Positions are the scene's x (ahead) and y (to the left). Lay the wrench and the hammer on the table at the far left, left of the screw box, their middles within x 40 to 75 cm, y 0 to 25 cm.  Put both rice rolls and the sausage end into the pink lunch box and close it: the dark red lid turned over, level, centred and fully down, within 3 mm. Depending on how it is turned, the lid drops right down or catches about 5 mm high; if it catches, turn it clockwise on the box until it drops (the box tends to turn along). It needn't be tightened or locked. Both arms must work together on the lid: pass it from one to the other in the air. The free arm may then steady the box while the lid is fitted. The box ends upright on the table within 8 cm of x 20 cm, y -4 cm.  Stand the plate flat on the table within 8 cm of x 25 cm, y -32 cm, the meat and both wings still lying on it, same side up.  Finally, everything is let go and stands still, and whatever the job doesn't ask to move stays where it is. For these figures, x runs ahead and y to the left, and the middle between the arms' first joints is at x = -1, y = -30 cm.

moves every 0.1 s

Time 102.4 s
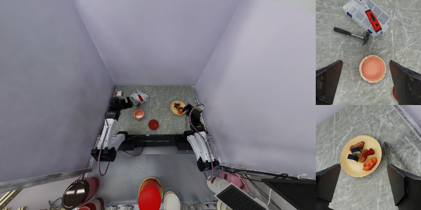C559 R579687353526534590588531463087 L432682364515549586598479495087

R497505506498494498500 L501506511497498500494
R494510511496489496500 L503512523495496501494
R487519523492477491500 L506523545490492501483
R479525533490466488500 L506524564489488502487
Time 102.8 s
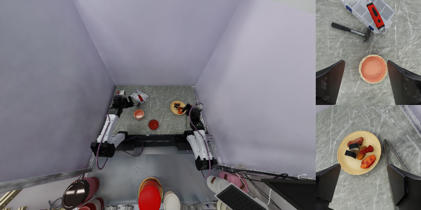C559 R579692355519541589591526469087 L434690370513559580598480499074

R472527542490455485500 L505524578489484503477
R466527546491448485500 L504522583490482503486
R463522548493444484500 L504519584491481503486
R463513551496442485500 L504520583491481503495
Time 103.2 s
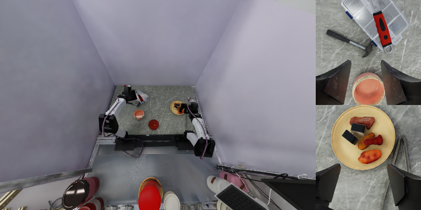C559 R573710366487564576599514505087 L438702396500572569598486515054

R465503555500442485500 L503525579488481503500
R468502555501443486500 L503531572485481504500
R471504546501449487500 L503533562483482504500
R472509535498453489500 L502534552482483504500
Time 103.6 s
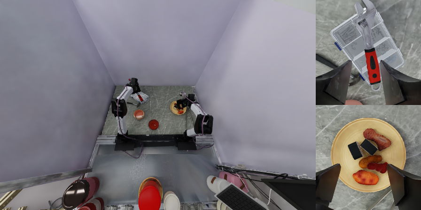C559 R566716384462573558586505550087 L442711424488579560594490531052

R476507519498463492500 L500527531484487504500
R481503511499472494500 L497520514486489503500
R486497503500481497500 L495513493488493503500
R488493500501487500500 L495504487491495503500
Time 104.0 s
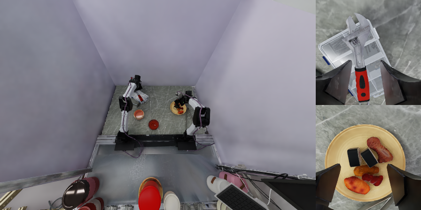C559 R563720388456578545572502569087 L443717434483584551592494540052

R490491501501492501500 L495502485493497503500
R491491501502494502500 L496500490495497503500
R491490502502495502500 L497501493497498502500
R491490503502495502500 L497502495497498502500
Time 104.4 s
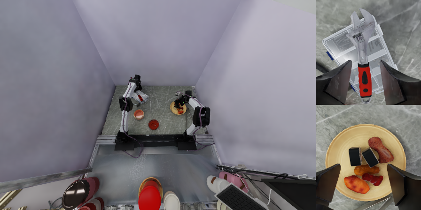C559 R562719388454578543570501572087 L443716432481585548591497541052

R492491503502496502500 L498504494497499502500
R494494502501497502500 L499503496
R497499500 L500502498
hold
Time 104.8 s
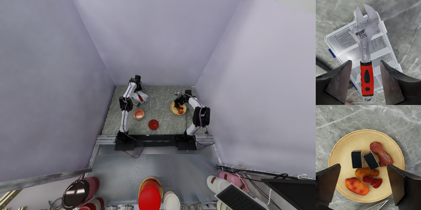C559 R560717388451576543567501574087 L442717430479587546591499542052

hold
L499499502
L500499502
L500499502
L500499502
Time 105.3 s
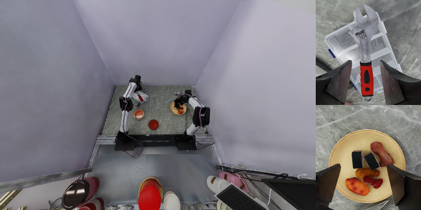C559 R560717388451576542567502574087 L442717431479586546591499542052

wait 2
R500508500500499500500 L499507500499498500500
R500516501500498500500 L498515500497497500500
R499523501500497500500 L498523500496497500500
R499527500501497500500 L497528499495497500500
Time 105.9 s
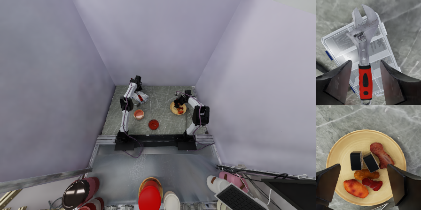C559 R560721389451577541566502575087 L443721431479587544590500543052

R500528498 L498526497496498500500
R500529497 L498522498
R500525498 L499519498
R500523499 L500514501
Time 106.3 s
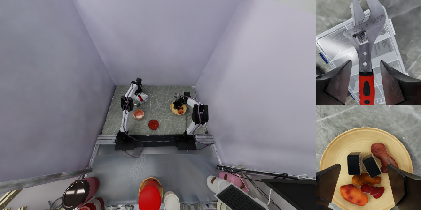C559 R560728389450577540565503576087 L442729430478589540590503544052

R500516498 L500504503
R500511498 L500501503
R500507497
R500507496
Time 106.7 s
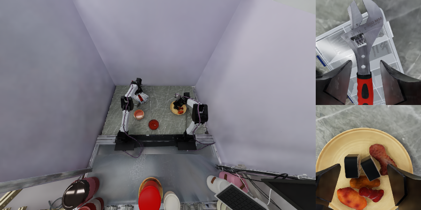C559 R560729390450576541565501576087 L443729431478588541590501544052

R500507495 L499501498
R500507494 L499501498
R500506495499499500460 L499501498500499500460
R501504497500500500460 L500501498500499500460
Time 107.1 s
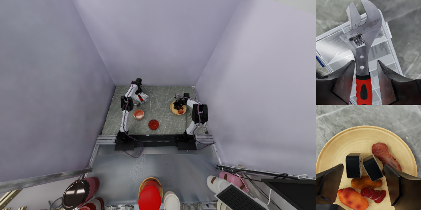C559 R560731388450576541565502576062 L443729432478588543589500545032

R501501500500500500460 L499501496499500501470
R501501500500500500487 L499501496498500500487
R501501499500500499489 L499501496498500500487
R501501499500500499490 L499501496498500500487
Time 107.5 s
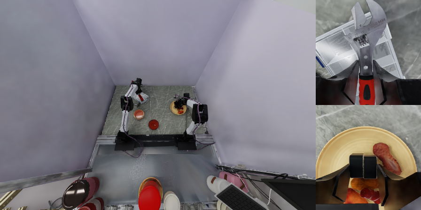C559 R560731389449576541564502577047 L443729432478587543589500545024

R502501499500501499490 L499501496
R501489499 L499495497
R501477499 L499490497
R500455499 L499477497501500500490
R499433499 L500465500503500499490
R479424499503496500490 L496455504506501499490
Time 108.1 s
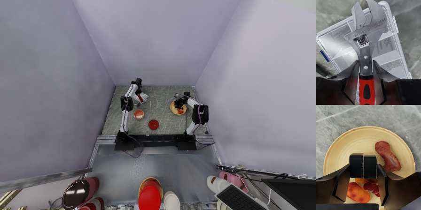C559 R559723388449577539564503577047 L442728428477590538589504545024

R460428493503492500490 L492444508509501499490
R436455480500488500490 L476450513511504498490
R424477473497487500490 L461458513510506498490
R422488474497488499490 L447463513509508499490
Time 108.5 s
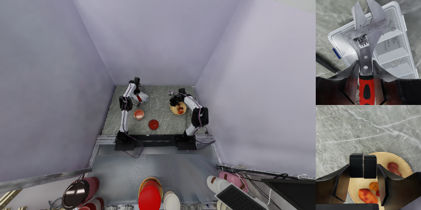C559 R539711384442575531550502587047 L436727426478592534590506543024

R424488479500489499490 L442457515512510499490
R425488484502490500490 L444450520516512499490
R423487490503490501490 L449449520516514499490
R420487494504490501490 L453451521517515499490
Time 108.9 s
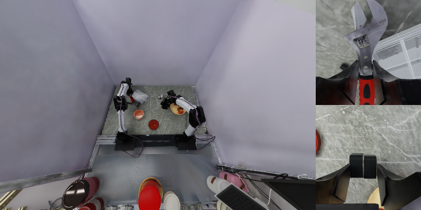C559 R515712374439577518533505594047 L416728424481593531592505539024

R418487495504490502490 L454455522517515500490
R417486494505490502490 L454460520517515500490
R417486493505490503490 L452463518516514501490
R417485493505489503490 L451466518517514501490
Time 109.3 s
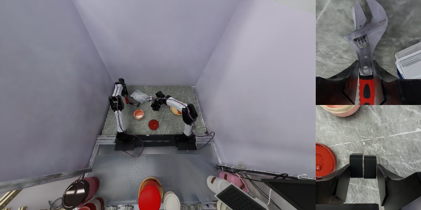C559 R489713370436576508517504598047 L401731422487594531595503532024

R416486492504489503490 L451467518517514502490
R417486490503489502490 L454470519517514502490
R419488486502489501490 L458471520517513503490
R428490484501489500490 L465473521517513503490
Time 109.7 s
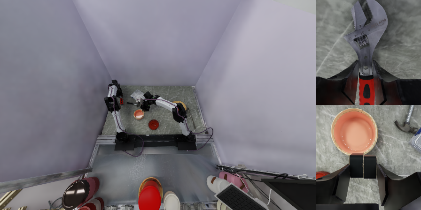C559 R461712367433574499501502600047 L386733420490594533597501525024

R436491483501490500490 L472476521515512503490
R456492486500493499490 L480476522515510503490
R470491489500495499490 L485475524514509503490
R487491492 L490475525514507503490
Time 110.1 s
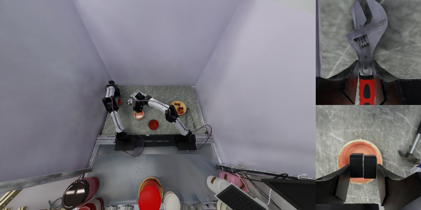C559 R445713364433574493492502600047 L381734419492593535598501520024

R495489495 L493474525514506502490
R499489496 L494474525513505502490
R498487497 L494475524513504502490
R496486498 L493475524513503503490
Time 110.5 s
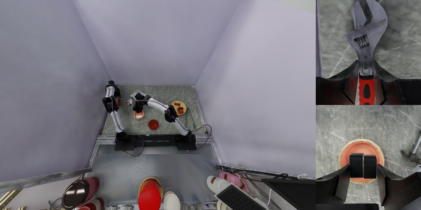C559 R446713363435575492492503600047 L381734419493593536598500518024

R495486499 L493475524513503503490
R495487499 L493475523513503503490
R496491499 L493476520511502503490
R499497498 L494479515509501502490
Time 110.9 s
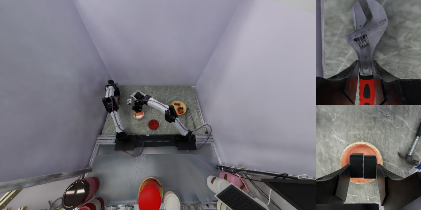C559 R445710363433574493491502600047 L380732424493590542599500516024

L496483509506500502490
L499489504503500501490
R501501501 L501492500
R501500501 L501493499
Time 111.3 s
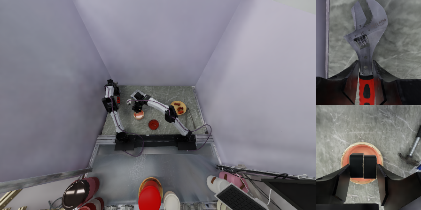C559 R444710362433574493491502600047 L379730426493589545599500515024

L501493499
L501493499
L501493499
L501493499
L501495499
L501498499
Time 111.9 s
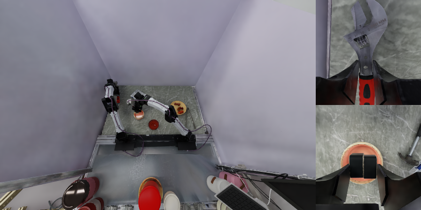C559 R444710363433574493491501600047 L379728426492588546599501515024

L501501499
L501503498
L501504498
L501504499
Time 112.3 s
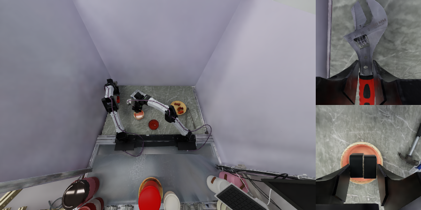C559 R445710363433574493491501600047 L379728426492588546599501515024

L501503499
L501503499
L501503499
L501503499
L500503499
R500509500 L500508499
R500517499 L500513499
R499526499 L500521499
R496525502502500503490 L500526500
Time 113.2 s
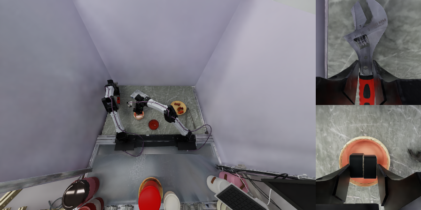C559 R447721361438578490491506599047 L379732424493589544599500515024

R491516504504500506490 L499524503
R487509506505500507490 L498521505
R483503506505500508490 L497516507503500501490
R480500505505500508490 L497515507503500501490
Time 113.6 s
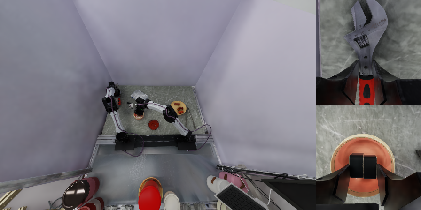C559 R447728361437577491491504600047 L379737424493589544599500515024

R481504503503500506490 L498514505
R483508500502500504490 L499516504
R488510500 L499514502
R491511500 L499512502
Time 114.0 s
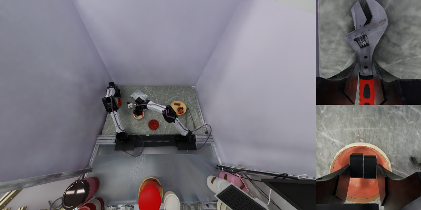C559 R444727361434575493491501600047 L379738425493589545599500515024

R493511501 L499511502
R494511501 L499511501
R495512500 L499510501
R495511500 L500510501
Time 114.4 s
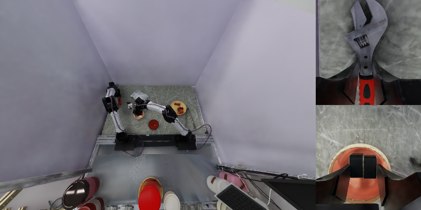C559 R443729362434574493491501600047 L379739425492588546599501515024

R495509500500500500514 L500510501500500500529
R496504500500500500510 L500510500499500500529
R497499500500500501508 L500509499499500499525
R498498501 L502511494496500499500
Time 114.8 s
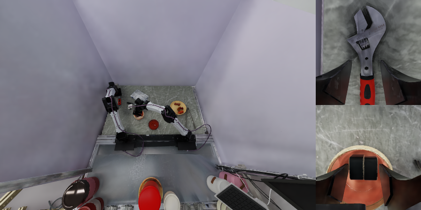C559 R442731361434575493491502600056 L378738427491587549599501516052

R498497502 L503512492495500498500
R499497501 L503512492495500498500
R500498501 L503512492495500498500
R501487500 L503505493496500498500
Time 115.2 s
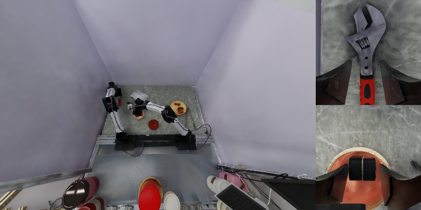C559 R442730362433574493491501600056 L378738426491587548599501516052

R501475500 L502498494496500499500
R504451500 L502483496
R508436499 L500468499
R538444502495517496500 L505455499500505500500
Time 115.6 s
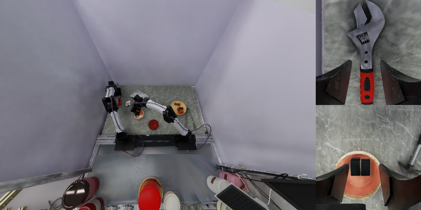C559 R439714363430571496492498600056 L379733426492588547599501515052

R568460506491534494500 L512451495499510501500
R598483510486550491500 L527454484496523501500
R600472524491559497500 L539451478496534502500
R593464536497563502500 L551448476497543503495
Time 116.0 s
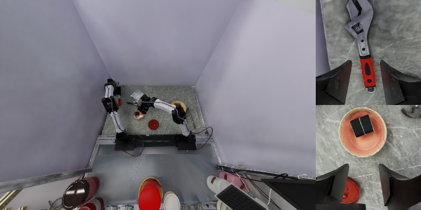C559 R466711362441580512533510594056 L383725422499590543600502497052

R591469536498565503500 L559447477499547503495
R592482531496565502500 L559461476499550503494
R597494527494566500500 L556479473497550502500
R601503525493566498495 L551495471495551502500
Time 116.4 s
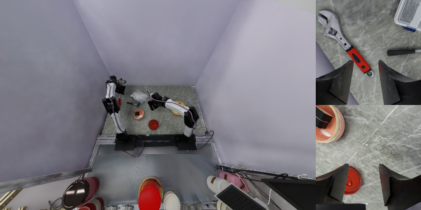C559 R493705369457581541580514558056 L397713416515591539588506453046

R603506523493566497495 L548502472494551502500
R607510519492565496495 L549504472495552503495
R609513514491565496500 L552503472496552502495
R611515511490565495500 L552504471497553502494
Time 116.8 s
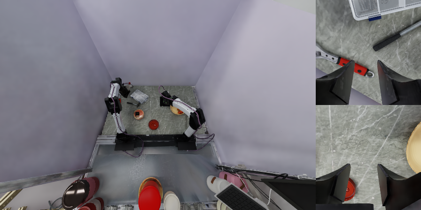C559 R522707377487585552599516499050 L409717409526594523556504418041

R611516508489564494500 L551503472497553501500
R609518504489563494500 L545504474498550501500
R607521500488562494500 L541506475497547500500
R597525498488556493500 L539510474497541500500
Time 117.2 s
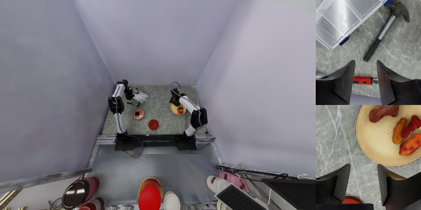C559 R552710382518589542579513440050 L421720405530595507512503401040

R588528496488551493500 L539512474497536500500
R577526497489545494500 L535514475496531499495
R572522498491541494500 L531511479498527499495
R558516496493533494500 L521505487500520499500
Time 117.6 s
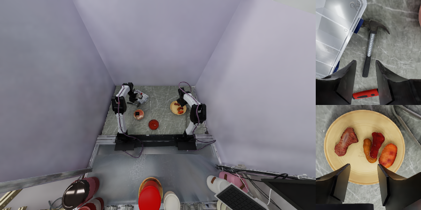C559 R573719384533592522545505411050 L431727399529595493482499402035

R546513493493526494500 L515504488499515500500
R529507489494516494500 L508498494500509500500
R518502488495508495500 L504496496501506500500
R513500487496504495500 L503496495500503500500
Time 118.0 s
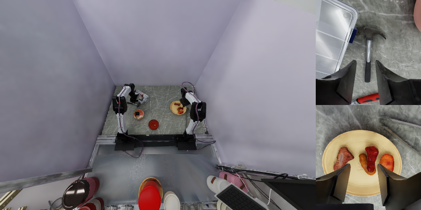C559 R580722385537592515531503405050 L433728399529595491474499404035

R513499487495503495500 L502496495
R512499487495503495500 L502495494
R513499487495502495500 L502495494
R511499488496502496500 L502495494
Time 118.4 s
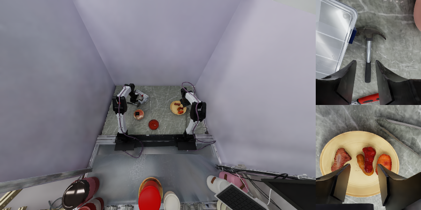C559 R581722384539591512530500404050 L433728398529595491473499404035

R508499492497501497500 L501495495
R505499494 L500496496
R502499496 L499499496
L499501496
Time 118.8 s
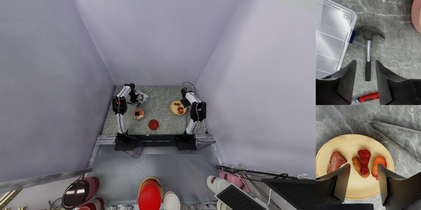C559 R582722382541591510529497404050 L433727398529595492472500404035

L499502497
L499501498
hold
hold
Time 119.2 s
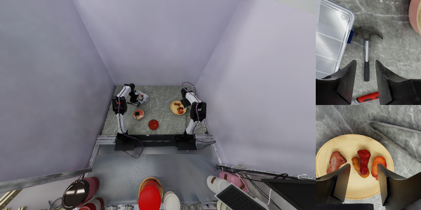C559 R583722382541591509529497404050 L433727397529595490472499404035

hold
hold
R498508500501501500500 L500510500500501500500
R498517499 L500518500
R498524500501502500500 L501528501500502500500
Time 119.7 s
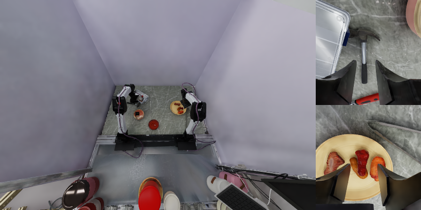C559 R583724381541591508528496404050 L433729395529595488472496404035

R498526503502503500500 L501532505
R498526507503503500500 L501531509503502499500
R499529507 L501531510503501499500
R499529506 L501528510
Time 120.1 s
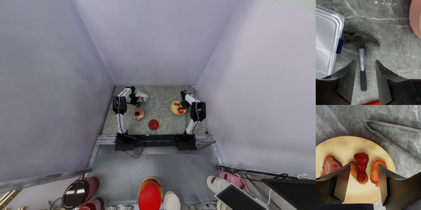C559 R583729381541591510526498404050 L433734395529595489470498405035

R499529505 L501528509
R499523505 L501525507
R499517504 L501522505
R499513503 L501520504
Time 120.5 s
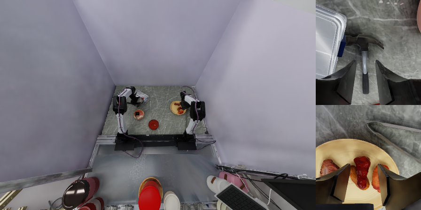C559 R583732381541591510526499404050 L433737396529595491470500405035

R499512502 L502518503
R499512501 L501518503
R499512500 L501518502
R499511500498500500465 L501516502498500500465
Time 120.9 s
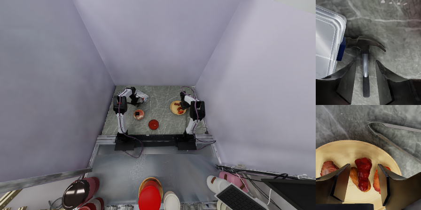C559 R582734382541591510526499403045 L433740397529595490470499405029

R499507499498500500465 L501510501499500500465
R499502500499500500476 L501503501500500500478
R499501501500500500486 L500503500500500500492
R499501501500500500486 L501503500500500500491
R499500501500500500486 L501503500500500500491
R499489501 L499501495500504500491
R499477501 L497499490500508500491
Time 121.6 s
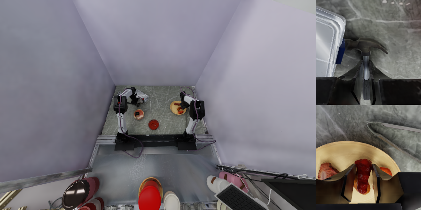C559 R583735381541591509525498403030 L433740397529595490470499405010

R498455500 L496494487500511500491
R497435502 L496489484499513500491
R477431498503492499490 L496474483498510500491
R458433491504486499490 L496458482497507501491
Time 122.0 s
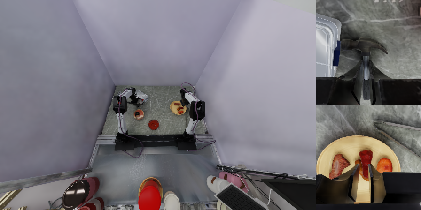C559 R580723384541590511528499404016 L433740396528595488460500408010

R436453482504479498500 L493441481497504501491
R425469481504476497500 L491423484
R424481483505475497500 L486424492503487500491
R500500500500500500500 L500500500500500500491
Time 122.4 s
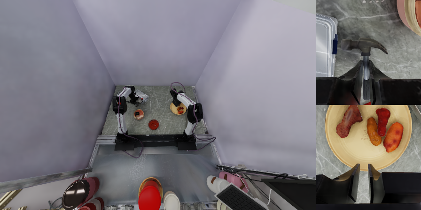C559 R555716380539589524553500415015 L432731394528595485460497408010

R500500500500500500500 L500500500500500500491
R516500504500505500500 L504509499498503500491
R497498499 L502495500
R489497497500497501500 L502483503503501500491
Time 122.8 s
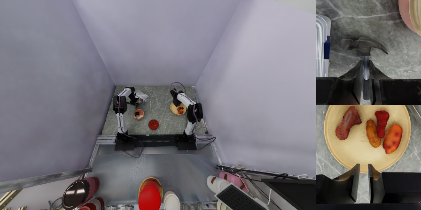C559 R558717381540589522550499413015 L431737393527594481460493408010

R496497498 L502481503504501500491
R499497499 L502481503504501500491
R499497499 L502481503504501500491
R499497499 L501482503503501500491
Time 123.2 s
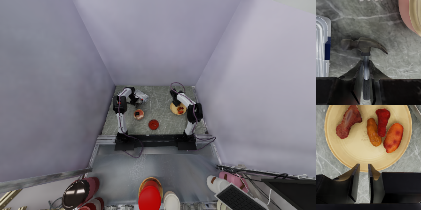C559 R558717381540589522550499413015 L432736393527594481460493409010

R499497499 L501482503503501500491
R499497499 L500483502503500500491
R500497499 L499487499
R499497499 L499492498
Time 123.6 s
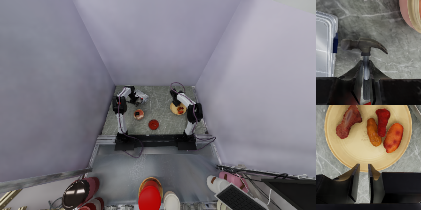C559 R558717381540589522550499413015 L432732394528595484459497409010

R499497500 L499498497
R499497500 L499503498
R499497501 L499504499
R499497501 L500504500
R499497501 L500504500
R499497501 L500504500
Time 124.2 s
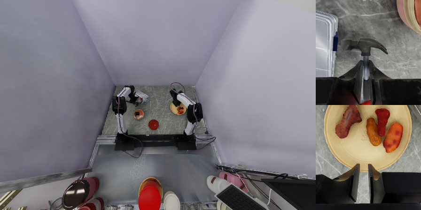C559 R558717380540589522550499413015 L432731394527595484459497409010

R501498502 L498493497
R503498502 L497481495501500500491
R506499502501500501506 L495467492
R509500502501500501506 L494455492504500500491
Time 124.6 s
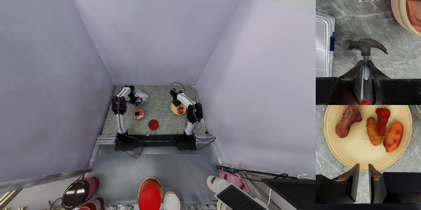C559 R558717380539589522550499413019 L432728392527595483459495409010

R513501501500501501510 L491455495505489500491
R515502502500501500506 L487463496504478500491
R517504501500500500511 L482477497502465500491
R518506501500500500507 L478489498500455499491
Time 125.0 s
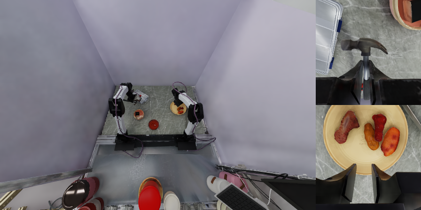C559 R562716381539590521547500412031 L428717390528596492475499403010

R521508501499500501513 L476497500499449499491
R523509501499500501508 L476499505501447498491
R524510501499500501509 L476499513503446499491
R523510500 L475500517504445499491
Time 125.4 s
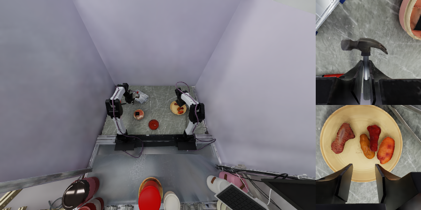C559 R569718382539590519545499411043 L422717388529596502522496402010

R521509500499499501500 L473501524504445500491
R520509501 L471502528504445500491
R519508501499499501500 L468505536505446500491
R518509500 L465508544505447500491
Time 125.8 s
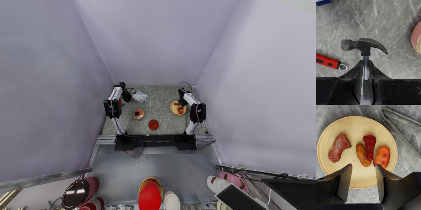C559 R575719382538591518544499410044 L416717391523596515565496424010

R515509500499499500500 L463513557505447501491
R514510500 L461520564504447501491
R512510499499499500500 L463523562503451500491
R512511498 L465522557502455500491
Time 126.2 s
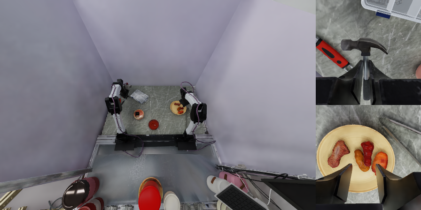C559 R579719383538591518543500410044 L408721408512596525592499460010

R510510498 L469518548502462500491
R509511498498500500500 L473515540502466500491
R507510498 L479514527500473500491
R506510498 L483513519499478500491
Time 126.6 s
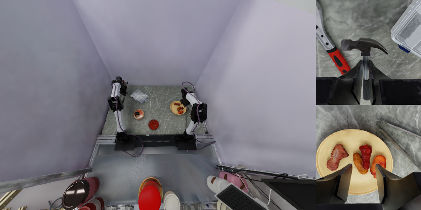C559 R581719383538591517542499409044 L403723420504595530599500487010

R504510498 L487512511499485500491
R503510498 L490511505499490500491
R502510499 L491511502499493500491
R502510499 L491509504501494501491
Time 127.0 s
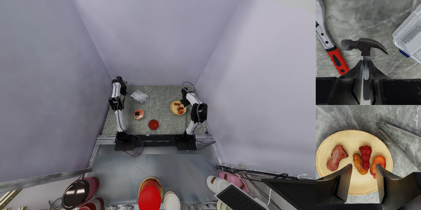C559 R581719383538591517542500409044 L403723420503596528600499494010

R502509498 L490509507502495501491
R502509498 L490509508502496501491
R501507498 L491507508503496501491
R500505500 L493507508502498501491
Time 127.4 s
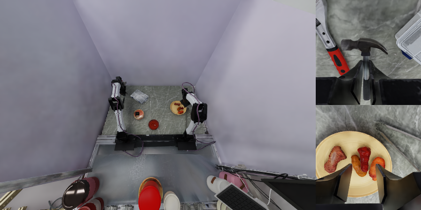C559 R582721383538591517543499410044 L401724421502596528600499497010

R500502500 L497505507
L500504504
L501501503
L501496502
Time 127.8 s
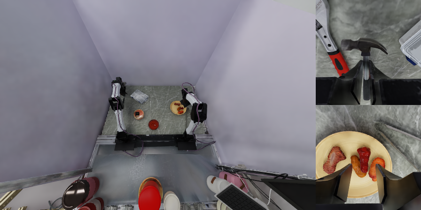C559 R582722383538591516543498410044 L400727422501596528600499498010

L501494502
L502496501
L502498500
L502498500
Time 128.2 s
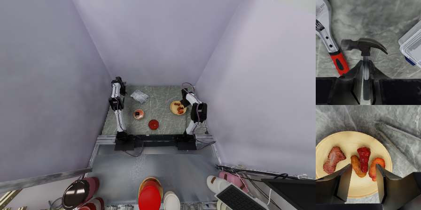C559 R582722383538591516543498410044 L400726423501596529600500498010

L502499499
L502500498
L501500498
L501501498
R501508501 L501508498
R502516502501499500500 L501516498
R503524502 L501527498
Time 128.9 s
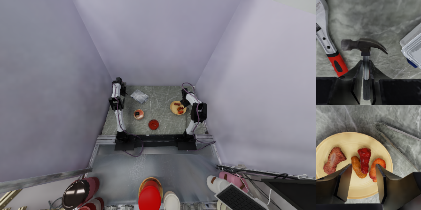C559 R582723383538591516543498410044 L400731421501597526600499498010

R503531501 L501527501
R502531502 L500516507505500501491
R501528504 L498504512508500502491
R500524504 L497496513509500502491
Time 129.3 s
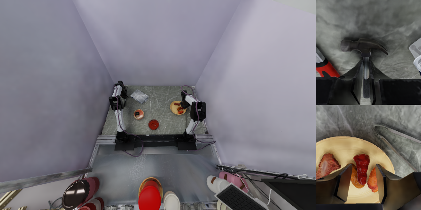C559 R583732382538591515543497410044 L401740418502598522600498498010

R500521504 L497500513508500502491
R500515503 L497500513507500502491
R500510502 L497499513507500502491
R500506501 L497499513507500502491
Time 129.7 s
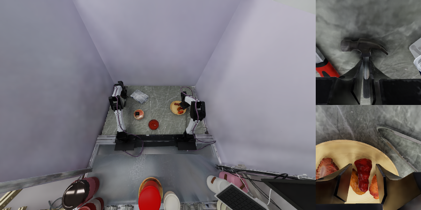C559 R583735383538591517543499410044 L401740418502597523600498498010

R500504500 L497499513507500501491
R500505499 L497499513507500501491
R500505498 L497499513507500501491
R500504498499500500472 L498499513506500501523
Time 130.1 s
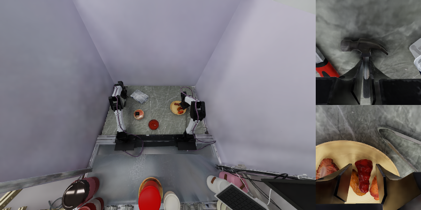C559 R583736383538591517543499410040 L401740419502597524600499498010

R500503499499500500472 L498499513506500501523
R500501500500500500480 L498498512505500501521
R500501500500500500485
R500501500500500500485 L502502491496500499500
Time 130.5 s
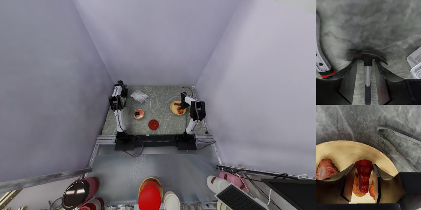C559 R583736383538591517544499410031 L400740425500595533600500498032

R500501500500500500485 L502502490495500499500
L502502490495500499500
R500489500 L502501490496500499500
R500477500 L502499493497500500500
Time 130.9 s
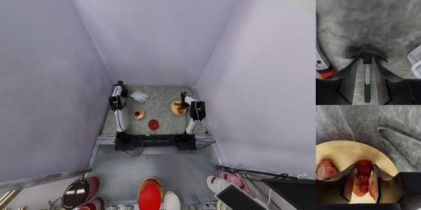C559 R583736383538591517544499410031 L400740423501595530600500498032

R498455499 L501497496
R497433500 L501495498
R477427500504494499490 L500492499
R459429494506489498490 L500489501
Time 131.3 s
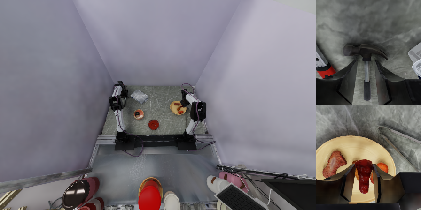C559 R581724384537591518546499411031 L400740421501596527600499498032

R435452484505482497490 L499486503502500501500
R422470481504479496490 L499484504503500501500
R422480483505480496490 L499483503503500501500
R425484484507481495490 L499479503504500501500
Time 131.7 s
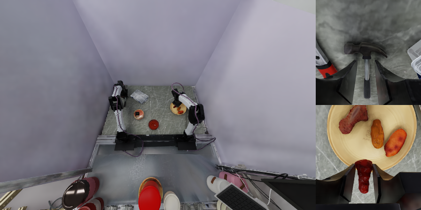C559 R555718380531591529567500426031 L400739421501596527600499498032

R428484486509483495490 L499475504504500501500
R428484488510483495490 L499471505505500501500
R426485491510483496490 L498468506506500501500
R424485495511482496490 L498467506506500501500
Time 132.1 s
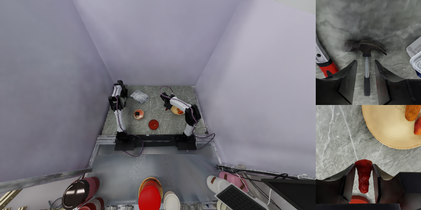C559 R530717374525588540583501444031 L400738421501596527600499498032

R423487496511482496490 L499466505506500501500
R423486496511482496490 L499465506507500501500
R422485496511482497490 L499466506507500501500
R422484496511481497490 L499467506506500501500
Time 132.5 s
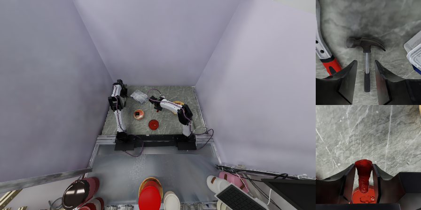C559 R504717372516585550593503464031 L400734421501596528600500498032

R423485494511480496490 L500468506506500501500
R423485492511479495490 L500470506506500501500
R424485491511478495490 L500474504505500501500
R424485491510478495490 L499475503505500501500
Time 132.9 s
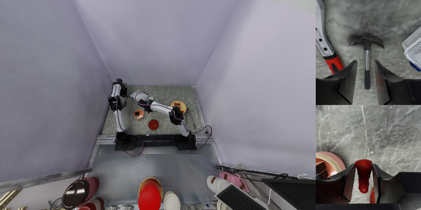C559 R477718369504582558599504487031 L400732421501596529600500498032

R432485492510480495490 L499474504505500501500
R439485492509481494490 L499473505506500501500
R459486493508486494490 L499473506506500501500
R474486495507490494490 L499474506506500501500
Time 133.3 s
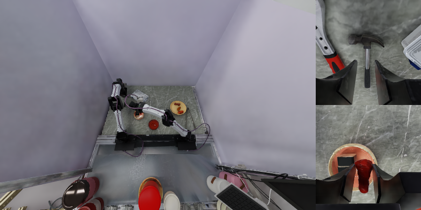C559 R455718367493578562600504506031 L400731421501596529600500498032

R493486496505494494490 L499475505506500501500
R501484499505498495490 L499477505506500501500
R505484500505499497490 L499478505505500501500
R503485500505500498490 L499478505505500501500
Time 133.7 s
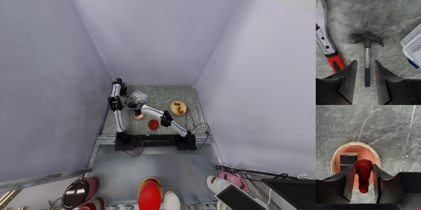C559 R454718367494578562600500510031 L400729421501595530600500498032

R503486500505500499490 L499481504505500501500
R502485500505500499490 L499485503504500501500
R501485500504500500490 L500492502
R500486498
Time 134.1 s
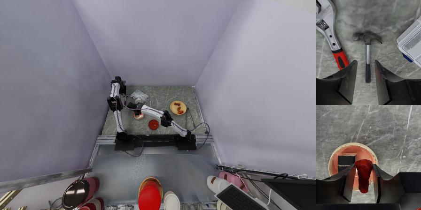C559 R455718367496577564599497510031 L400722422500594535600501498032

R499487499 L500510500
R499487501 L500511500
R499487502 L500511500
R499488501 L500511500
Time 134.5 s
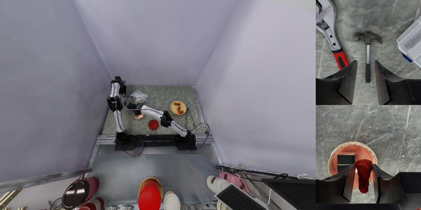C559 R455717366496577564599496510031 L400722422500594535600501498032

R498489501 L500510500
R499491501 L500509500
R499495501 L500509500
L500508500
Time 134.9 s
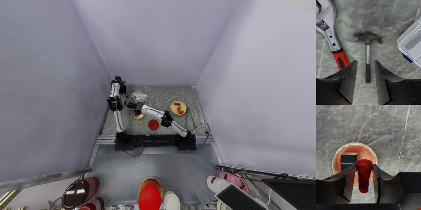C559 R454713366494576565599499510031 L400723423500594535600501498032

R500504501 L500508500
R500504500 L500507499
R500504501 L500504499
R500504501
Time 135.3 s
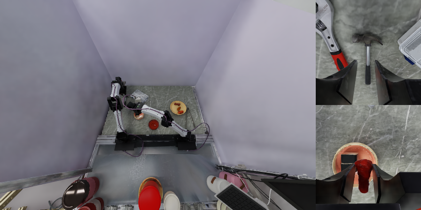C559 R454713366494576565599499510031 L400725422500594534600501498032

R500504501
R500504501
R500504500
R500504500
R500504500 L500498500
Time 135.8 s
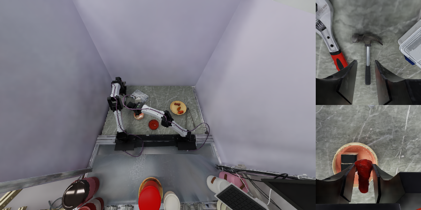C559 R454713366494576565599499510031 L400725422500594533600501498032

R500504500 L500497500
R500504500 L500497500
R499504500 L500497500
R499512500 L500497501
R499520501499501499490 L500497500
R499529501 L500497500
R499531500 L500497500
R499533500 L500498500
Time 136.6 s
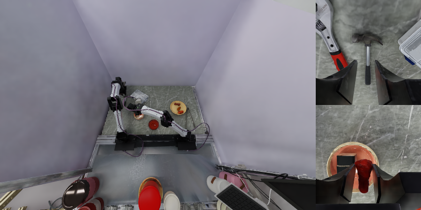C559 R455721366496577564599496510031 L400725422500594533600501498032

R498529500 L500498500
R496520502501500503490 L500498500
R494512502501500504490 L500498500
R494504502501500504490 L500498500
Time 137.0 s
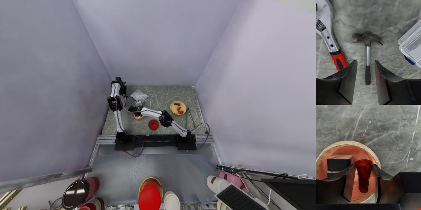C559 R455730366497577564599495510031 L400725422500594533600501498032

R495498501501500504490 L500498500
R498497500 L500498500
R500498500 L500498500
R500496499 L500498500
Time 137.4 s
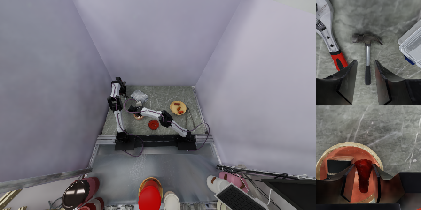C559 R454731366496576564599497510031 L400725422500594533600501498032

R499494499 L500498500
R499494499500500501514
R500493500500500501507 L500498500
R500495500500500501505 L500498500
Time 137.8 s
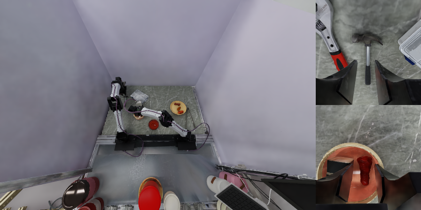C559 R454729367495576565599498510039 L400725422500594533600501498032

R500498499
R501502499
R501504499
R501504499 L500498500
R501493499500500500500 L501488499
R501481499 L502479498
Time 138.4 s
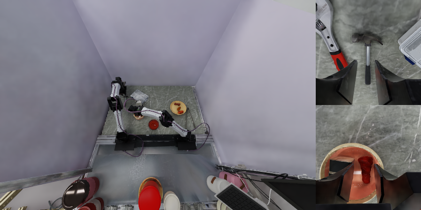C559 R454728367495576565599498510037 L400724422500594533600501498032

R502459499501500502500 L513469482500504500500
R501436499502500504500 L525466467498508500500
R519430488494498502500 L539471445496511500500
R540433475485496497500 L546468442499513500500
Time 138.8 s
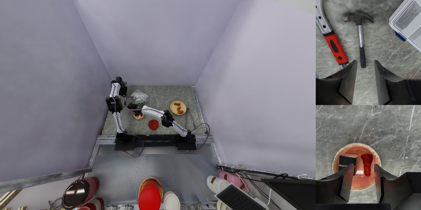C559 R455714365492576564599501511037 L407717410502596528600500493032

R564458460475494491494 L548474441500516500495
R576481453469493488494 L546481446501517500495
R583511448465491486492 L545492447500518500494
R580528445463490487500 L546500444498518500500
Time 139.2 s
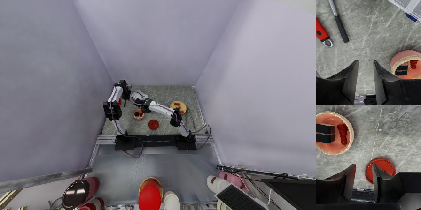C559 R477704354496591542599498515029 L421709389505596526597501476026

R570537447464489489494 L545507446498517499500
R560537450466489493500 L542509450499516499500
R548536457472490496500 L536515458499512499500
R539535463477491498500 L531520465499510499500
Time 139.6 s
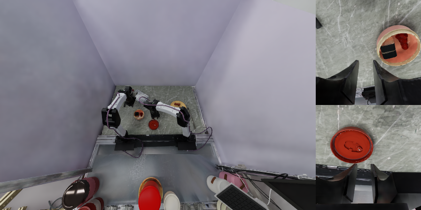C559 R499715340505599512597493522025 L433711370509597523592501461026

R523528474484493501500 L523521477499506499500
R512522483489494502500 L516520485500504499500
R502513491493496503500 L508513496
R498507496496497502500 L504507501
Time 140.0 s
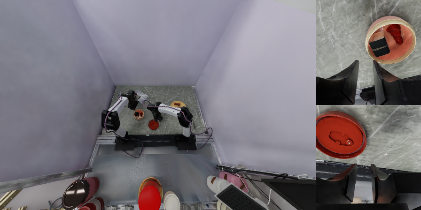C559 R504722335504600502596496526025 L437715364510597521589500455026

R498503498497498502500 L503503503
R499502498498498501500 L502503502
R500502497497498500500 L502503501
R501502497497498500500 L502504500
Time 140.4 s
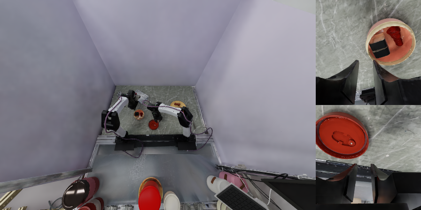C559 R503722335502600501596498527025 L437715365511597523590501455026

R502503497 L502504500
R502503498 L501504499
R502503498 L501503499
R502502498 L501503499
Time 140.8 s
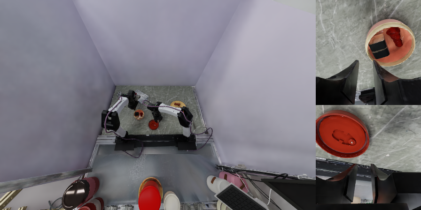C559 R503722335501600500596499528025 L438716365511597523590500456026

R502502498 L501502500
R502502499
R501502499
R501502499
R501502500
R500502500
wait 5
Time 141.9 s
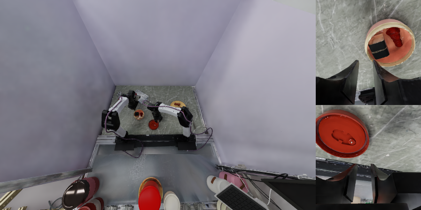C559 R503722335502600499596499528025 L438716365511597522590500456026

hold
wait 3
R501508503501502500500 L500507500
R503517505 L500514499
R505527506500503499500 L500522499
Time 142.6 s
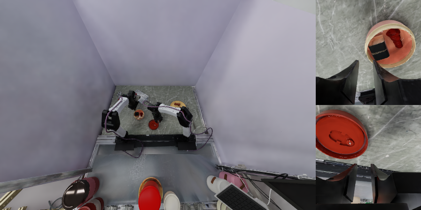C559 R504725335503600499596498528025 L438718365511597522590500456026

R505532509501504500500 L500526497
R501531509502503501500 L501526500
R498527508502502502500 L501523502
R495522507503501503500 L501520504
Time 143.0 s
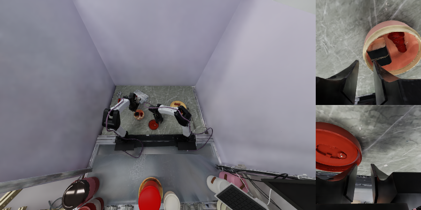C559 R507734335505600497597496526025 L438725364511597521590500456026

R495519506503501502500 L500517503
R496513505502501502500 L500512503
R496507505 L500507502
R497503504 L500504501
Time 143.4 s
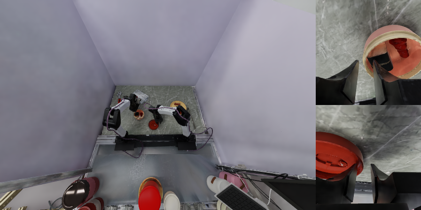C559 R506737336504600498597497526025 L438728365511597522590500456026

R499502503 L499503500
R500501502 L499503498
R500501502 L499503498
R500501502 L499502498
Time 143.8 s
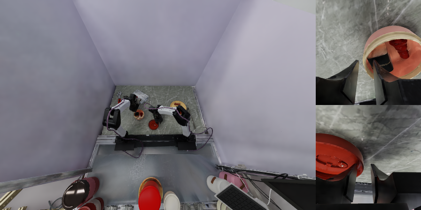C559 R506738336503600498597497525025 L438729365511597522590500456026

hold
R500500501501500500476 L499501499499500500475
R500500500501500500476 L499501499499500500475
R500499500501500500486 L500500499499500500485
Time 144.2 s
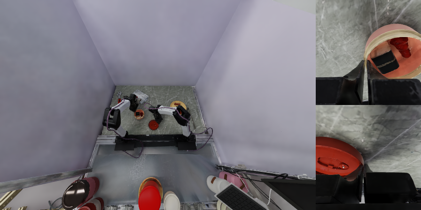C559 R505738337503600499597498524001 L438729365511597522590500456004

hold
hold
hold
R501487501 L499490499
R501475501 L499480499
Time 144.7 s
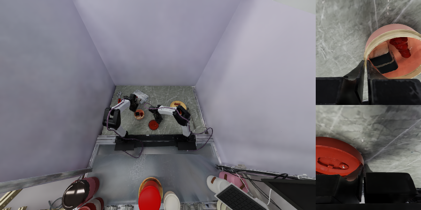C559 R505738337503600499597498524001 L438729364511597522590500456004

R500457504 L489472487
R499439507 L480465477
R494435512507494510500 L469472465
R495440514512488518500 L461480456504500499497
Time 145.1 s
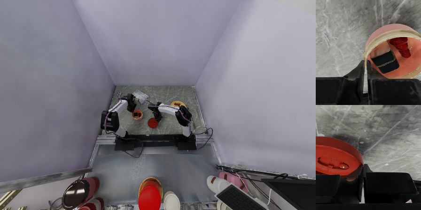C559 R504726339500600502597500526001 L432723359510597521591500458004

R499451516517481525500 L468499458
R497461519521476529500 L478513468501503499497
R490468525524472533500 L491517484501505499497
R480468530525470536500 L497515498503504499497
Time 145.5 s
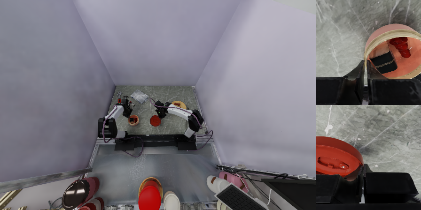C559 R509716343477596518589513543001 L424728346510598516591498458004

R474465533527468539500 L500505508506503499497
R470461534528467541500 L501500511507502498497
R469458533530466543500 L501499510506502499497
R468454532531465544500 L501499510506502499497
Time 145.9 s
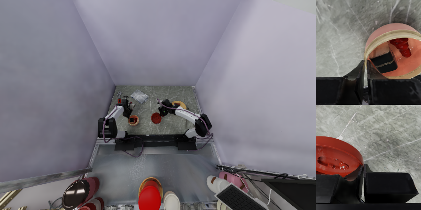C559 R509713351445579527571527566001 L424729346510598516590498457004

R468450530533464544500 L501499509506501499517
R468446528534463545500 L500499509506501499517
R469442526536463545500 L500487509506501499515
R471440524537462545500 L499473505504501500500
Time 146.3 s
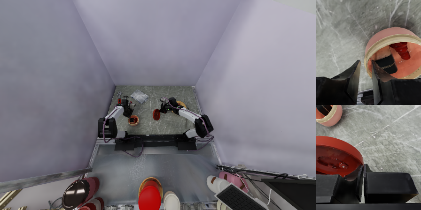C559 R506706361416547526543529586001 L425729348511597519590498456020

R474444520535464542500 L505452503506504498500
R478449514533465538500 L512433503510507496500
R482454506529470531500 L533437499521520488510
R487457500525475525500 L551449493531531482510
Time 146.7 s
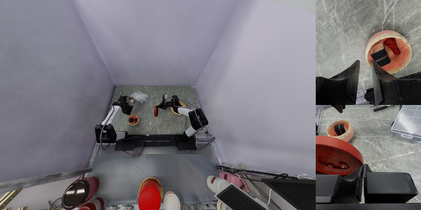C559 R502700369402515513516517597001 L429714351520592534586501449026

R491463494519481517500 L567465488537542479515
R495470492514486512500 L573472492541547478508
R497478492510490507500 L575471501545550478513
R498485494507493505500 L576467507549550478507
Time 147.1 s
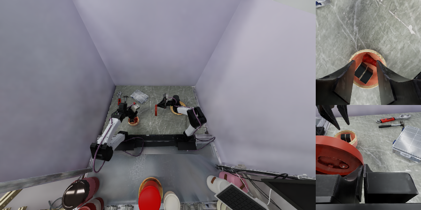C559 R500694368400503505505507600001 L447709347556568548558510419041

R498490495505494503500 L576463508553551479512
R499492496504495502500 L576458508556551479507
R499494497503496502500 L575453507559550479512
R499496499502497501500 L573450505561549479508
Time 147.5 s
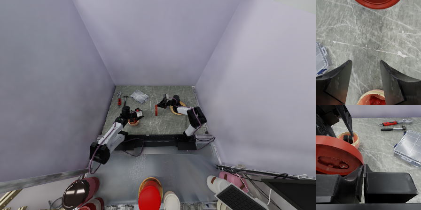C559 R500692367400501501501504600001 L468706348587534535520540411054

R499497501 L565451503558544481510
R499498502 L557450501555539482505
R499497503 L541455500545529485505
R499496503 L530457497538522487500
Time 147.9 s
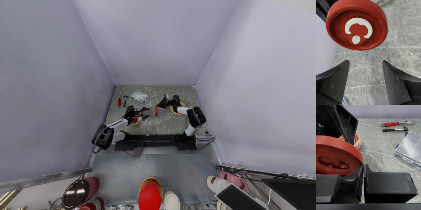C559 R500692367400501499499504600001 L484701351599510509499571429062

R499497503 L517465497527513490500
R500499502 L510474498518508493500
L505482499511504496500
L504488500506502498500
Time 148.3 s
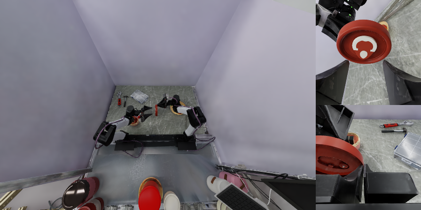C559 R500691367400501499499503600001 L487695350600502501499582443062

L503492501503501499500
L503494502
L502494502
L502495502
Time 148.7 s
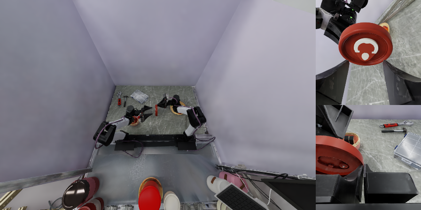C559 R500691367400501499499503600001 L487694350600502501499583444062

L501497502
hold
hold
hold
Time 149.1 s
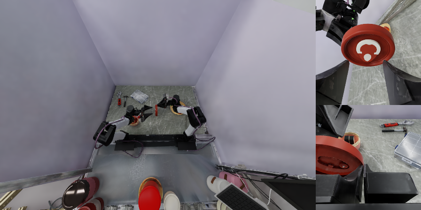C559 R500692367400501499499504600001 L488693350600501500499583445062

hold
L505501500503499501500
L511501498507498503500
L515502498508498503500
L514502501507497503500
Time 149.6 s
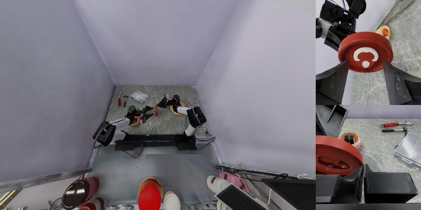C559 R500692367400501499499504600001 L492693348600503498497586450062

L511502504504496502500
L510502506502496501500
L510503506500497501500
L509504506500497501500
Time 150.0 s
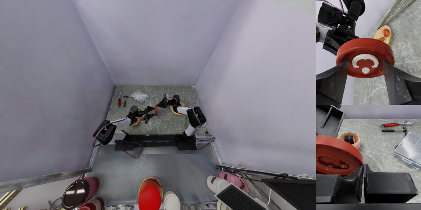C559 R500692367400501499499504600001 L495693348600504499496587452062

L506501506501497500500
L502499505
L501499504
L500499503
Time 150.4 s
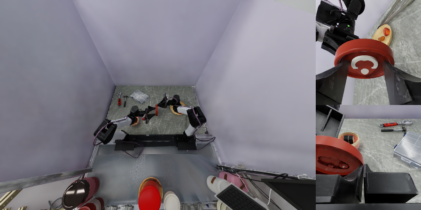C559 R500692367400501500500503600001 L496694349600505500496587451062

L500499503
L500499502
L500499502
hold
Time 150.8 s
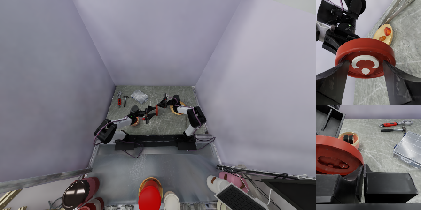C559 R500692367400501500500503600001 L496693350600504501497588452062

hold
hold
hold
hold
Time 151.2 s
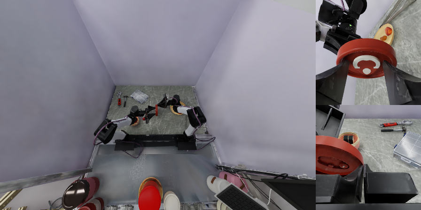C559 R500692367400501500500503600001 L496693350600504502497588453062

L500501499499500501473
L500501499499500501473
L500501499499500501480
L500500500499500500487
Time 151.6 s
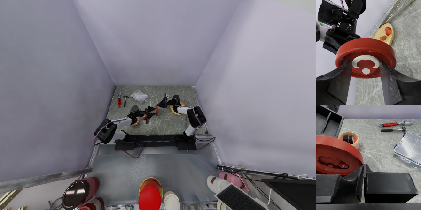C559 R500692368400501500500503600001 L496693350600504502497588453049

L500500500499500500487
L500500500499500500487
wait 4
R499500500499500500522
R500500500499500500522
R499500500500500500519
R499500500 L500498500
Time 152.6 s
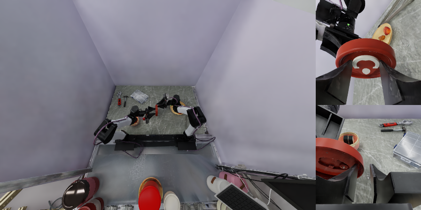C559 R500692368400501500500503600022 L496694350600505502497587451049

R499500500 L500497500
R500500500 L500497500
L500497500
L500497500
L500497500
R508500501 L489498500501499500490
R516500501 L478499500499499500490
R528504501500503496500 L468504499484490504490
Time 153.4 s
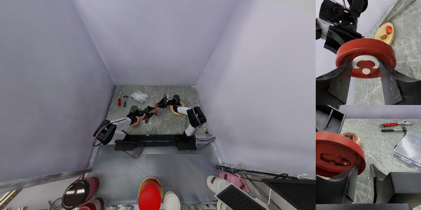C559 R501692368400501500500503600022 L494692351600504504499588452049

R538508500500505492500 L461513498469483509490
R542517495500510481500 L460525494453477513490
R540527491499514471500 L458536497443472516490
R538539490497518463500 L456544502437466518490
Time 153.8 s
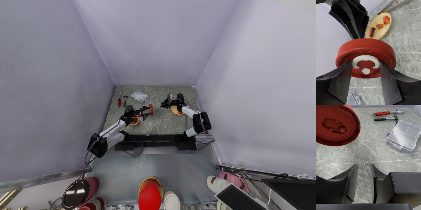C559 R512691368402514511511499599022 L483689350597514521505570428049

R540546493497521458500 L453548502435463519490
R543551492496523454500 L449551498436461520490
R544552491496523453500 L447548494437460520490
R546547493497523453500 L445546492440458520490
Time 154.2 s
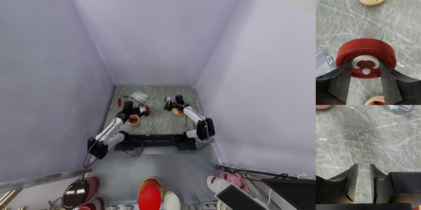C559 R520703365419551528530494595022 L471696351581545537528527408049

R548541496499524454500 L445545490442457521490
R550536499501525455500 L444543487445455522490
R551532500502525455500 L443538485447455523490
R551529501503526455500 L442534484450454525490
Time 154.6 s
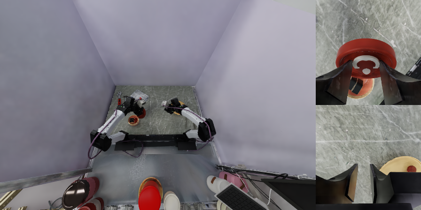C559 R530714362454579540541479589022 L458703351552578535562493422049

R551528502503527456500 L441531484453454527490
R551528502503527457500 L442530482456455529490
R551525502503527458500 L444529479458456531490
R546518502504525463505 L452530479465464527490
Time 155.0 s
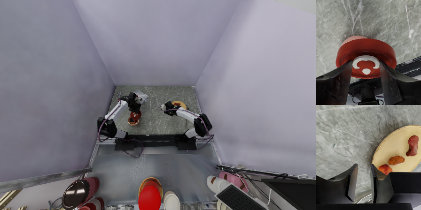C559 R540724360497590544545462581023 L445710352518597516591490459049

R540512503505522467505 L460531479472472522490
R532506503506517475500 L471528480482483514490
R526502502505513480500 L481525482488490509490
R518497502505509487500 L488519483492495505490
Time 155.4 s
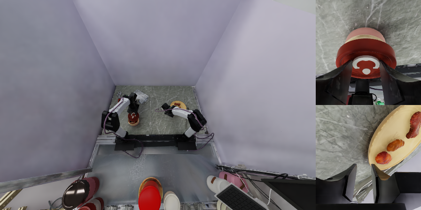C559 R547728360523587544546450574027 L439716351503600505597498477049

R512495502504507491500 L491515485492497503490
R509495502503505494500 L492510488493498502490
R507496502502503495500 L493508488494499502490
R507497501501503495500 L493508488493499502490
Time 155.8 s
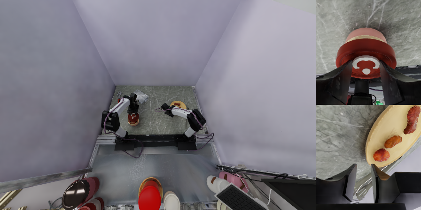C559 R548727360527585545546448571027 L439718350503600505597498478049

R507498501501502495500 L493508487493499502490
R506498501501502496500 L494507488493499502490
R504499500 L495505489494500502490
R502499500 L497502492496500502490
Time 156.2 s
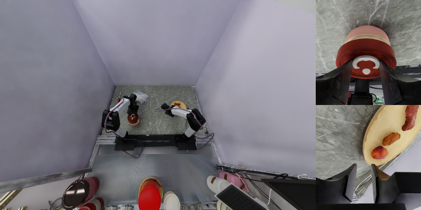C559 R550727361531584545546445570027 L438719348501600501598499479049

L498500494
L499500496
L500500497
hold
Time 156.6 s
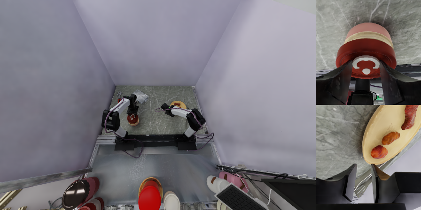C559 R550727361531583545546445570027 L437720347500600499598500479049

hold
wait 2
R501508503 L501502496502500498490
R504515505 L502506492503500496490
R505520508 L502509494503500496490
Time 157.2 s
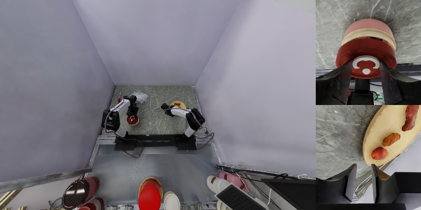C559 R549728361531583546546445570027 L437722344500600495598499479049

R508523509 L503507502506500496490
R511524508499499501496 L504508509507500496490
R511524508 L503511508505500497490
R509522507499499501494 L501513505504500498490
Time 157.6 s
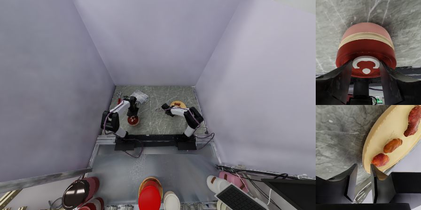C559 R551733364532583546546444569023 L437724344502600499598498479049

R507521507 L500514502
R505516503 L500509504
R505512500 L501505506
R504509498498498502500 L501504506
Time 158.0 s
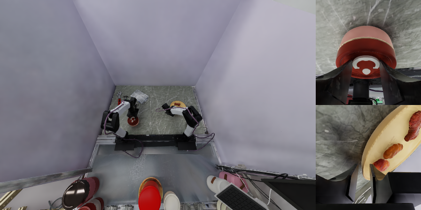C559 R552736366531583547546444569021 L437726343502600499598498479049

R504508497498498501500 L501504506
R505509496497499501500 L501504506
R505508495497499501500 L501504506
R504507496497499501489 L501504505
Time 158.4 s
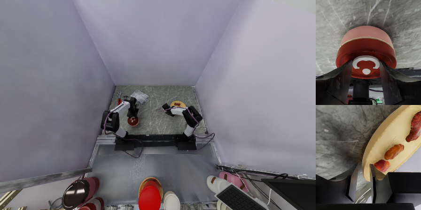C559 R553737366531583546545444570019 L437726343502600499598497479049

R502505497498499501489 L501504505
R499502499499499501493 L501504505
L500504505
L500504505
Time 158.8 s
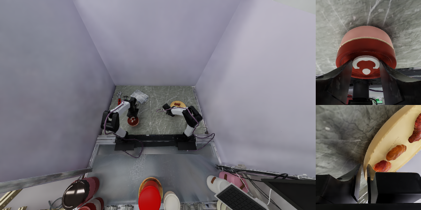C559 R553738365531584545544445571010 L437726343502600499598497479049

L500504505
R499500500500501501491 L500504505
R499500500500501501491 L500504505
R499500499500501501495 L501503505
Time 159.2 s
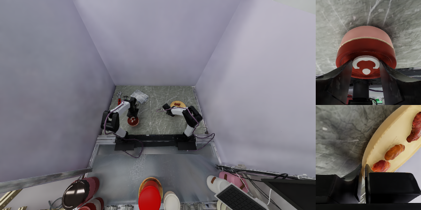C559 R553737366531583546544444570004 L437726343502600499598497479049

R499501498 L500504505
R499501498 L500504505
R499501498 L500504505
R499490500 L500504505
R499478501501500500497 L501504505
R497464503502500499497 L501504505
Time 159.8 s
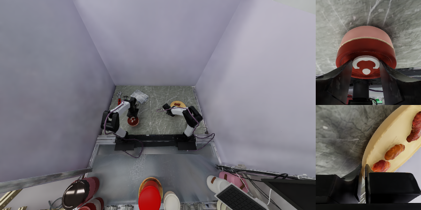C559 R553736365531584545545445571004 L437726343502600499598497479049

R495451505504500498497 L500503505
R481454498505493498498 L500504505
R469458491508486497498 L500504505
R454470480508478496498 L501504505
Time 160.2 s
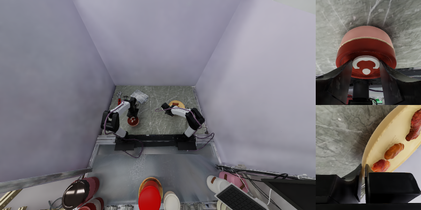C559 R546729362525585546540448575004 L437726343502600499598497479049

R448479475508476496498 L500504505
R448486474508476496498 L500504505
R450490473508476497498 L500504505
R450492474508477497498 L501504505
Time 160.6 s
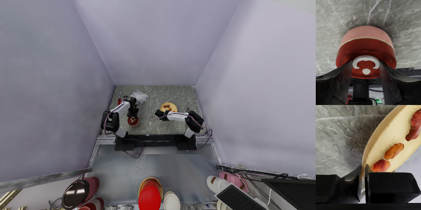C559 R528728350510585551517448583004 L437726343502600499598497479049

R449494474508477498498 L501504505
R447495476509477498498 L500503505
R444494479509477500498 L500504505
R450490488509481502498 L500504505
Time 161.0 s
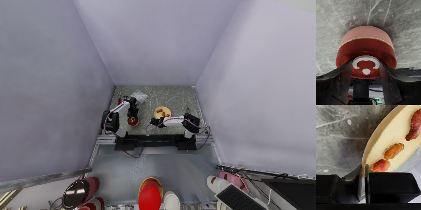C559 R514732338500586551495449586004 L437726343502600499598497479049

R455486496510485503498 L500504505
R468483505510491503498 L500504505
R478483510510495503498 L501504505
R484483512510497502498 L501504505
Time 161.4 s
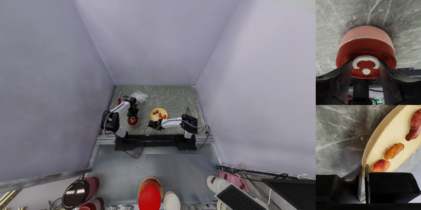C559 R508732335494586551489448585004 L437726343502600499598497479049

R486483512510498502498 L501503505
R487483512509498502498 L500504505
R487483512509498502498 L500504505
R488484512509498502498 L500504505
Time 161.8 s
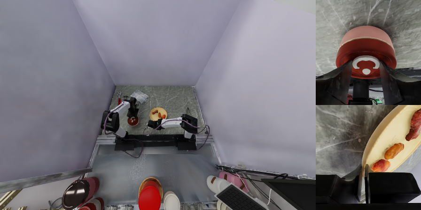C559 R506731336492585552488448584004 L437726343502600499598497479049

R493487510509499501498 L500504505
R498491509508500500498 L501504505
R502493507506501499498 L501503505
R503495506504501499498 L500503505
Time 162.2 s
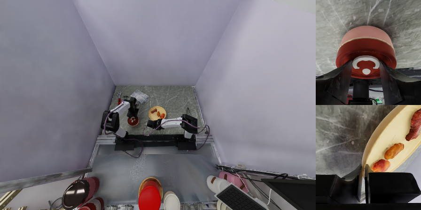C559 R504728337491582556487443581004 L437726343502600499598497479049

R502497503 L500504505
R501499502 L500504505
R501499500 L500504505
L501503505
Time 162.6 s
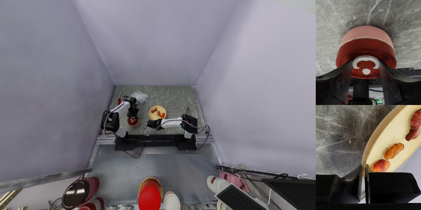C559 R505728338491581558487441580004 L437726343502600499598497479049

L500503505
L501504505
R501508500 L501504505502501499514
R501516500 L500504505502501499514
R501523500 L500503505502501499512
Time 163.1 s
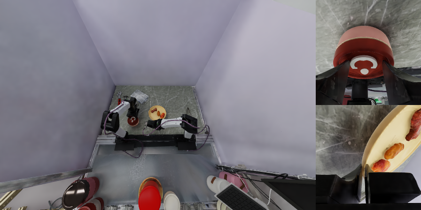C559 R504728338490581558488441580004 L438726343505600499598495480060

R503530499 L498504505
R507531498496501498498 L497493505
R508528497493501497498 L497482505
R506520498493501498498 L497465505
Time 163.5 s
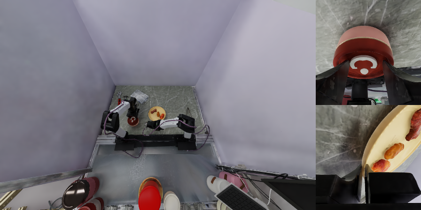C559 R503734339491581558488441580004 L438725343505600499598495480061

R506516496494500499498 L498448506
R505513496494500499498 L498446505
R504512495494500500498 L497453499
R505512495494500499498 L496469492
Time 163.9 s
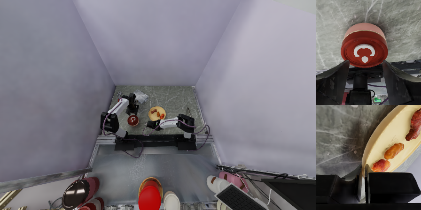C559 R503735339491581557488442581004 L439714347505600502598496480061

R505512495494500499498 L496480490
R505511495495500499525 L497485493
R505509496497500499525 L497485497
R505507497498500499521 L498486499
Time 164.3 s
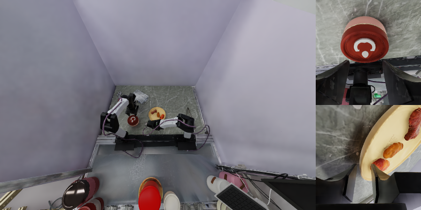C559 R504736339491583556489444582027 L438713345504600499598496480061

R505506496498499498500 L498486500
R504505497498499498500 L499487501
R502503497 L499491500
R502503497 L499496499
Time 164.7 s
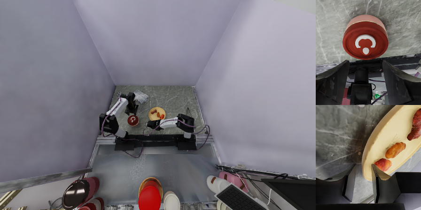C559 R504737338491583555488445582028 L438710345504600501598496479061

R503495493
R504487489
R504476485
R503464480
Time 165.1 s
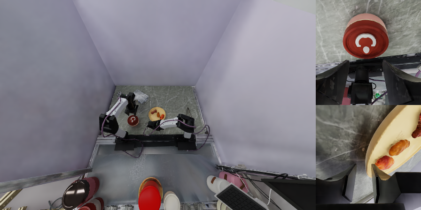C559 R507736336494584553485447583028 L438709345504600501598496479061

R499452483
R496445488501501504500
R496451494501502504500
R500460496501502502500
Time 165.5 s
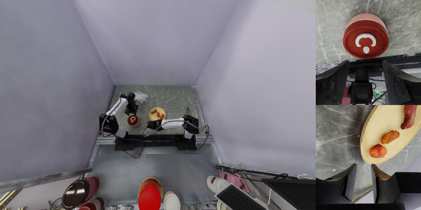C559 R505725333492584553486446583028 L438709345504600501598496479061

R502473496
R501481497
R498483497
R495483498502501504500
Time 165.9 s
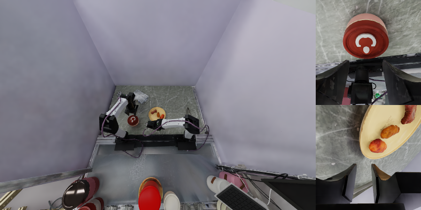C559 R507723333496585552485448584028 L437709345504600501598496479061

R494483498502501504500
R493483498502500505500
R493485499502500505500
R496489500502500503500
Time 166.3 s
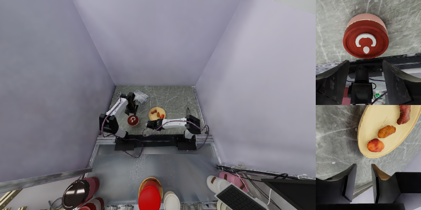C559 R506720332492585553487447584028 L438709345504600501598496479061

R499495501
hold
R502501502
R501502502
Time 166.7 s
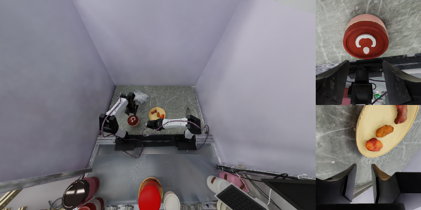C559 R505719332492584553488446583028 L438709345504600501598496479061

R501502501
R501502501
R501503501
R500503500
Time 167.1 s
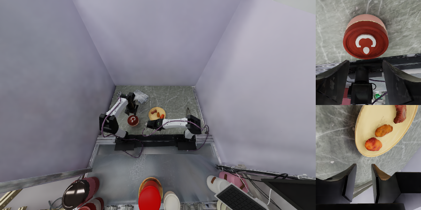C559 R506719332492584554488445583028 L438709345504600501598496479061

R500503500
R500503500
R500503500
R500503500
R500502500
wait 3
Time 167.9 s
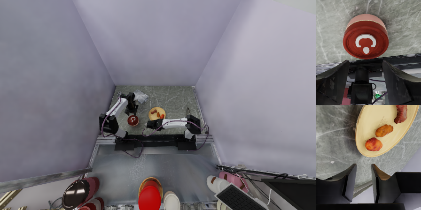C559 R506719332492584554488446583028 L438710345504600501598496479061

hold
hold
hold
hold
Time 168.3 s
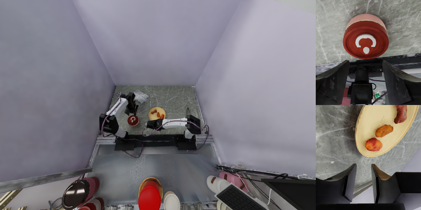C559 R506719332492584554488446583028 L438710345504600501598496479061

hold
hold
hold
hold
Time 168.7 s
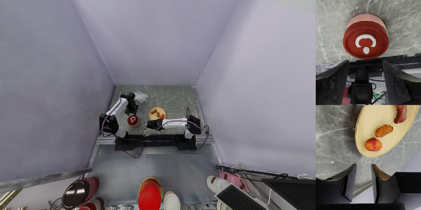C559 R506719332492584554488446583028 L438710345504600501598496479061

done
